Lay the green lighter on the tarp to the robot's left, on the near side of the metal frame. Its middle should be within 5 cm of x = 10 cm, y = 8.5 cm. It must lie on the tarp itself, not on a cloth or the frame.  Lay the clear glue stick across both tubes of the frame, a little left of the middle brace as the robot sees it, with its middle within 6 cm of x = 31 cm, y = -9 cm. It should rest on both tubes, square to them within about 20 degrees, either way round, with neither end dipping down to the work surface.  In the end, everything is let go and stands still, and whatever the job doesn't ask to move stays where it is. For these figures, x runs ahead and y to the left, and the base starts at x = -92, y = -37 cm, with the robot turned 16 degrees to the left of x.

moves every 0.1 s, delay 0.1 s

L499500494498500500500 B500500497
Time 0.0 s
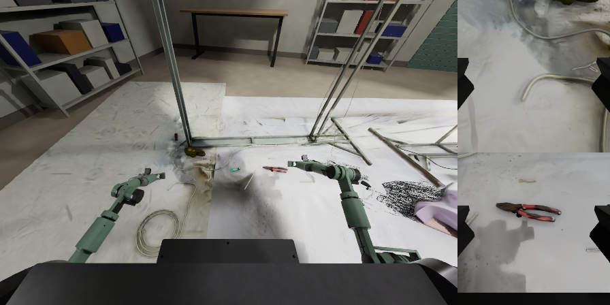C546 R603690407499568573600500502077e609646269 L387704394502568573600497500077e382648255 E500547

R498501499 L498499490497500500500
R498501499 L494501477495500501500
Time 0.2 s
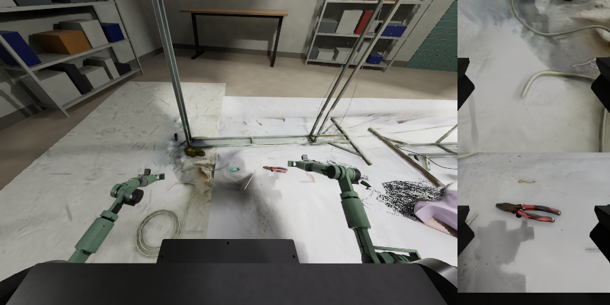C546 R603690407499568573600500502077e609646269 L387704392502570571600496501077e381648253 E500547

R498500499 L492502466494501501500e481497480
L488503453493501501500e475494470
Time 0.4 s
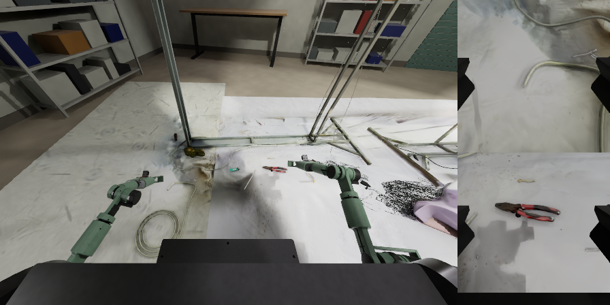C546 R603690407499568573600500502077e609646269 L385704386502572569600497501077e380647250 E500547

L485503442492501501500
L485505437491501501500
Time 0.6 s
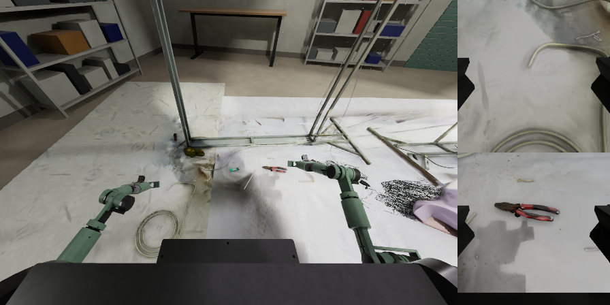C546 R603690407499568573600500502077e609646269 L382705375501576565600497501077e375646243 E500547

L485505436490500501500
L485504436490500501500
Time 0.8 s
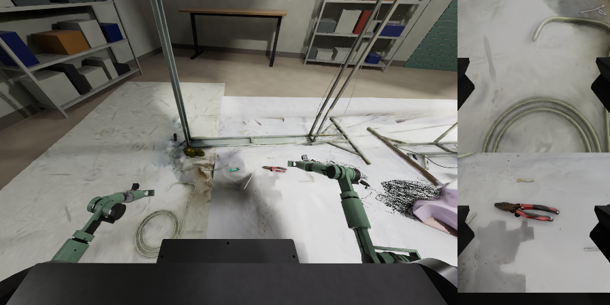C546 R603690407499568573600500502077e609646269 L379706362501581559600498501077e371644234 E500547

L485504436490501501500
L485505437491501500500e482481460
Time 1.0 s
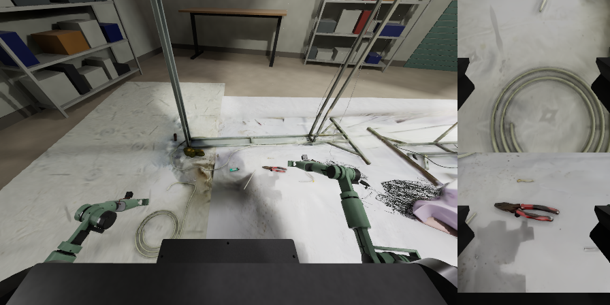C546 R603690407499568573600500502077e609646269 L376707348501585553600499501077e369641226 E500547

L485505439492501500500e483479460
L487503448492501501500
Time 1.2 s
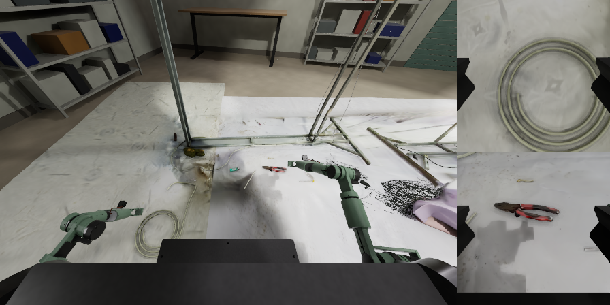C546 R603690407499568573600500502077e609646269 L371708331501589546600499501077e364636215 E500547

L490503458493500501500
L494502473495500501500
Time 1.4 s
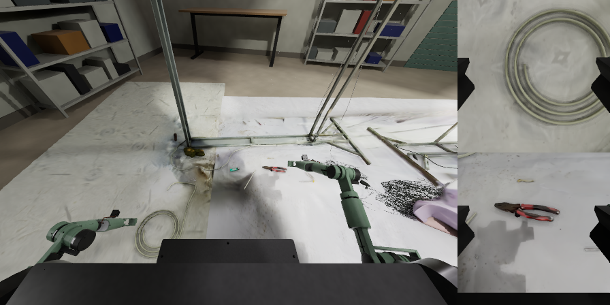C546 R603690407499568573600500502077e610646269 L369708323500591542600499501077e363634211 E500547

L496501484495501501500
L499500494
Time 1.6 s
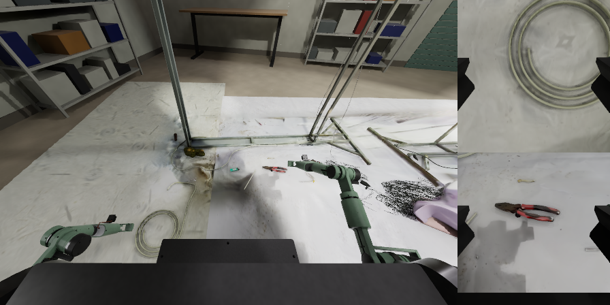C546 R603690407499568573600500502077e610646269 L368709317499593537600500501077e362632208 E500547

hold
L502499502
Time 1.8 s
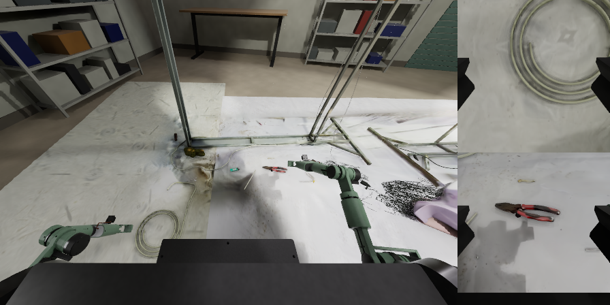C546 R603690407499568573600500502077e609646269 L368709317499593536600501501077e361632209 E500547

L501499502
hold
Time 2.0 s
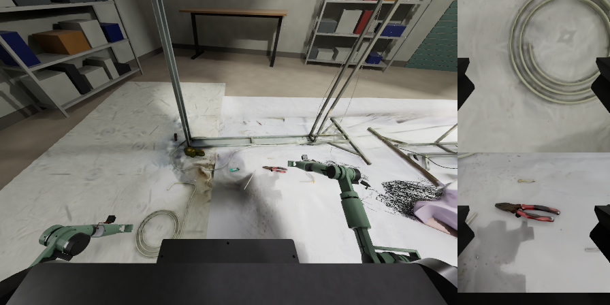C546 R603690407499568573600500502077e610646269 L368709317499593536600501501077e361632209 E500547

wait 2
B505498497
B509496493
B514494491
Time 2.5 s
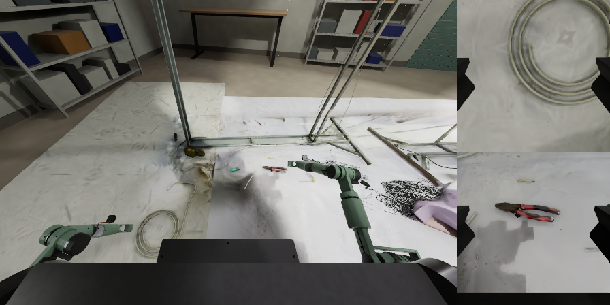C546 R603690407499568573600500502077e610646269 L368709317499593537600500500077e361632209 E500547

B517492489
B518492488
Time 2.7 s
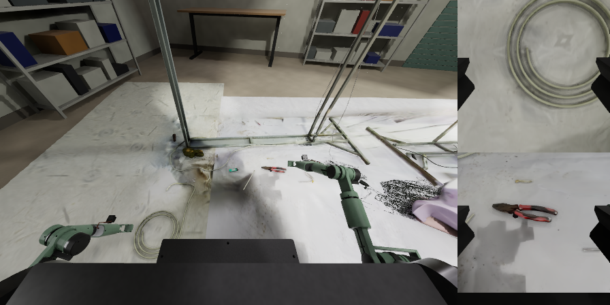C546 R603690407499568573600500502077e610646269 L368709317499593537600500500077e361632209 E500547

B518491487
B518491487
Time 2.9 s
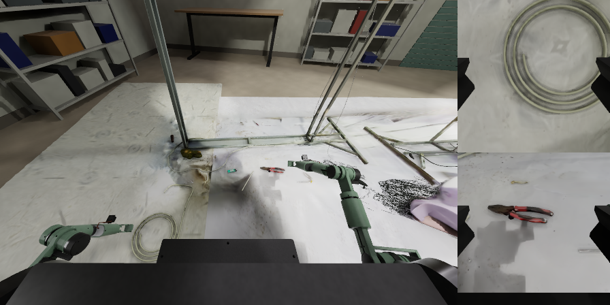C546 R603690407499568573600500502077e610646269 L368709317499593537600500500077e361632209 E500547

B518491487
B518491487
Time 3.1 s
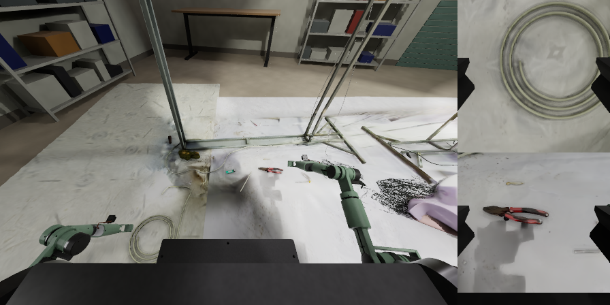C546 R603690407499568573600500502077e609646269 L368709317499593537600500500077e361632209 E500547

B518492487
B518492486
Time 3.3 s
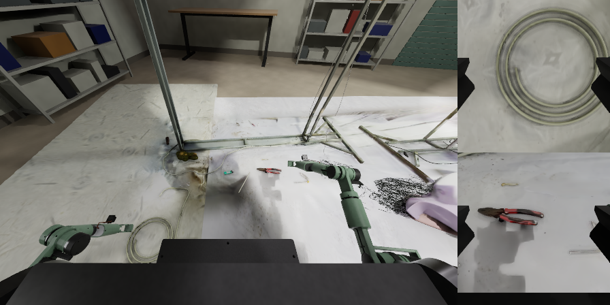C546 R603690407499568573600500502077e609646269 L368709317499593537600500500077e361632209 E500547

B518492486
B518491487
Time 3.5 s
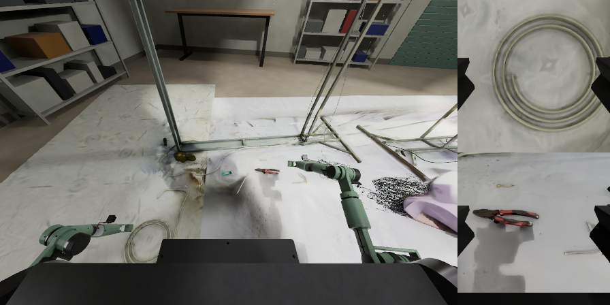C546 R603690407499568573600500502077e610646269 L368709317499593537600500500077e361632209 E500547

B518491487
B518491487
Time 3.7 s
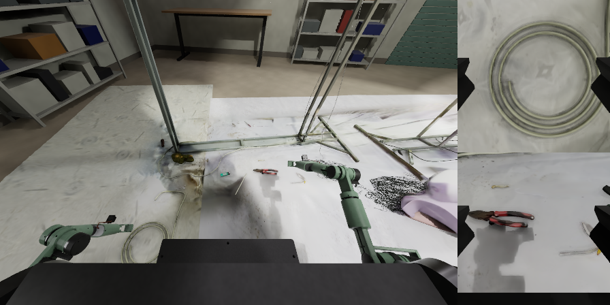C546 R603690407499568573600500502077e609646269 L368709317499593537600500500077e361632209 E500547

B518491487
B518491487
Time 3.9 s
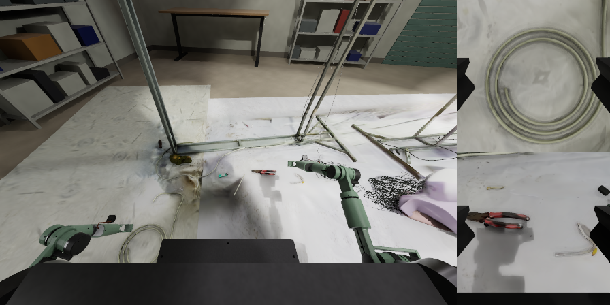C546 R603690407499568573600500502077e610646269 L368709317499593537600500500077e361632209 E500547

B518492487
B518492487
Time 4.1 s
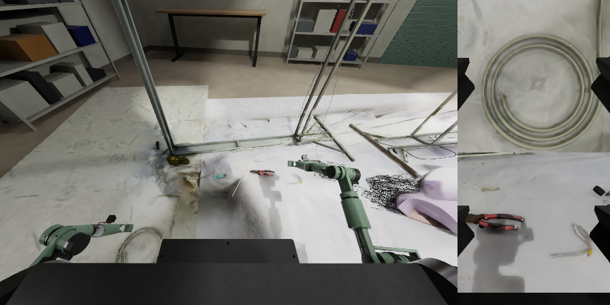C546 R603690407499568573600500502077e609646269 L368709317499593537600500500077e361632209 E500547

B518492487
B518491487
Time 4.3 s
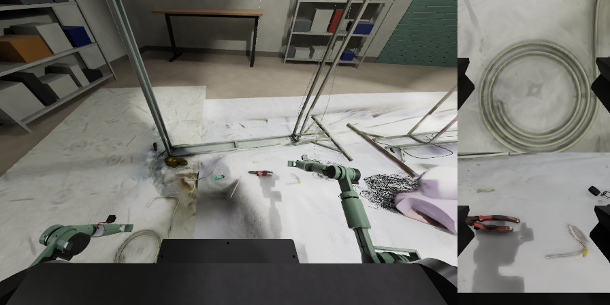C546 R603690407499568573600500502077e610646269 L368709317499593537600500500077e361632209 E500547

B518491487
B518491487
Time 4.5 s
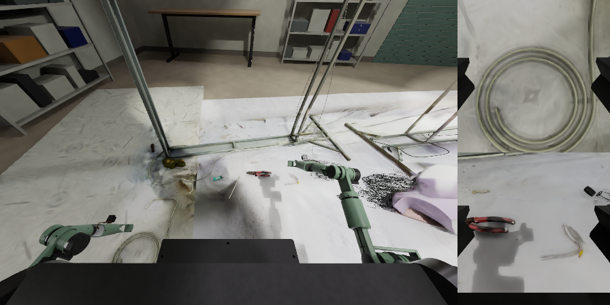C546 R603690407499568573600500502077e609646269 L368709317499593537600500500077e361632209 E500547

B518491487
B518492487
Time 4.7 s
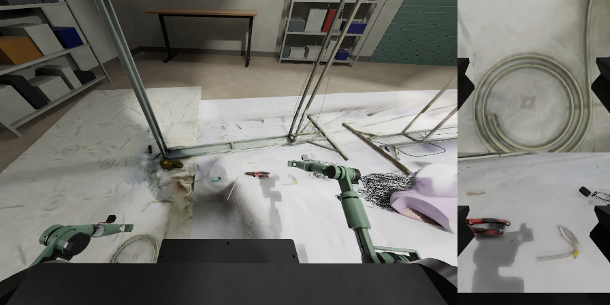C546 R603690407499568573600500502077e609646269 L368709317499593537600500500077e361632209 E500547

B519492487
B519492487
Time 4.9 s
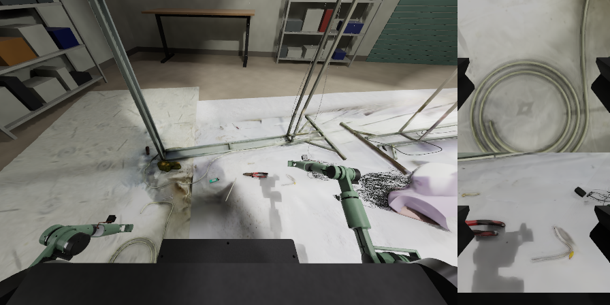C546 R603690407499568573600500502077e610646269 L368709317499593537600500500077e361632209 E500547

B519491487
B518491487
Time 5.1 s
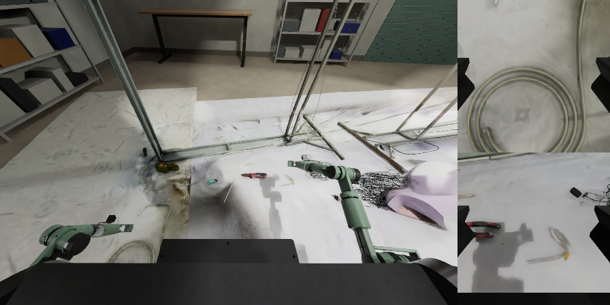C546 R603690407499568573600500502077e610646269 L368709317499593537600500500077e361632209 E500547

B518491487
B518491487
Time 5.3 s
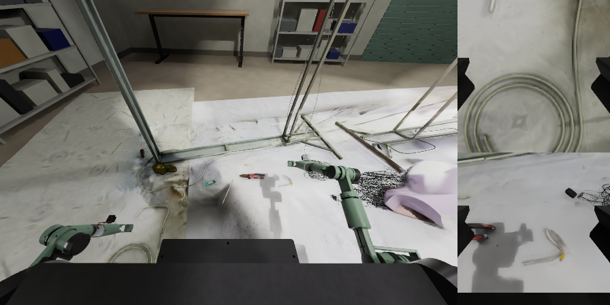C546 R603690407499568573600500502077e609646269 L368709317499593537600500500077e361632209 E500547

B518491487
B518492487
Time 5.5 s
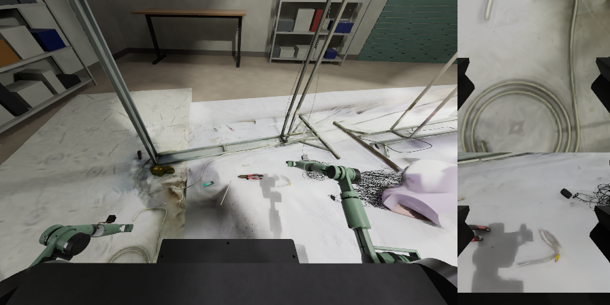C546 R603690407499568573600500502077e609646269 L368709317499593537600500500077e361632209 E500547

B518492487
B518492487
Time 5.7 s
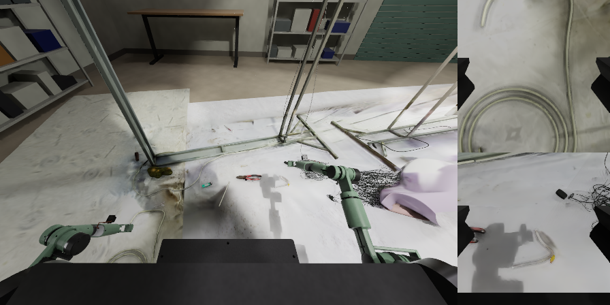C546 R603690407499568573600500502077e610646269 L368709317499593537600500500077e361632209 E500547

B518491487
B519491487
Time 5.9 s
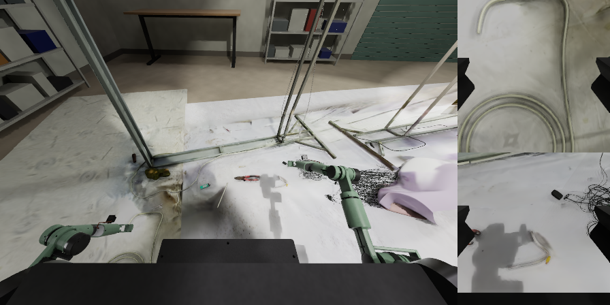C546 R603690407499568573600500502077e610646269 L368709317499593537600500500077e361632209 E500547

B519491487
B519491487
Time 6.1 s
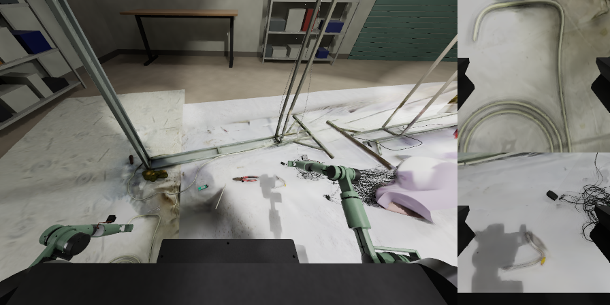C546 R603690407499568573600500502077e609646269 L368709317499593537600500500077e361632209 E500547

B518492487
B518492487
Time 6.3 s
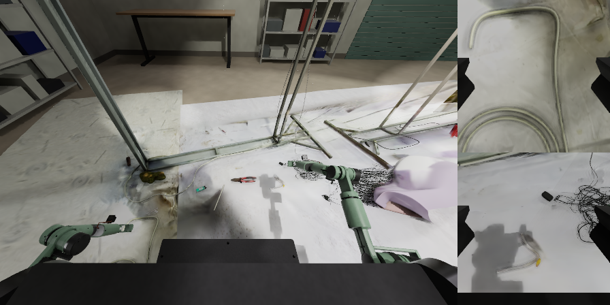C546 R603690407499568573600500502077e609646269 L368709317499593537600500500077e361632209 E500547

B518492487
B518492487
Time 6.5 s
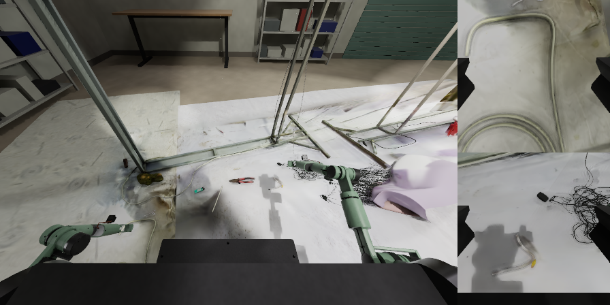C546 R603690407499568573600500502077e610646269 L368709317499593537600500500077e361632209 E500547

B518491487
B518491487
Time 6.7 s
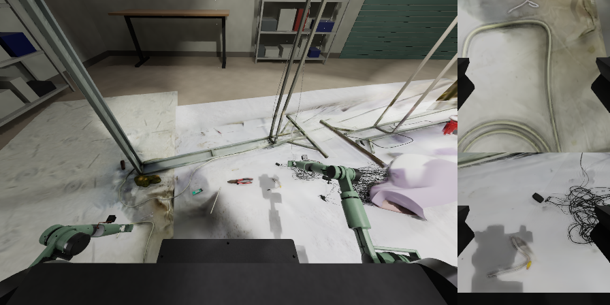C546 R603690407499568573600500502077e610646269 L368709317499593537600500500077e361632209 E500547

B518491487
B518492487
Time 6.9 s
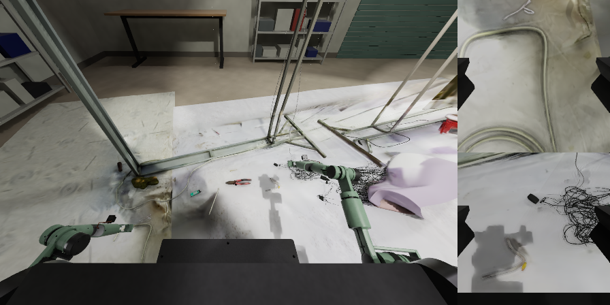C546 R603690407499568573600500502077e609646269 L368709317499593537600500500077e361632209 E500547

B519492486
B519492487
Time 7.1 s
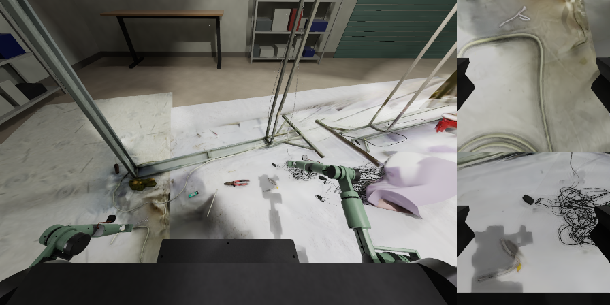C546 R603690407499568573600500502077e610646269 L368709317499593537600500500077e361632209 E500547

B519492487
B518491487
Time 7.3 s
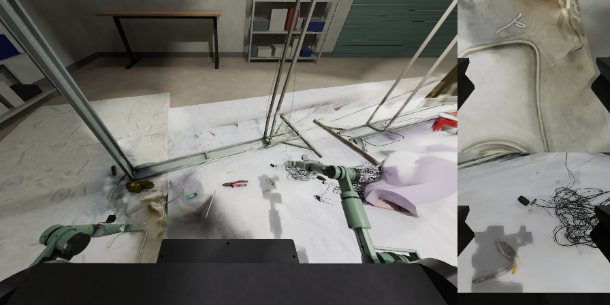C546 R603690407499568573600500502077e610646269 L368709317499593537600500500077e361632209 E500547

B518491487
B518491487
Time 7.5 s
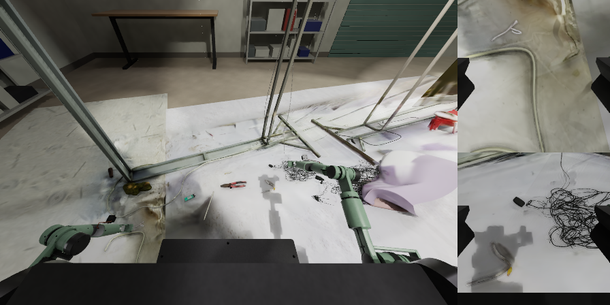C546 R603690407499568573600500502077e609646269 L368709317499593537600500500077e361632209 E500547

B518492486
B519492486
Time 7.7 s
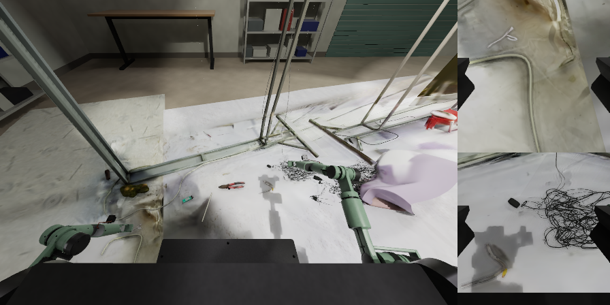C546 R603690407499568573600500502077e609646269 L368709317499593537600500500077e361632209 E500547

B518492487
B519492487
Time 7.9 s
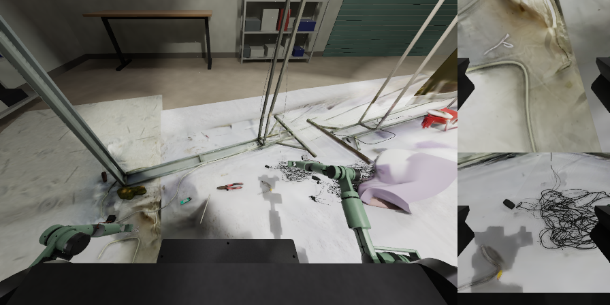C546 R603690407499568573600500502077e610646269 L368709317499593537600500500077e361632209 E500547

B518491487
B519491487
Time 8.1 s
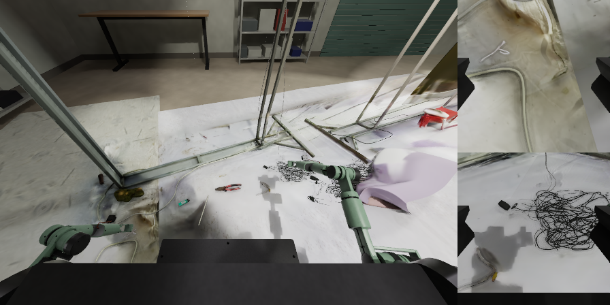C546 R603690407499568573600500502077e610646269 L368709317499593537600500500077e361632209 E500547

B519491486
B519492487
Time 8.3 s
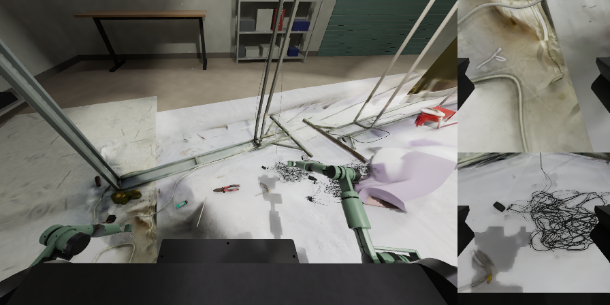C546 R603690407499568573600500502077e609646269 L368709317499593537600500500077e361632209 E500547

B518492487
B518492487
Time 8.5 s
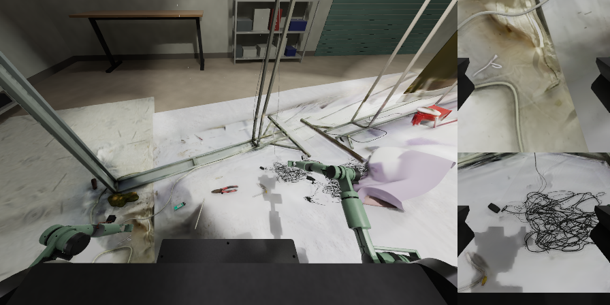C546 R603690407499568573600500502077e610646269 L368709317499593537600500500077e361632209 E500547

B518492487
B518492487
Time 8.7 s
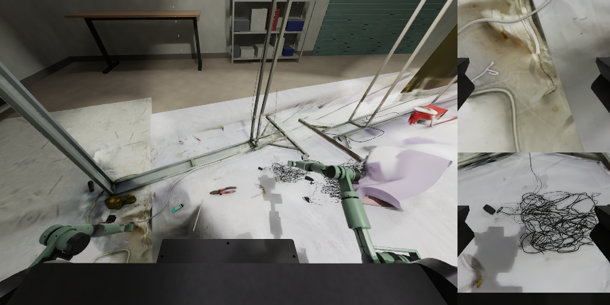C546 R603690407499568573600500502077e610646269 L368709317499593537600500500077e361632209 E500547

B519492487
B519492487
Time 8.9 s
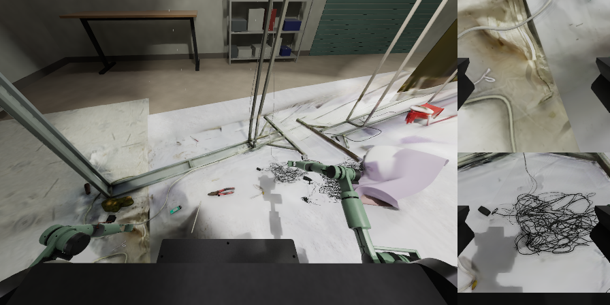C546 R603690407499568573600500502077e610646269 L368709317499593537600500500077e361632209 E500547

B519491487
B518491487
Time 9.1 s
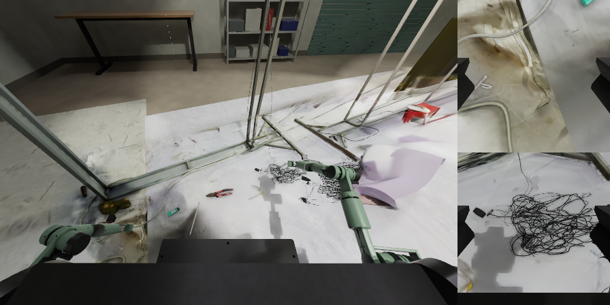C546 R603690407499568573600500502077e610646269 L368709317499593537600500500077e361632209 E500547

B518491487
B518492487
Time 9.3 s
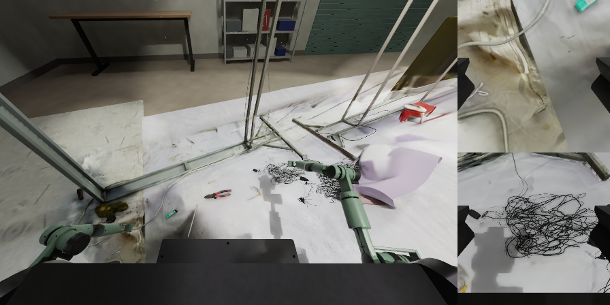C546 R603690407499568573600500502077e609646269 L368709317499593537600500500077e361632209 E500547

B518492487
B519492487
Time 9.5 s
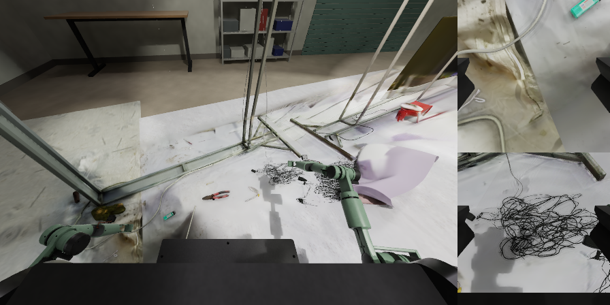C546 R603690407499568573600500502077e610646269 L368709317499593537600500500077e361632209 E500547

B519492487
B519492487
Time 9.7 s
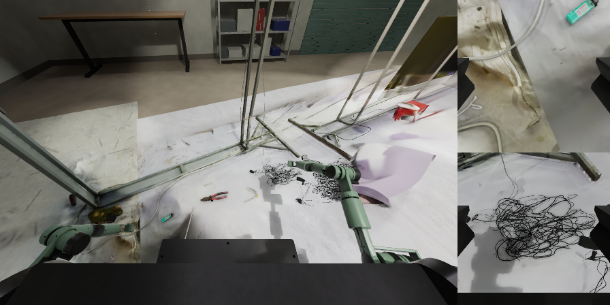C546 R603690407499568573600500502077e610646269 L368709317499593537600500500077e361632209 E500547

B519492487
B518492487
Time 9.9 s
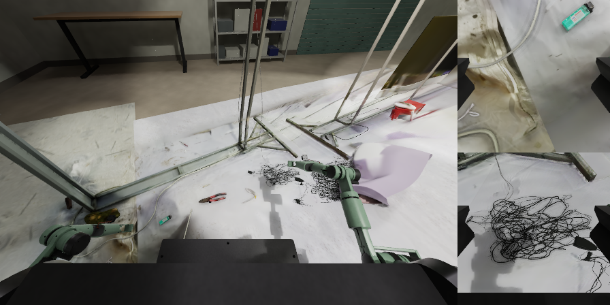C546 R603690407499568573600500502077e610646269 L368709317499593537600500500077e361632209 E500547

B518492487
B518492486
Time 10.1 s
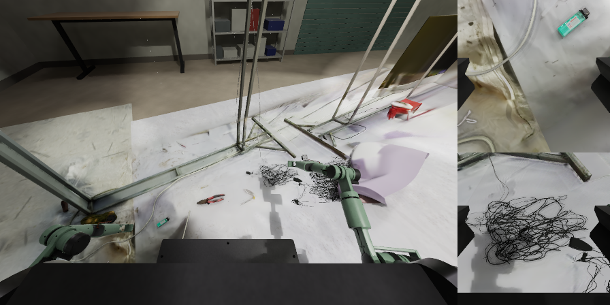C546 R603690407499568573600500502077e610646269 L368709317499593537600500500077e361632209 E500547

B518492487
B519492487
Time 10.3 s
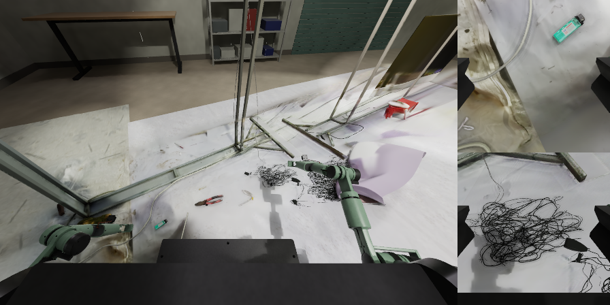C546 R603690407499568573600500502077e609646269 L368709317499593537600500500077e361632209 E500547

B519492487
B519492487
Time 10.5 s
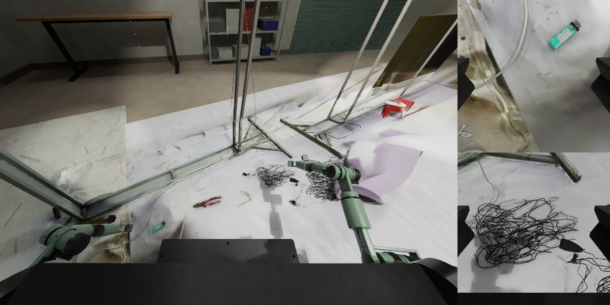C546 R603690407499568573600500502077e610646269 L368709317499593537600500500077e361632209 E500547

B519491487
B518491486
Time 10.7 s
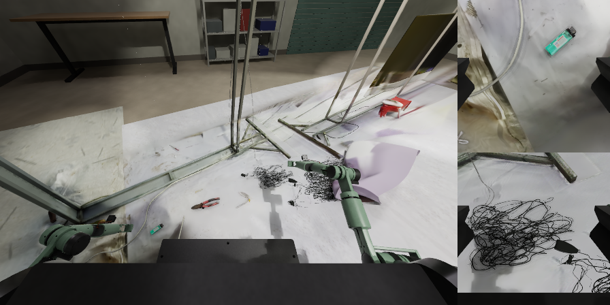C546 R603690407499568573600500502077e610646269 L368709317499593537600500500077e361632209 E500547

B518491486
B518492486
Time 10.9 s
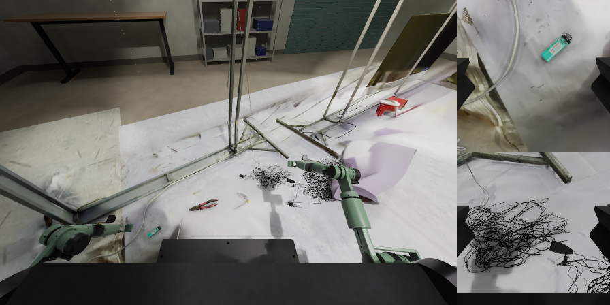C546 R603690407499568573600500502077e609646269 L368709317499593537600500500077e361632209 E500547

B519492487
B514494490
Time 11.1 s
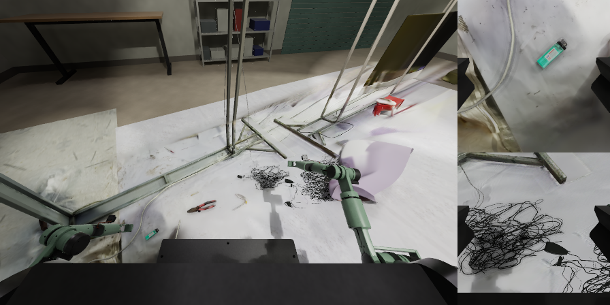C546 R603690407499568573600500502077e609646269 L368709317499593537600500500077e361632209 E500547

B510496494
B505498497
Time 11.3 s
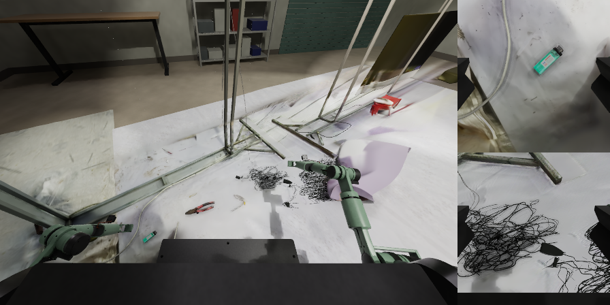C546 R603690407499568573600500502077e609646269 L368709317499593537600500500077e361632209 E500547

hold
hold
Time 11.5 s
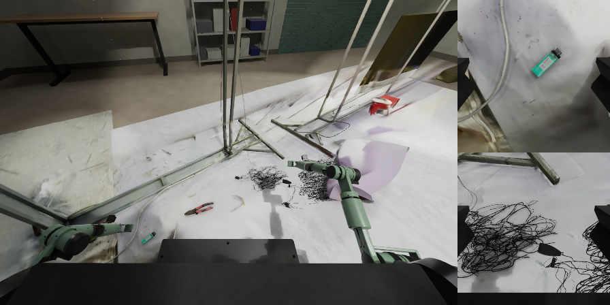C546 R603690407499568573600500502077e609646269 L368709317499593537600500500077e361632209 E500547

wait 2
R500507500e500507500 L500507500e500506498
R500514500e500514500 L500514500e500513498
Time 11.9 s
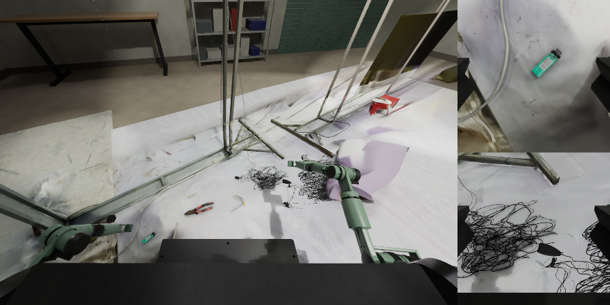C546 R603690407499568573600500502077e610646269 L368709317499593537600500500077e361632209 E500547

R500517500e500518500 L500517500e500517498
R500518500e500518500 L500518500e500517498
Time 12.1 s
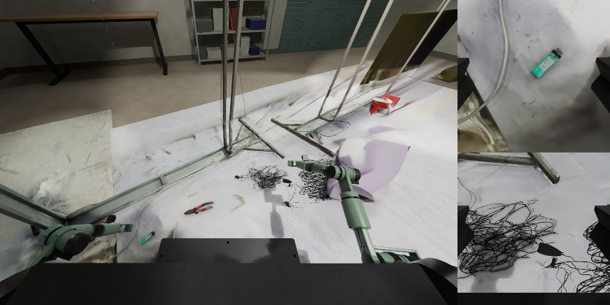C546 R603690408499568573600500502077e610646269 L368709317500593537600500500077e361632209 E500547

R500518500e500518500 L500518500e500517498
R500517500e500518500 L500517500e500517498
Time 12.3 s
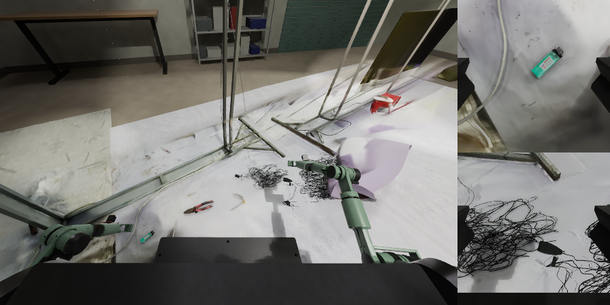C546 R603690407499568573600500502077e610646269 L368709317500593537600500500077e361632209 E500547

R500518500e500518500 L500518500e500517498
R500518500e500518500 L500518500e500517498
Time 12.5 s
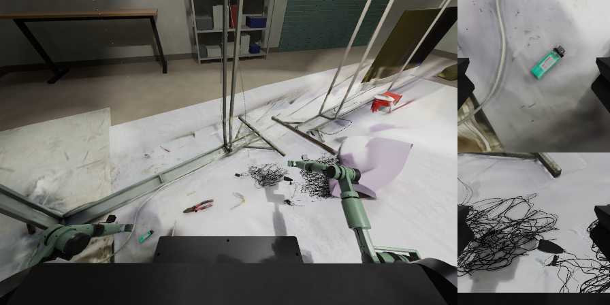C546 R603690407499568573600500502077e610646269 L368709317500593537600500500077e361632209 E500547

R500517500e500518500 L500517500e500517498
R500517500e500518500 L500517500e500517498
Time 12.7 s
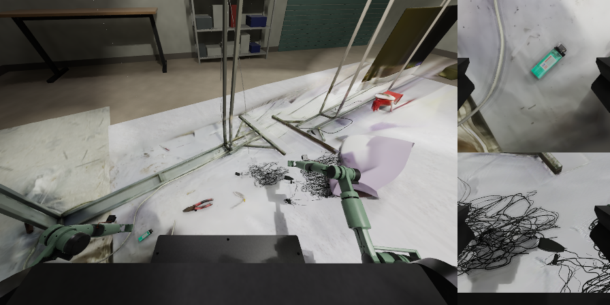C546 R603690407499568573600500502077e610646269 L368709317500593537600500500077e361632209 E500547

R500518500e500518500 L500518500e500517498
R500518500e500518500 L500518500e500517498
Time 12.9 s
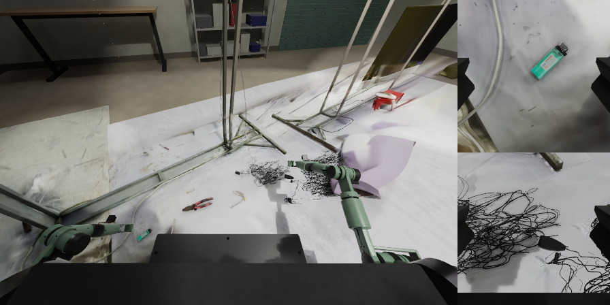C546 R603690407499568573600500502077e610646269 L368709317500593537600500500077e361632209 E500547

R500517500e500518500 L500517499e500517498
R500512500e500512500 L500511499e500511498
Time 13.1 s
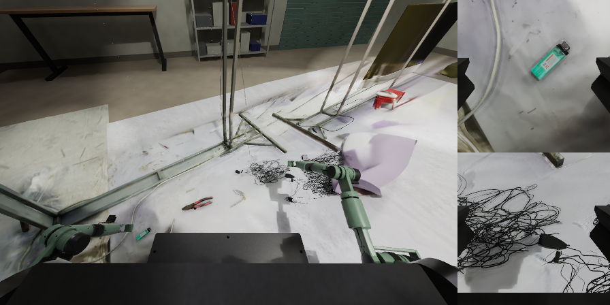C546 R603690407499568573600500502077e610646269 L368709317500593537600500500077e361632209 E500547

R500506500e500506500 L500506500e500506499
R500502500e500504500 L500503500e500503499
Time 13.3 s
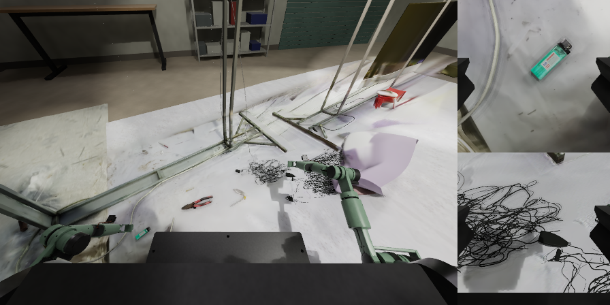C546 R603691407499568573600500501077e610646269 L368709317500593537600500500077e361632209 E500547

R500503500e500505501 L500503500e500504499
R500503500e500506501 L500503500e499505499
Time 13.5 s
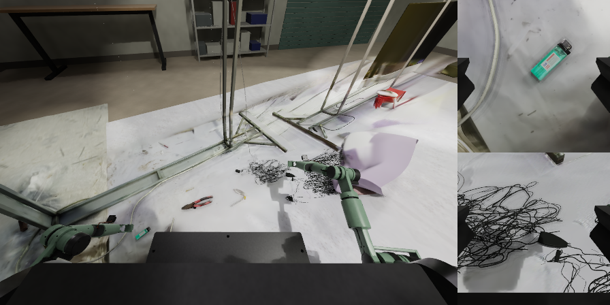C546 R603690407499568573600500502077e610646269 L368709317500593537600500500077e361632209 E500547

R500503500e500504500 L500503500e500504499
R500503500e500504500 L500502500e500503499
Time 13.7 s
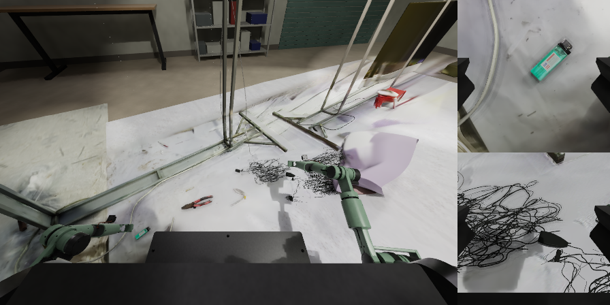C546 R603690407499568573600500502077e610646269 L368709317500593537600500500077e361632209 E500547

R500503500e500505501 L500503500e499504499
R499502500e500506501 L500503500e499505499
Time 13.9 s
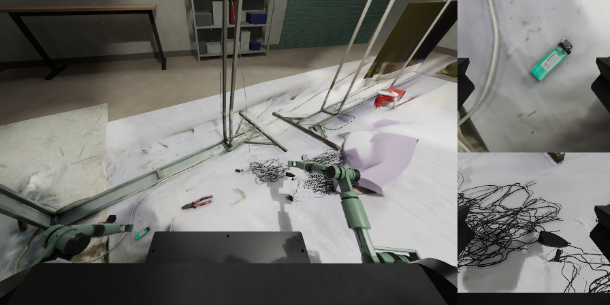C546 R603691407499568573600500502077e609646269 L368709317500593537600500500077e361632209 E500547

R500503500e500504501 L500503500e500504499
R500503500e501503500 L500503500e500503499
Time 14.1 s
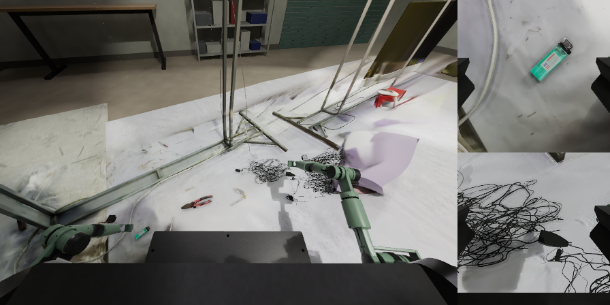C546 R603690407499568573600500502077e609646269 L368709317500593537600500500077e361632209 E500547

R500503500e500504501 L500503500e499503499
R500503500e500505501 L500503500e499504499
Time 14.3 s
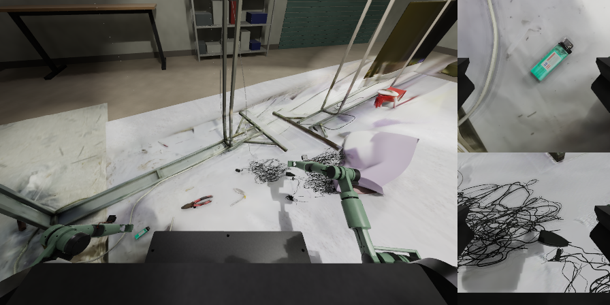C546 R603691407499568573600500501077e610646269 L368709317500593537600500500077e361632209 E500547

R500503500e500506501 L500503500e499505499
R500503500e500505501 L500503500e500504499
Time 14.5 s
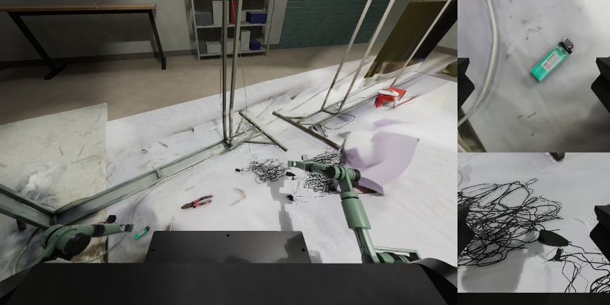C546 R603691407499568573600500502077e610646269 L368709317500593537600500500077e361632209 E500547

R500502500e500504501 L500502500e500503499
R500503501e500505501 L500503500e500504499
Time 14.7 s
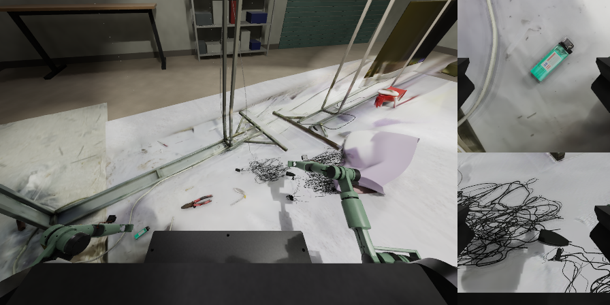C546 R603691407499568573600500502077e610646269 L368709317500593537600500500077e361632209 E500547

R500503501e500506501 L500503500e499505499
R500503500e500505500 L500503500e499504499
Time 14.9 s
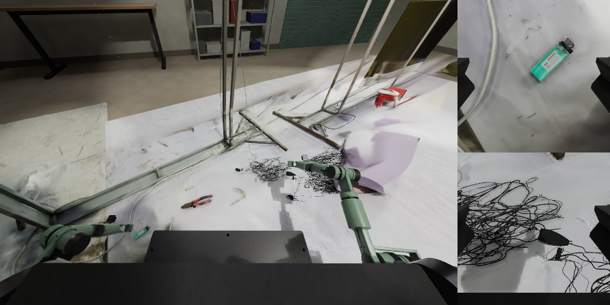C546 R603691407499568573600500502077e610646269 L368709317500593537600500500077e361632209 E500547

Re500503500 Le500502499
Re501503500 Le500502499
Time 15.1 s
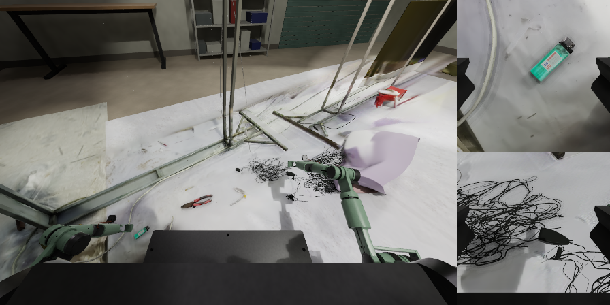C546 R603691407499568573600500502077e610646269 L368709317500593537600500500077e361632209 E500547

Re501503500 Le499502499
Re500503500 Le499502499
Re500503500 Le499502499
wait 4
L501506501498506501493
L503510501495512502493
L505518503491518503488
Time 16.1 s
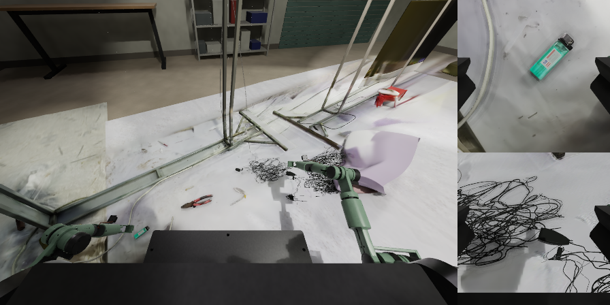C546 R603691407499568573600500502077e610646269 L369711317501594533600502491071e357632213 E500547

L507526504490522504493
L507528506489525505491
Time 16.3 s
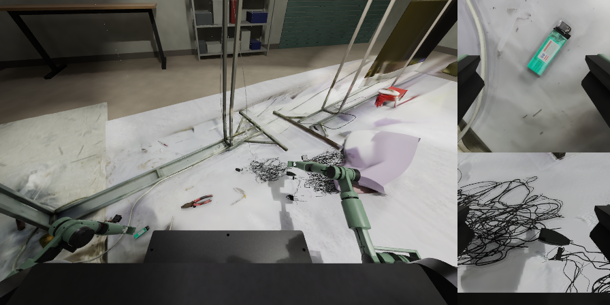C546 R603691407499568573600500502077e610646269 L370716317503596527598503478065e353633219 E500547

L508530506488526505495
L507528508489525505491
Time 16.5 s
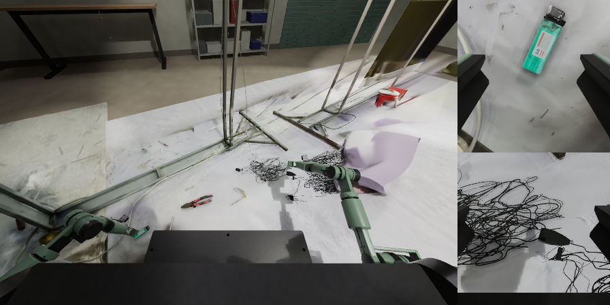C546 R603691407499568573600500502077e610646269 L373724318504599515589503454058e347633232 E500547

L507527507489524505494
L506519505492519504490
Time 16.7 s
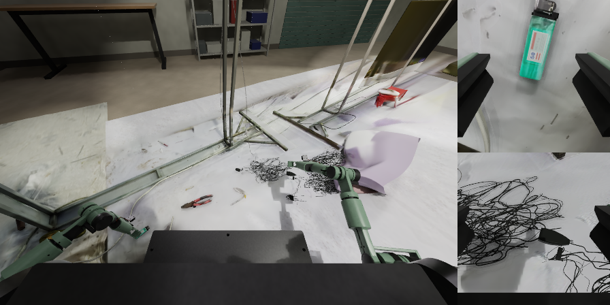C546 R603691407499568573600500502077e610646269 L374730319502600505578502438053e346634242 E500547

L504511505494514503494
L502505503497507501500
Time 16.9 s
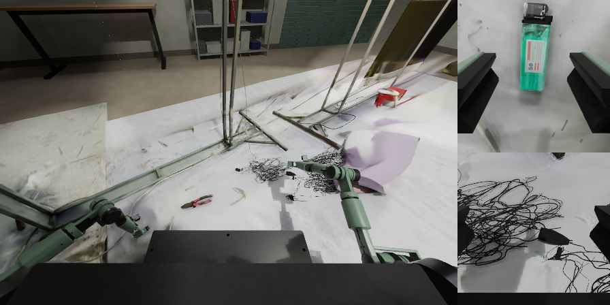C546 R603691407499568573600500502077e610646269 L375733319500600500571500430046e346635248 E500547

L501501501
L500501500
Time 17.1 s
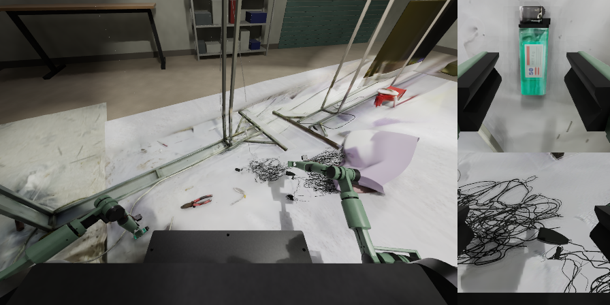C546 R603691407499568573600500502077e610646269 L376733320500600500570500429046e346635250 E500547

hold
hold
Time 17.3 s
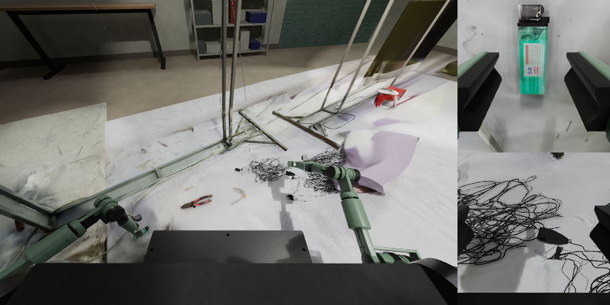C546 R603691407499568573600500502077e610646269 L376733320500600500570500429046e346635250 E500547

L499504500
L498509499
L498513499
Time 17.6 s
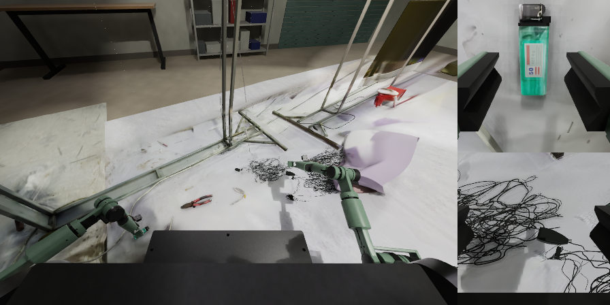C546 R603691407499568573600500502077e610646269 L375735320500600500570500429046e346635250 E500547

L498516499
L499513500
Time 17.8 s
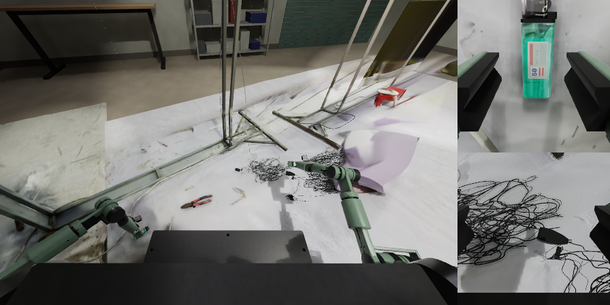C546 R603691407499568573600500502077e610646269 L374738320500600500570500429046e346635250 E500547

L500510500
L500505500500501500463
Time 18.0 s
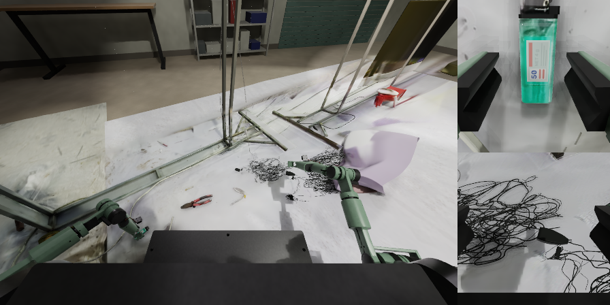C546 R603691407499568573600500502077e610646269 L374740319500600500570500429046e347635250 E500547

L500501500500501500463
L500501500500500500475
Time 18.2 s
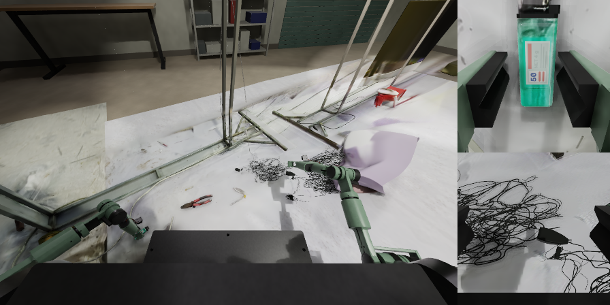C546 R603691407499568573600500502077e610646269 L374741319500600500570500428030e347636250 E500547

L500501500500500500486
L501500501500500500486
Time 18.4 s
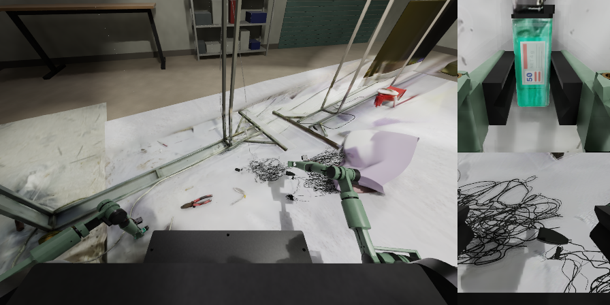C546 R603691407499568573600500502077e610646269 L374741319500600500570500428024e347636250 E500547

L500500501500500500486
L500497500
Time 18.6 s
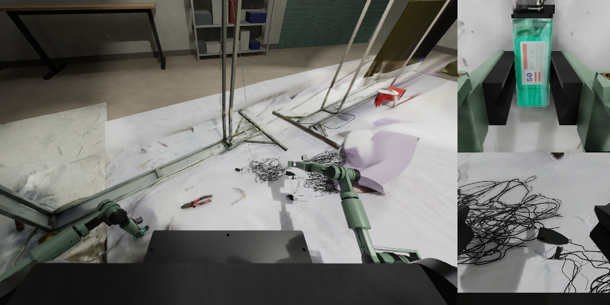C546 R603691407499568573600500502077e610646269 L374741320500600500570500428024e347636250 E500547

L500493500
L500484500
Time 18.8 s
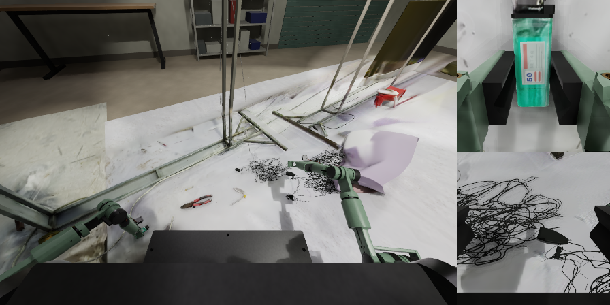C546 R603691407499568573600500502077e610646269 L375739320500600500569500428024e347635250 E500547

L499477500
L495477501
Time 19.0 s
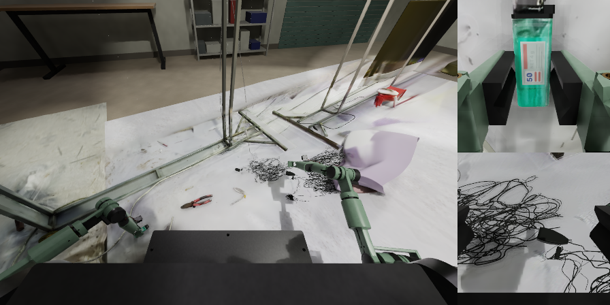C546 R603691407499568573600500502077e610646269 L375735320500600500569500428024e346635250 E500547

L490478501
L491485501
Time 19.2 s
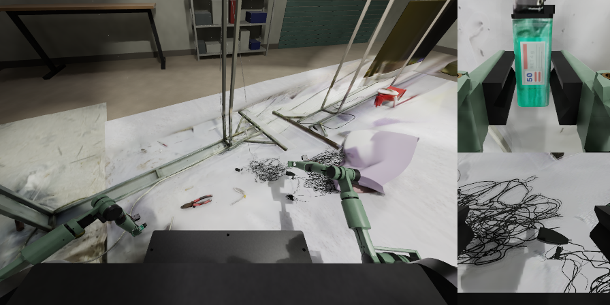C546 R603691407499568573600500502077e610646269 L373729320500600500569500428024e343633250 E500547

L493492501
L496497501
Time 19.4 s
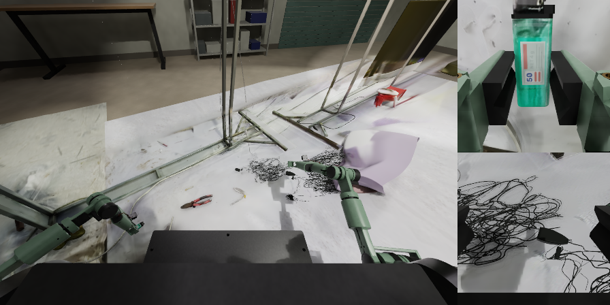C546 R603691407499568573600500502077e610646269 L372727320500600500570500428024e342633250 E500547

hold
hold
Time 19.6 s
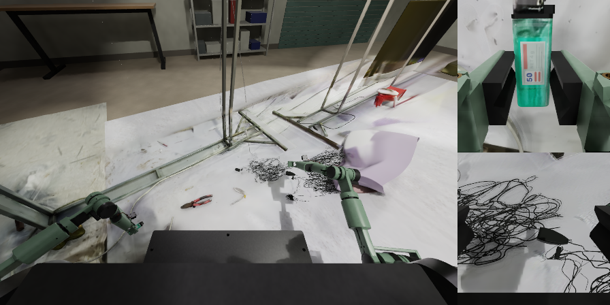C546 R603691407499568573600500502077e610646269 L371727321500600500570500428024e342632250 E500547

hold
B506498496
B511497492
B516496489
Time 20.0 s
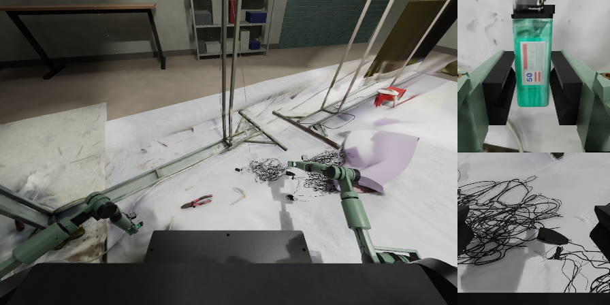C546 R603691407499568573600500502077e610646269 L371727321500600500570500428024e342632250 E500547

B519495488
B520495486
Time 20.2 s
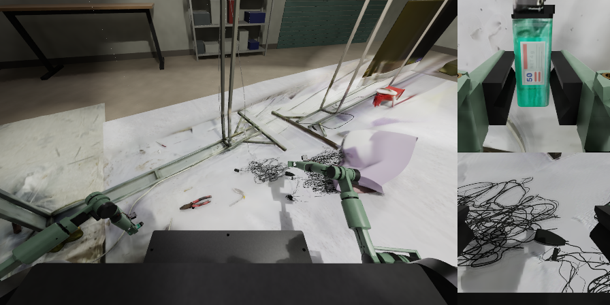C546 R603691407499568573600500502077e610646269 L371727320500600500570500428024e342632250 E500547

B519495486
B519495486
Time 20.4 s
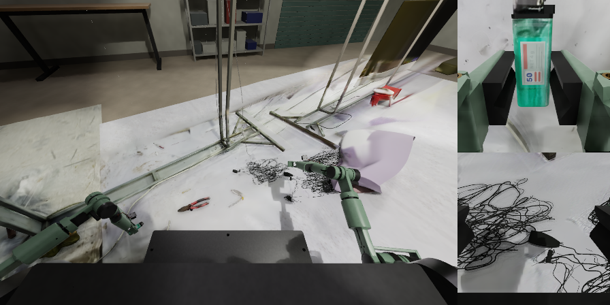C546 R603691407499568573600500502077e610646269 L371727320500600500570500428024e342632249 E500547

B519495486
B519495485
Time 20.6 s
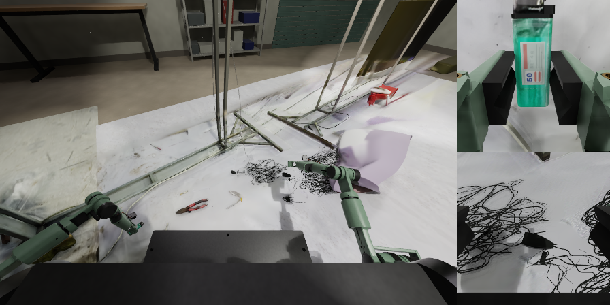C546 R603691407499568573600500502077e610646269 L371727320500600500570500428024e342632250 E500547

B519495485
B519495485
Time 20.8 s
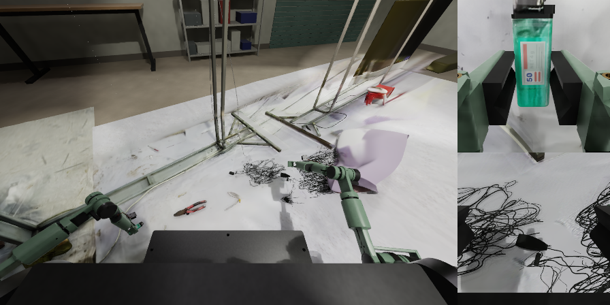C546 R603691407499568573600500502077e610646269 L371727320500600500570500428024e342632250 E500547

B519495485
B519495486
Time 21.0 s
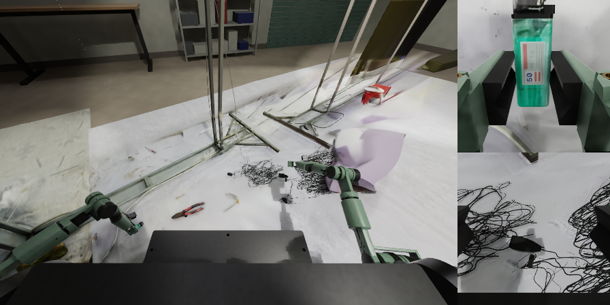C546 R603691407499568573600500502077e610646269 L371727320500600500570500428024e342632250 E500547

B519495486
B520495486
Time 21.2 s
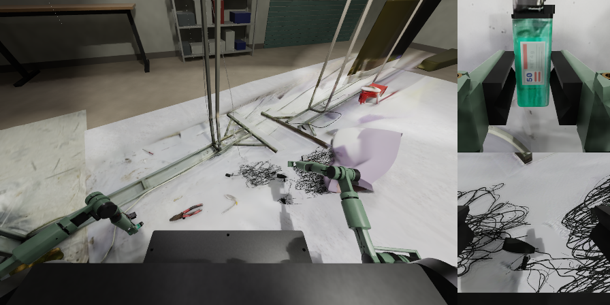C546 R603691407499568573600500502077e610646269 L371727320500600500570500428024e342632250 E500547

B520494486
B520494485
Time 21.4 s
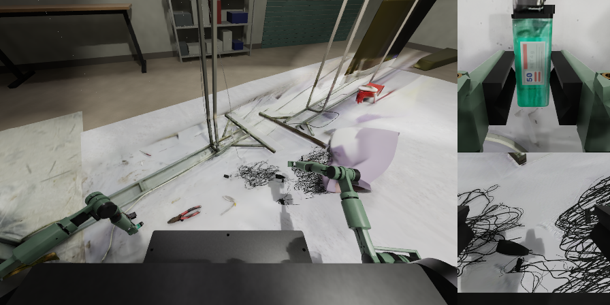C546 R603691407499568573600500502077e610646269 L371727320500600500570500428024e342632250 E500547

B515496489
B510497493
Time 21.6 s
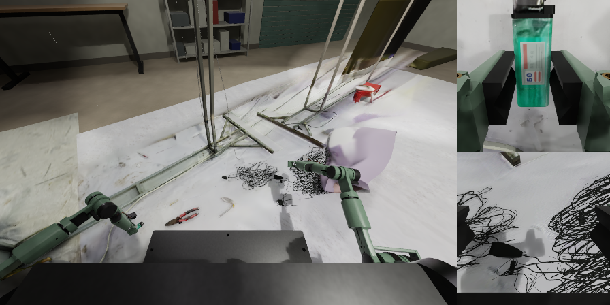C546 R603691407499568573600500502077e609646269 L371727320500600500570500428024e341632249 E500547

B505499496
hold
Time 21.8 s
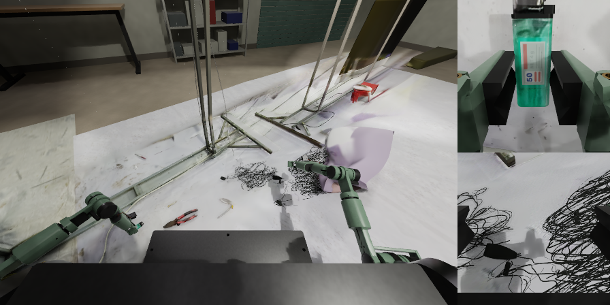C546 R603691407499568573600500502077e609646269 L371727320500600500570500428024e341632249 E500547

hold
hold
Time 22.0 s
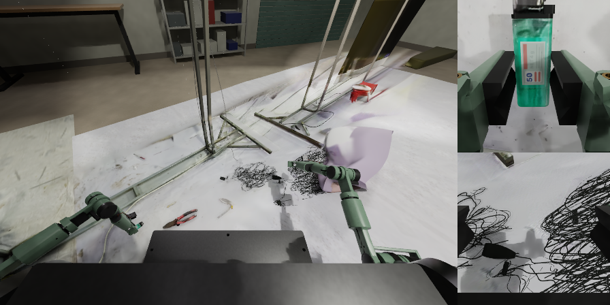C546 R603691407499568573600500502077e610646269 L371727320500600500570500428024e342632250 E500547

hold
L495500498500494500490
L491499496500488500490
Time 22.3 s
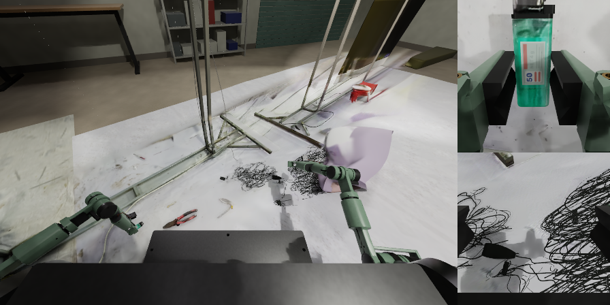C546 R603691407499568573600500502077e610646269 L370727321500600500572500431024e342632249 E500547

L480499491500482500490
L470498488500478500490
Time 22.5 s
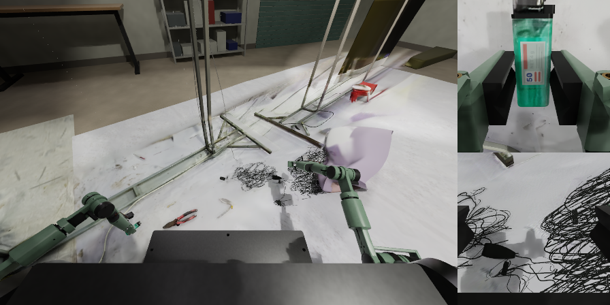C546 R603691407499568573600500502077e609646269 L366727319501600500581500441024e341632246 E500547

L459497483499475500490
L450496480499471500490
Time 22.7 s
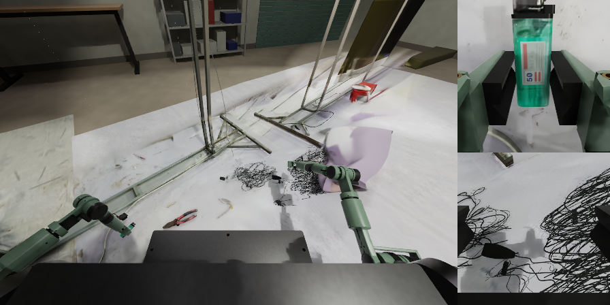C546 R603691407499568573600500502077e610646269 L358726316500600500591500458024e340631241 E500547

L445496478500469500490
L443496477500468500490
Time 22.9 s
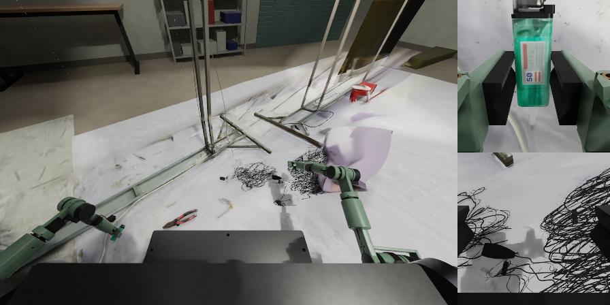C546 R603691407499568573600500502077e610646269 L349725312500600500597500475024e339630237 E500547

L442495477500469500490
L442495477500469500490
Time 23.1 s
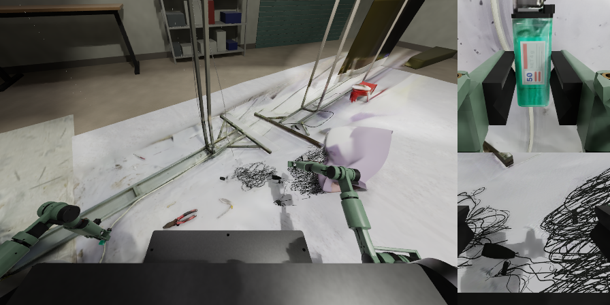C546 R603691407499568573600500502077e610646269 L336724308500600500600500499024e338628231 E500547

L443495477500470500490
L443495478500473500490
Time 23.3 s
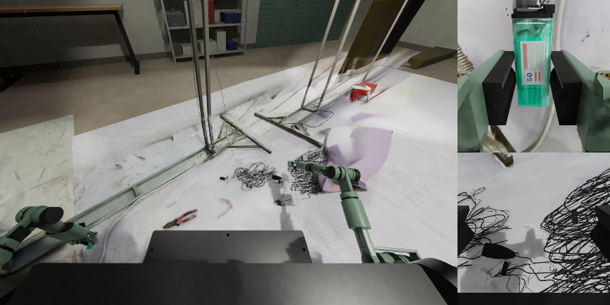C546 R603691407499568573600500502077e610646269 L320722301501600500596500528024e336625227 E500547

L443495478500477500490
L443495478500480500490
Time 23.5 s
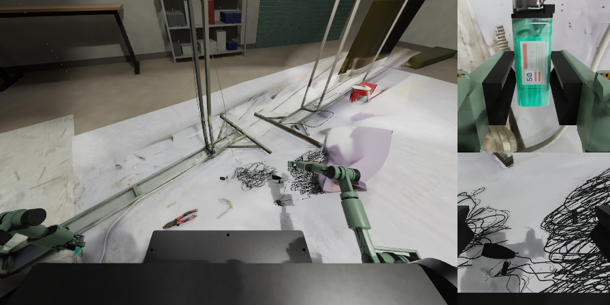C546 R603691407499568573600500502077e610646269 L308721296501600500589500545024e334623225 E500547

L451509481500486500490
L459524485500492500490
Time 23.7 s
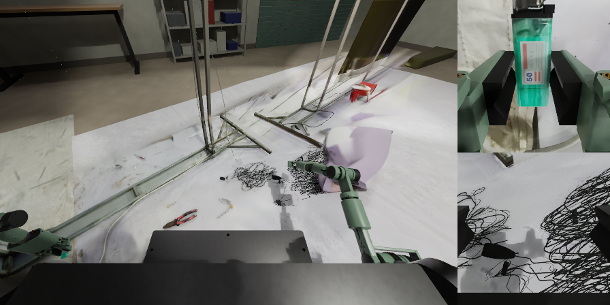C546 R603691407499568573600500502077e609646269 L299722293500600500585500553024e332622225 E500547

L479531493500497500490
L496534500
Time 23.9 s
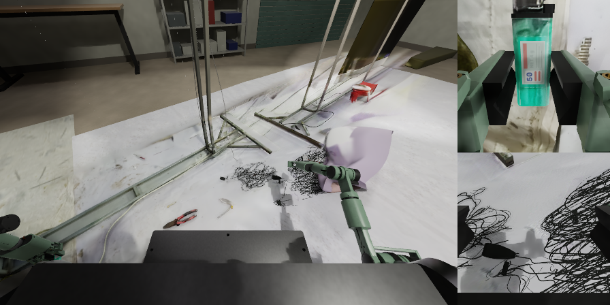C546 R603691407499568573600500502077e609646269 L291728289500600499582500557024e331622227 E500547

L501527501
L501518500
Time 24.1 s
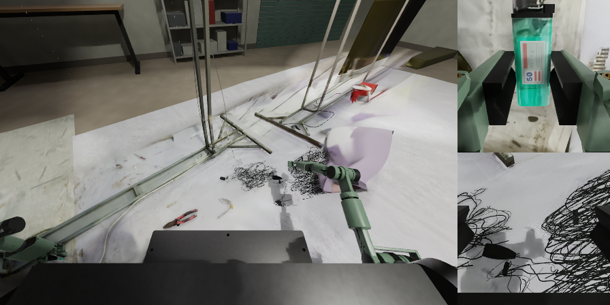C546 R603691407499568573600500502077e609646269 L291736289501600499582500558024e332624230 E500547

L500513501
L500510501
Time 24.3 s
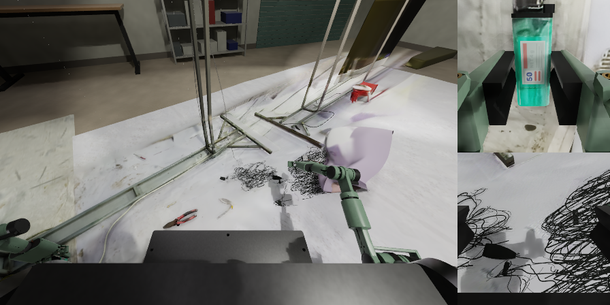C546 R603691407499568573600500502077e610646269 L291738290500600500582500557024e333625232 E500547

L500505501500500500519
L500501500500500500519
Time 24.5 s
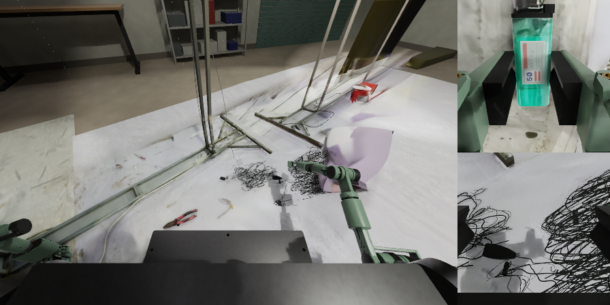C546 R603691407499568573600500502077e610646269 L291739290500600500582500557025e333625232 E500547

L500501500500500500516
hold
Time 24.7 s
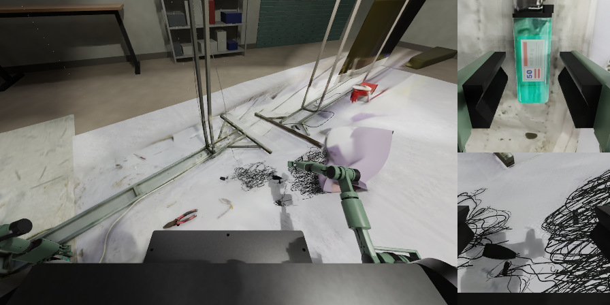C546 R603691407499568573600500502077e610646269 L291739290500600500582500557041e333625232 E500547

hold
hold
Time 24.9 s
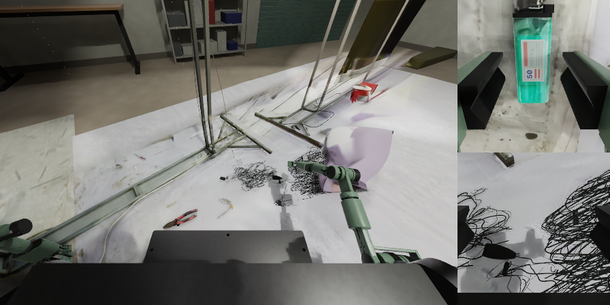C546 R603691407499568573600500502077e609646269 L291740290500600500582500557041e333625232 E500547

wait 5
L500495500
L500489501
L501478500
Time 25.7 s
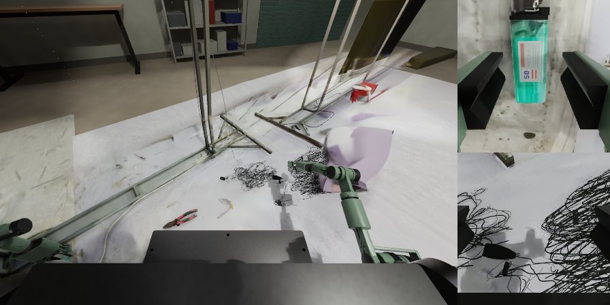C546 R603691407499568573600500502077e609646269 L291738290500600500582500557041e333625231 E500547

L502468499501501501500
L514460499502503501500
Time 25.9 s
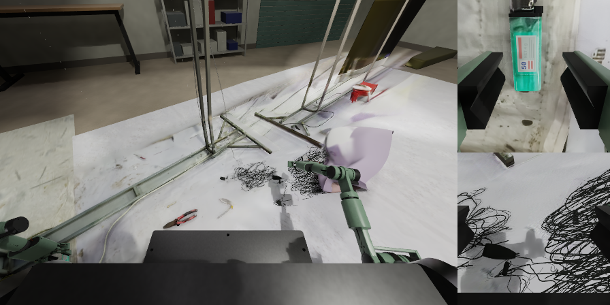C546 R603691407499568573600500502077e609646269 L292733291500600500582500557041e332623229 E500547

L526456497503504501500
L542467497504505502500
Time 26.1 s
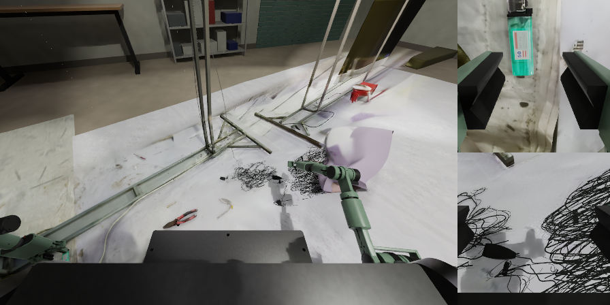C546 R603691407499568573600500502077e609646269 L295723291499600503584499555041e332621223 E500547

L555480495504505502500
L560487495504506501500
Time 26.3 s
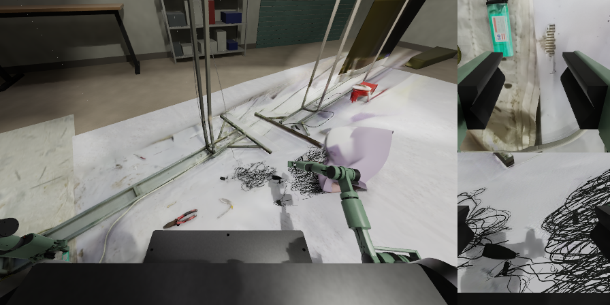C546 R603691407499568573600500502077e610646269 L305716291497600506586499552041e336621215 E500547

L561491495505507502500
L561492496506508502500
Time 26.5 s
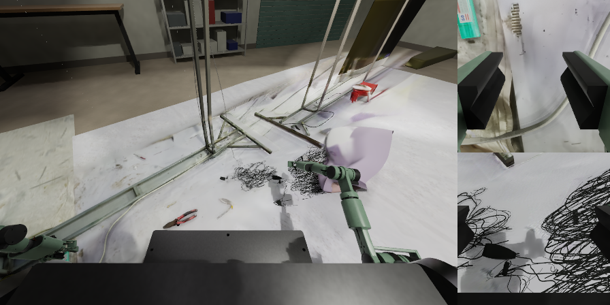C546 R603691407499568573600500502077e610646269 L322713290496599511589498546041e344622206 E500547

L562492496506508502500
L562492496506507502500
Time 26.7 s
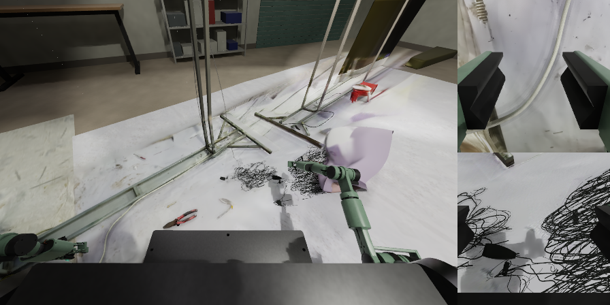C546 R603691407499568573600500502077e610646269 L335711290495599516592498540041e353623200 E500547

L562492497506507502500
L561491497506508502500
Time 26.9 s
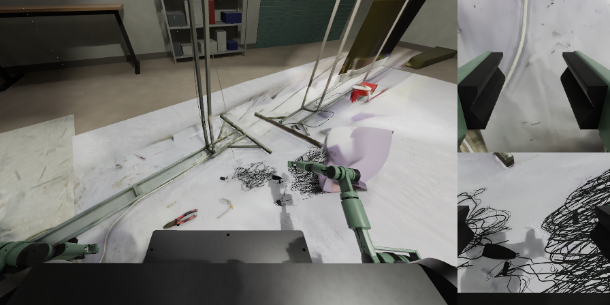C546 R603691407499568573600500502077e610646269 L348709289495598521594498534041e362623195 E500547

L562491497506508502500
L562491497506507502500
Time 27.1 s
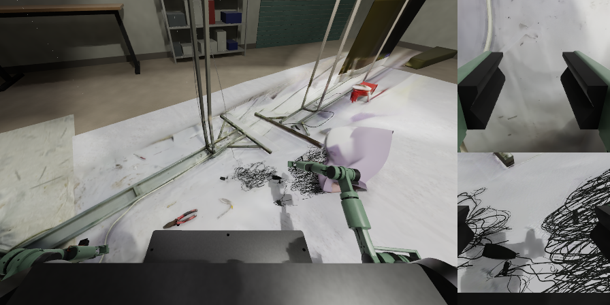C546 R603691407499568573600500502077e610646269 L358708289494597525595498530041e369623191 E500547

L562491497506507502500e525487480
L560491497505507502500e516485483
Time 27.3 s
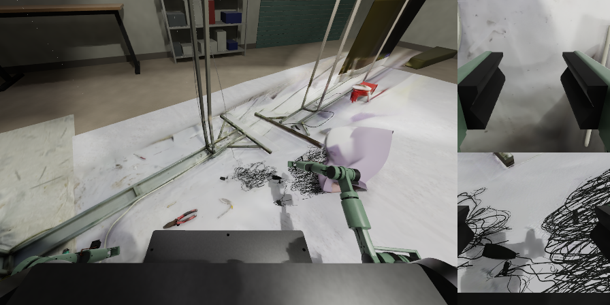C546 R603691407499568573600500502077e610646269 L372706289495595530597498525041e378621186 E500547

L557492496504507502500
L547493498504505502500
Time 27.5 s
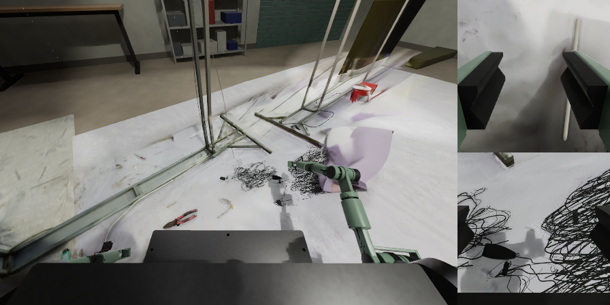C546 R603691407499568573600500502077e610646269 L384703288494594533598499519041e382619183 E500547

L539494498504505501500e506491491
L525496498503504501500e485493496
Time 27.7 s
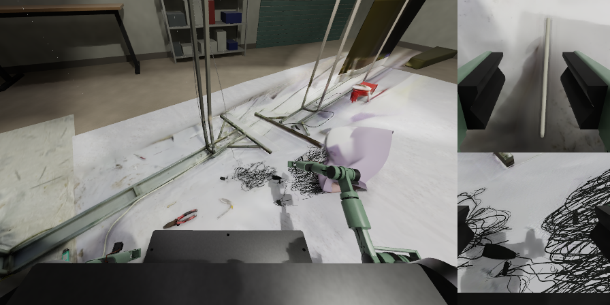C546 R603691407499568573600500502077e610646269 L397701288495592538599499515041e387616180 E500547

L513499498502504502500
L506500499
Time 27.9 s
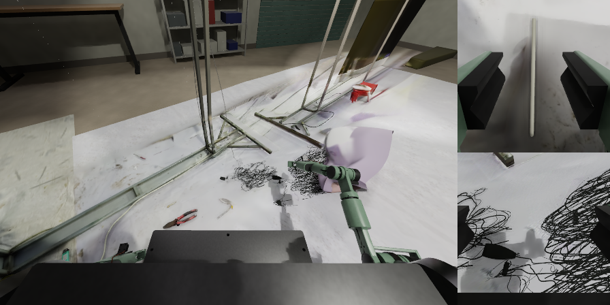C546 R603691407499568573600500502077e610646269 L399701288495592539599500512041e386616180 E500547

Le492499500
Le492500501
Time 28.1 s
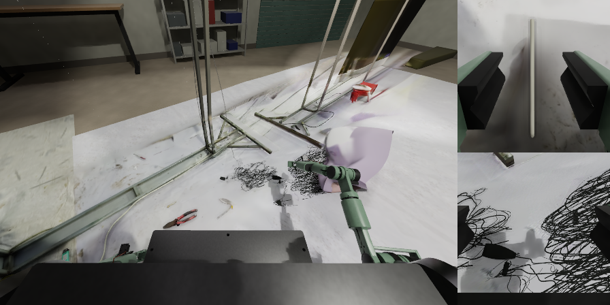C546 R603691407499568573600500502077e610646269 L400701288495592540599500511041e385615179 E500547

hold
hold
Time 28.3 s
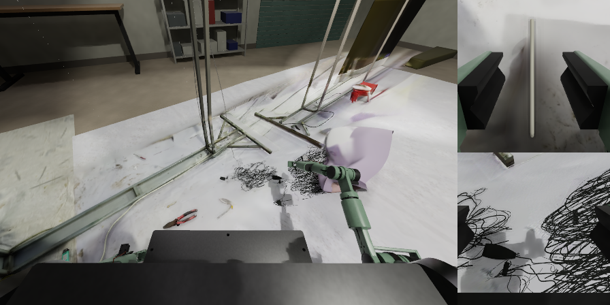C546 R603691407499568573600500502077e610646269 L400701288495592540599501511041e384615180 E500547

hold
L500505500497500499500
L500511499494500499500
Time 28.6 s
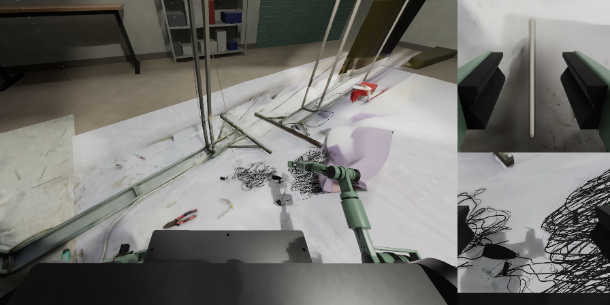C546 R603691407499568573600500502077e610646269 L400701287495592539599500511041e384616180 E500547

L500522499491500499500e473525532
L500532498488500499500e466529541
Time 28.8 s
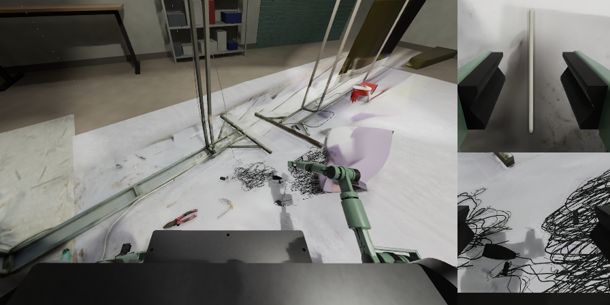C546 R603691407499568573600500502077e610646269 L400706286496595531599500513041e379621187 E500547

L497543499487501499500
L499550499487500498500
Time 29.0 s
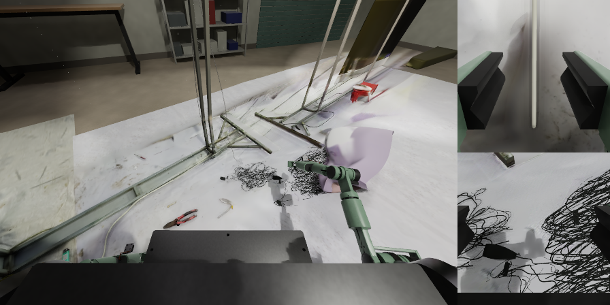C546 R603691407499568573600500502077e610646269 L400713286497597524599500511041e375626194 E500547

L501544499487500498500
L500537499488500499500e485520541
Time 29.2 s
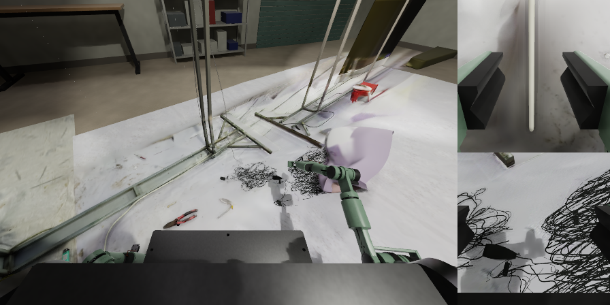C546 R603691407499568573600500502077e610646269 L400726284499599511599500511041e372632204 E500547

L500524500491500499494e484514535
L498514501492501499494
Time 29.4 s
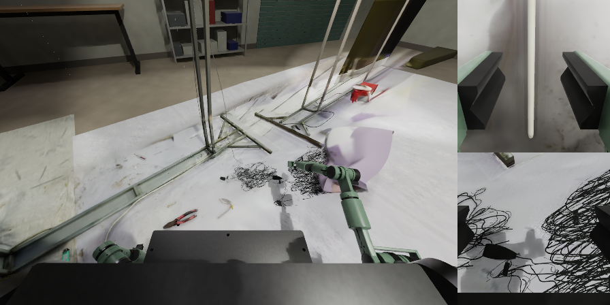C546 R603691407499568573600500502077e610646269 L400731284499600505599500512041e370635210 E500547

L500507500496500499500
L500501502
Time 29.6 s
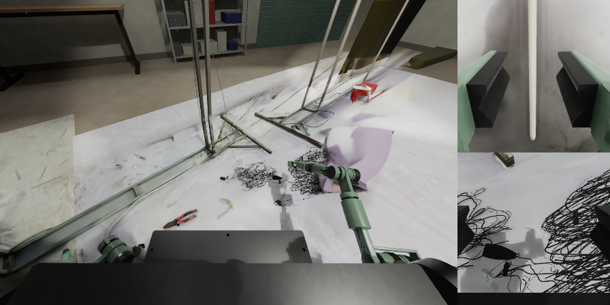C546 R603691407499568573600500502077e610646269 L400733284500600500599500511035e369637214 E500547

hold
hold
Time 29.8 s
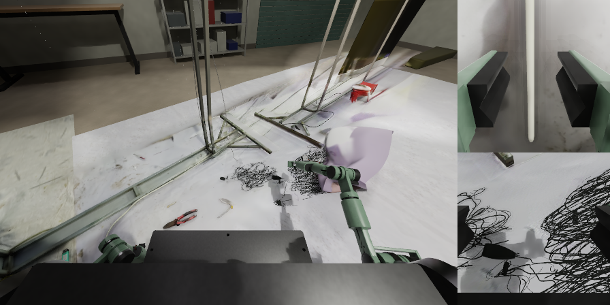C546 R603691407499568573600500502077e610646269 L400733284500600500599500511035e369637215 E500547

hold
L499505500
L499509500
L499512500
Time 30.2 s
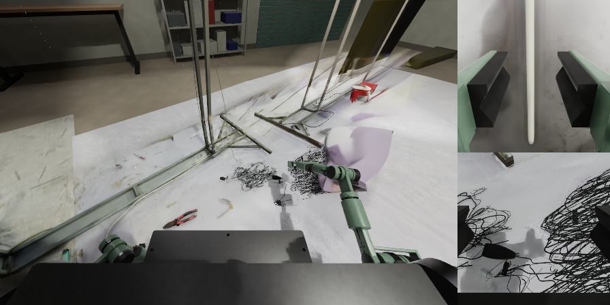C546 R603691407499568573600500502077e610646269 L400735284500600500599500511035e369637215 E500547

L498515500
L499513500
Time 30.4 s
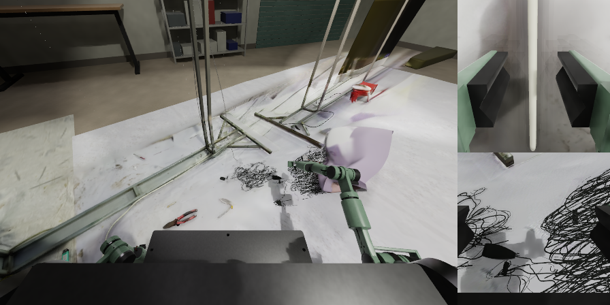C546 R603691407499568573600500502077e610646269 L400738284500600500599500511035e369637215 E500547

L500510500e494501506
L500505500500500500466e493500506
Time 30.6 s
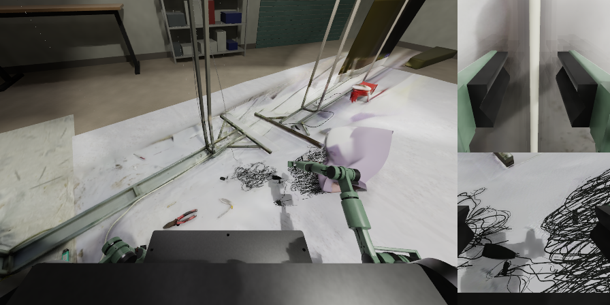C546 R603691407499568573600500502077e610646269 L399740284500600500599500512035e369637215 E500547

L499501500500500501466
L500500500500500501478
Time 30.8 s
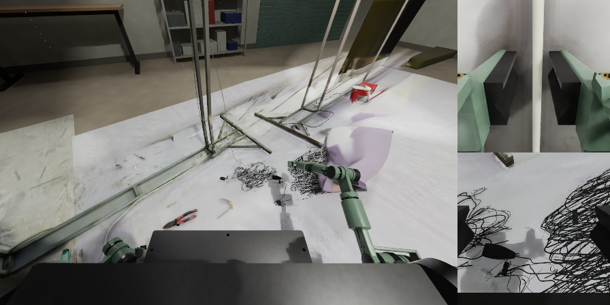C546 R603691407499568573600500502077e610646269 L399741284500600500599500512006e367637216 E500547

L500500500500500500494
L500500501500500500494
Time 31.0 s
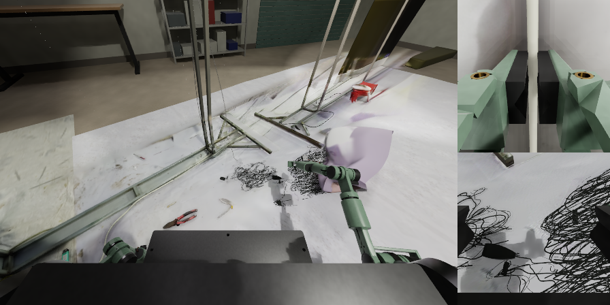C546 R603691407499568573600500502077e610646269 L399741284499600500599501511006e367637216 E500547

L500500500500500500494
L500497500
L500493500
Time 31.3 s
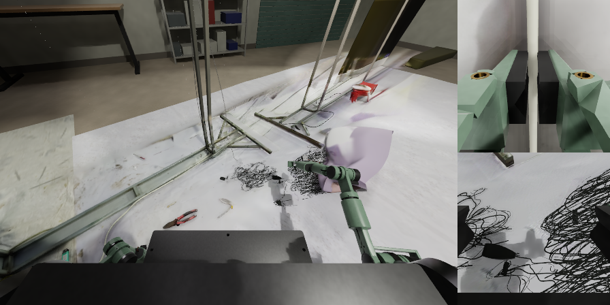C546 R603691407499568573600500502077e610646269 L399741284499600500599501511006e367637216 E500547

L499484500
L499477500
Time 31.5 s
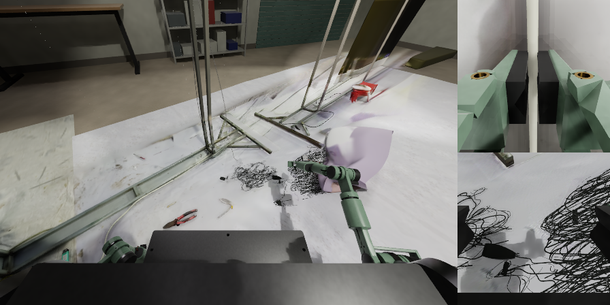C546 R603691407499568573600500502077e610646269 L399738285500600500599500512006e367637216 E500547

L496477503
L493478506
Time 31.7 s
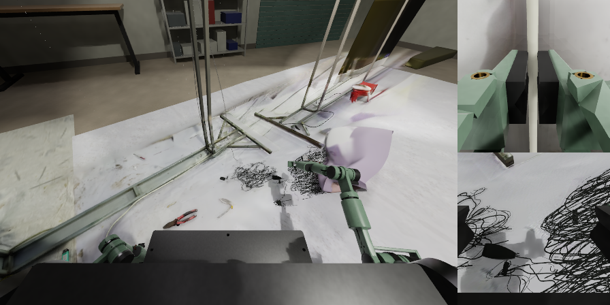C546 R603691407499568573600500502077e610646269 L399732285500600500599500511006e366637216 E500547

L494485505
L495492504
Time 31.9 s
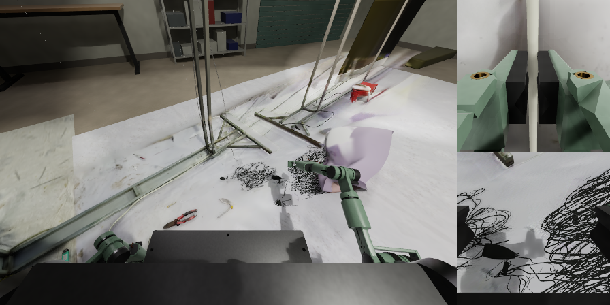C546 R603691407499568573600500502077e610646269 L397728286500600500599500512006e365636216 E500547

L497496502
hold
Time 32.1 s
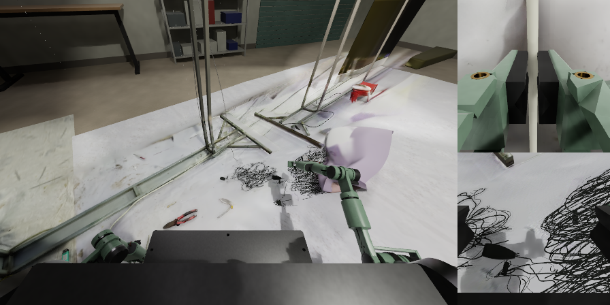C546 R603691407499568573600500502077e610646269 L397727286500600500599500512006e365636216 E500547

hold
hold
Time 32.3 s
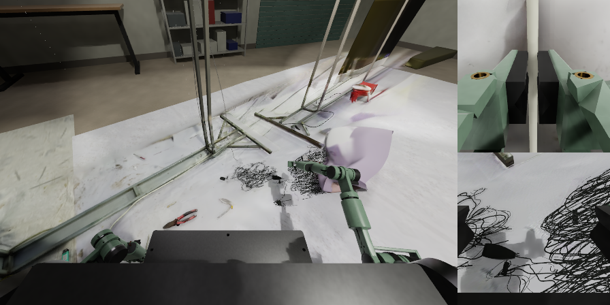C546 R603691407499568573600500502077e610646269 L396727286500600500599500512006e364636217 E500547

L496500504500498500494
L491500507500496500494
L481499516500495500494
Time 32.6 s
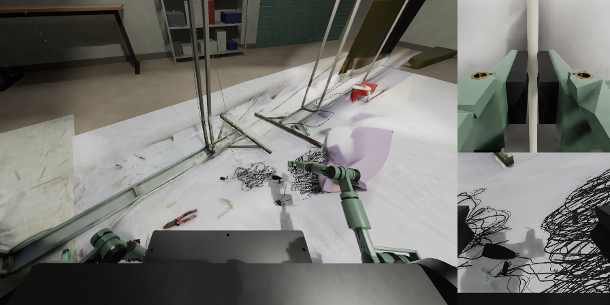C546 R603691407499568573600500502077e610646269 L395727287500600500599500513006e364637217 E500547

L473498523500494500494
L463496532500492500494
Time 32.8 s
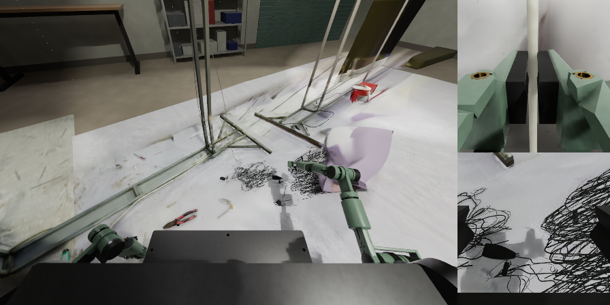C546 R603691407499568573600500502077e610646269 L389727293500600500598500519006e361637221 E500547

L455496538500491500494
L451495541501491500494
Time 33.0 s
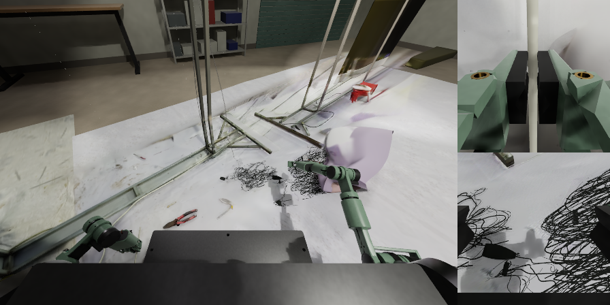C546 R603691407499568573600500502077e610646269 L382726298500600499597500524006e358637225 E500547

L451495542501490500494
L449495544500489500494
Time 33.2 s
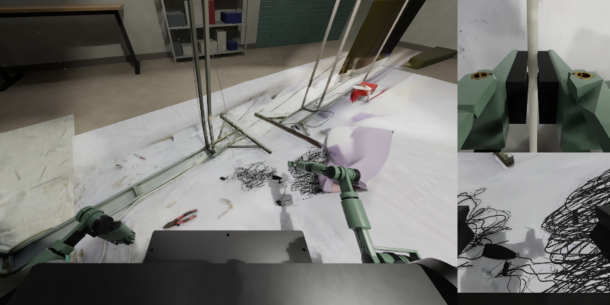C546 R603691407499568573600500502077e610646269 L371725307500600500595500531006e354637232 E500547

L450495543500490500494
L450494544501490500494
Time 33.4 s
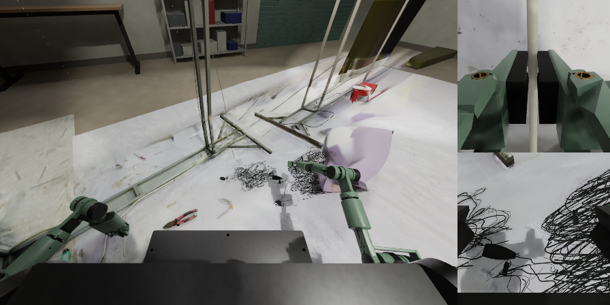C546 R603691407499568573600500502077e610646269 L360724316500600499592500539006e350637240 E500547

L450494543500489500494e488496540
L451494543500490500494e489495543
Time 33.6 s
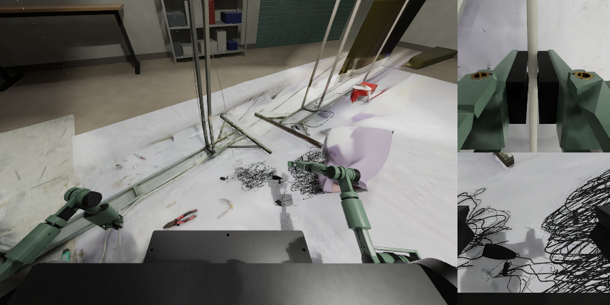C546 R603691407499568573600500502077e610646269 L349724325500600499589501546006e346636248 E500547

L451495544501491500494
L450495543501492500494
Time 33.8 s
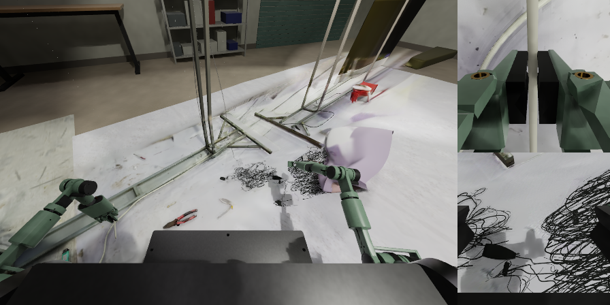C546 R603691407499568573600500502077e610646269 L338723333500600499585501552006e344634258 E500547

L451493544501493500494
L452495543500494500494
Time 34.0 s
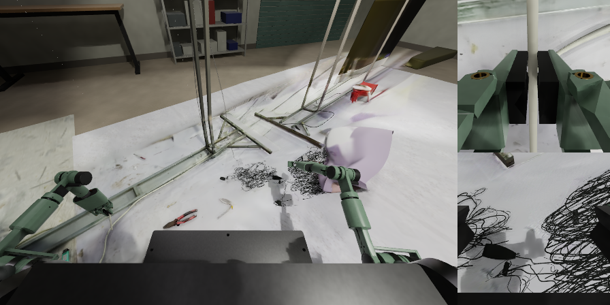C546 R603691407499568573600500502077e610646269 L327722342500600499582501557006e341631268 E500547

L452497543500495500494
L470513529501497500494
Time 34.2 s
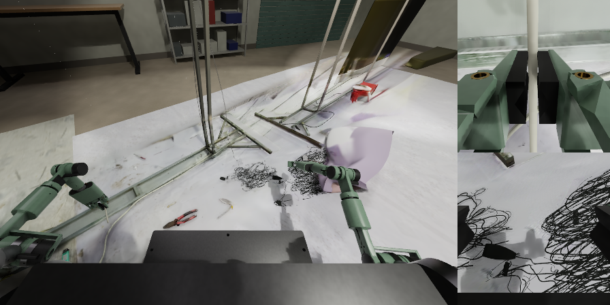C546 R603691407499568573600500502077e610646269 L317722351500600498580501560006e339627278 E500547

L489530515
L498528504
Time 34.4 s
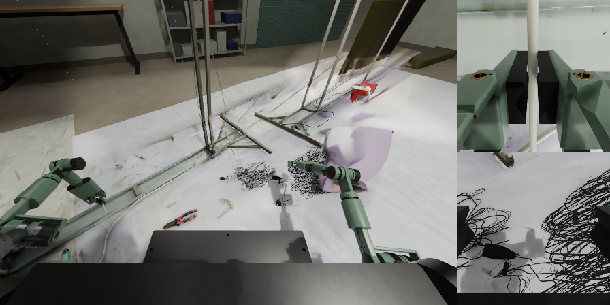C546 R603691407499568573600500502077e609646269 L311726356500600500579500562006e339623287 E500547

L500519502
L501513502
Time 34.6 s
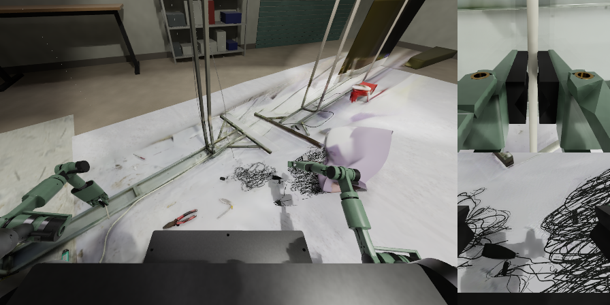C546 R603691407499568573600500502077e609646269 L310732357500600499579500562006e341623290 E500547

L500510501
L500505501500500500525
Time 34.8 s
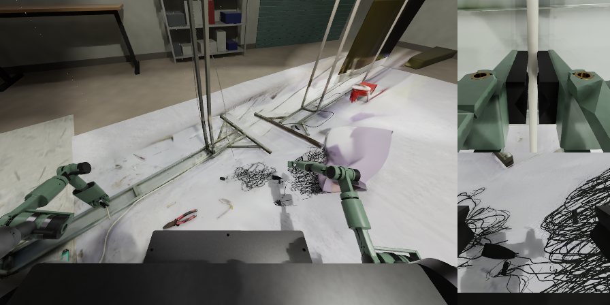C546 R603691407499568573600500502077e610646269 L310734356500600499579500562006e342623291 E500547

L501501500500500500525
L500500500500500500521
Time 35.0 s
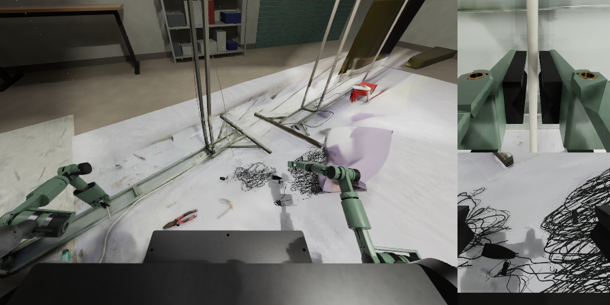C546 R603691407499568573600500502077e610646269 L311734357500600499579500562017e342623292 E500547

L500501500500500500505
hold
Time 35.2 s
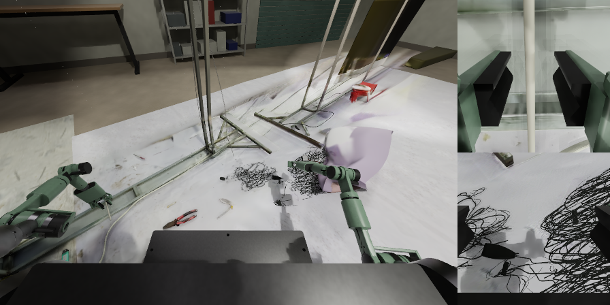C546 R603691407499568573600500502077e610646269 L311734357500600499579500562030e342623292 E500547

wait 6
L500495500500500500507
L500490500500500500507
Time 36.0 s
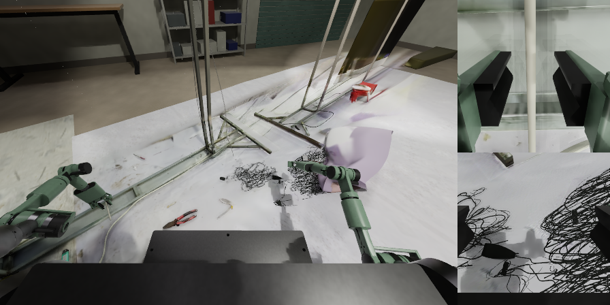C546 R603691407499568573600500502077e610646269 L311734357500600500579500562031e342623292 E500547

L500479499500500500512
L500470497500500500508
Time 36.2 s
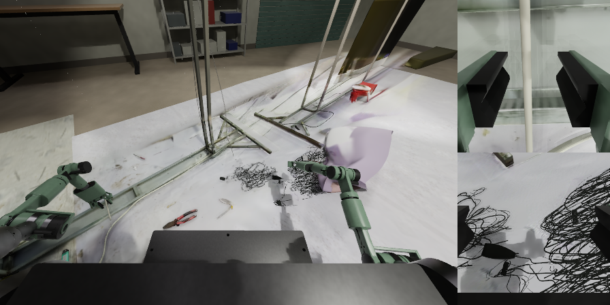C546 R603691407499568573600500502077e610646269 L312730357500600499579500561038e341623289 E500547

L502464483500500500512
L505461470500500500508
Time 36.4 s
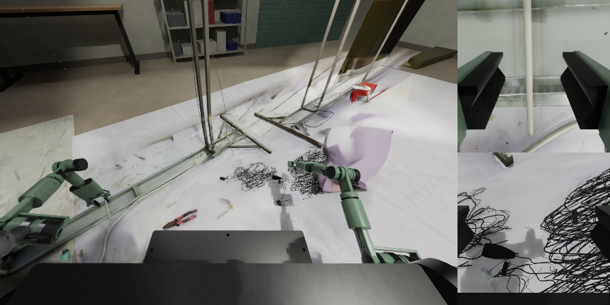C546 R603691407499568573600500502077e609646269 L312721355500600500579500561044e338624283 E500547

L507467454499500500512
L509472446499500500509
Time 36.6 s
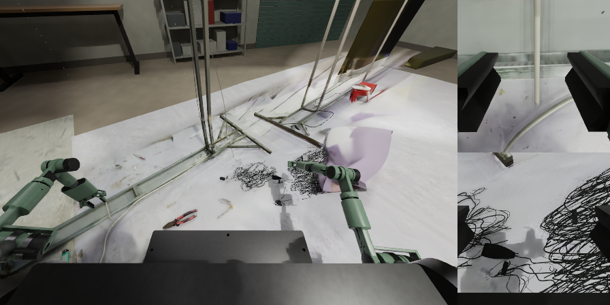C546 R603691407499568573600500502077e609646269 L313715349500600500579500562049e335625275 E500547

L509475446499500500513
L509477447499500500509
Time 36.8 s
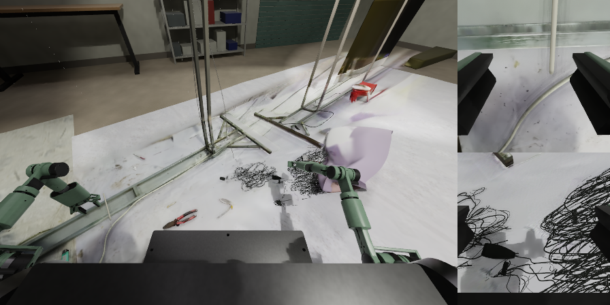C546 R603691407499568573600500502077e610646269 L315708338500600500579500562055e332626263 E500547

L508481457500500500512
L506485465500500500509
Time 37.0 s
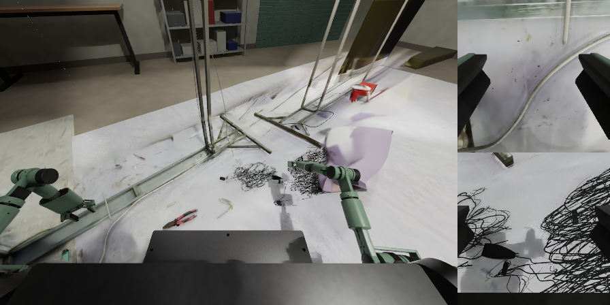C546 R603691407499568573600500502077e610646269 L317703326500600500579500562063e331625251 E500547

L503491476499500500513
L502495486499500500509
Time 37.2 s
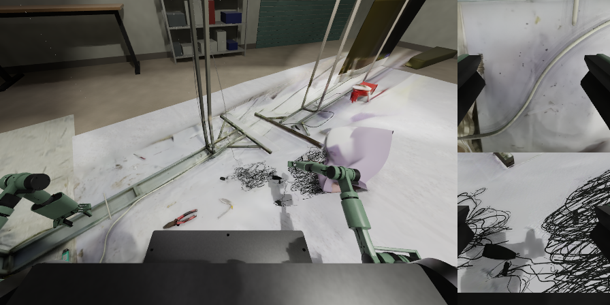C546 R603691407499568573600500502077e610646269 L318701321500600500579500562068e331625246 E500547

L501497494500500500506
hold
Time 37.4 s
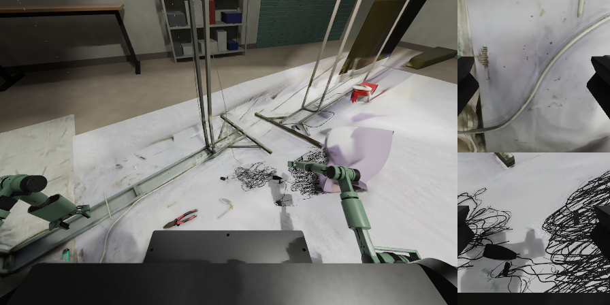C546 R603691407499568573600500502077e610646269 L318699319500600499579500562073e330625244 E500547

hold
hold
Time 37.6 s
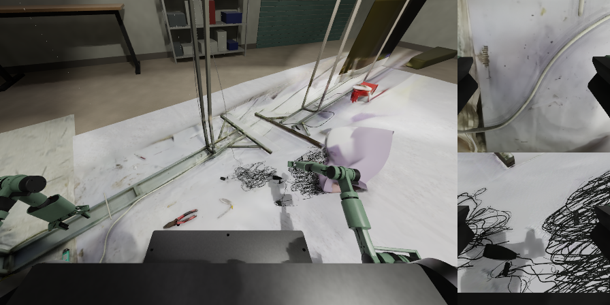C546 R603691407499568573600500502077e610646269 L318699319500600499579500562074e330625244 E500547

hold
hold
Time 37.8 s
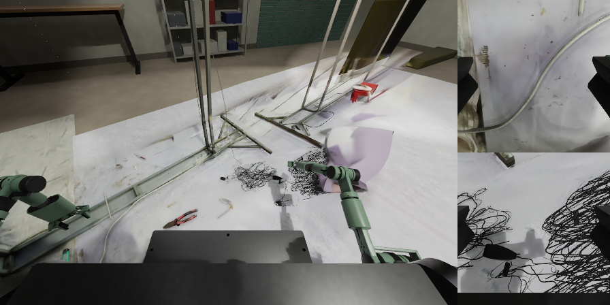C546 R603691407499568573600500502077e610646269 L318699319500600499579500562074e330625244 E500547

hold
hold
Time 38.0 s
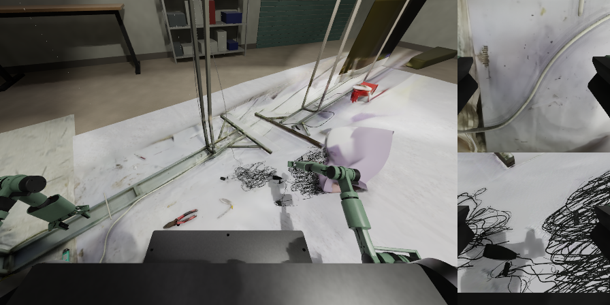C546 R603691407499568573600500502077e610646269 L318699319500600499579500562074e330625244 E500547

hold
hold
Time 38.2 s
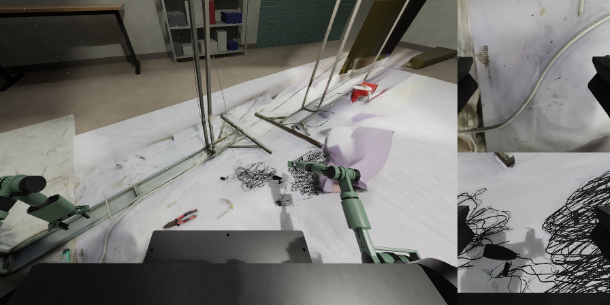C546 R603691407499568573600500502077e610646269 L318699319500600499579500562074e330625244 E500547

hold
hold
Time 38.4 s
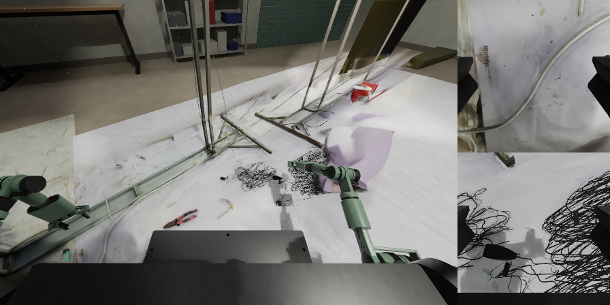C546 R603691407499568573600500502077e610646269 L318699319500600499579500562074e330625244 E500547

hold
hold
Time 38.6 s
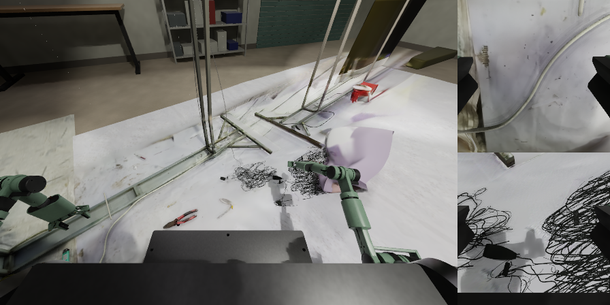C546 R603691407499568573600500502077e610646269 L318699319500600499579500562074e330625244 E500547

done
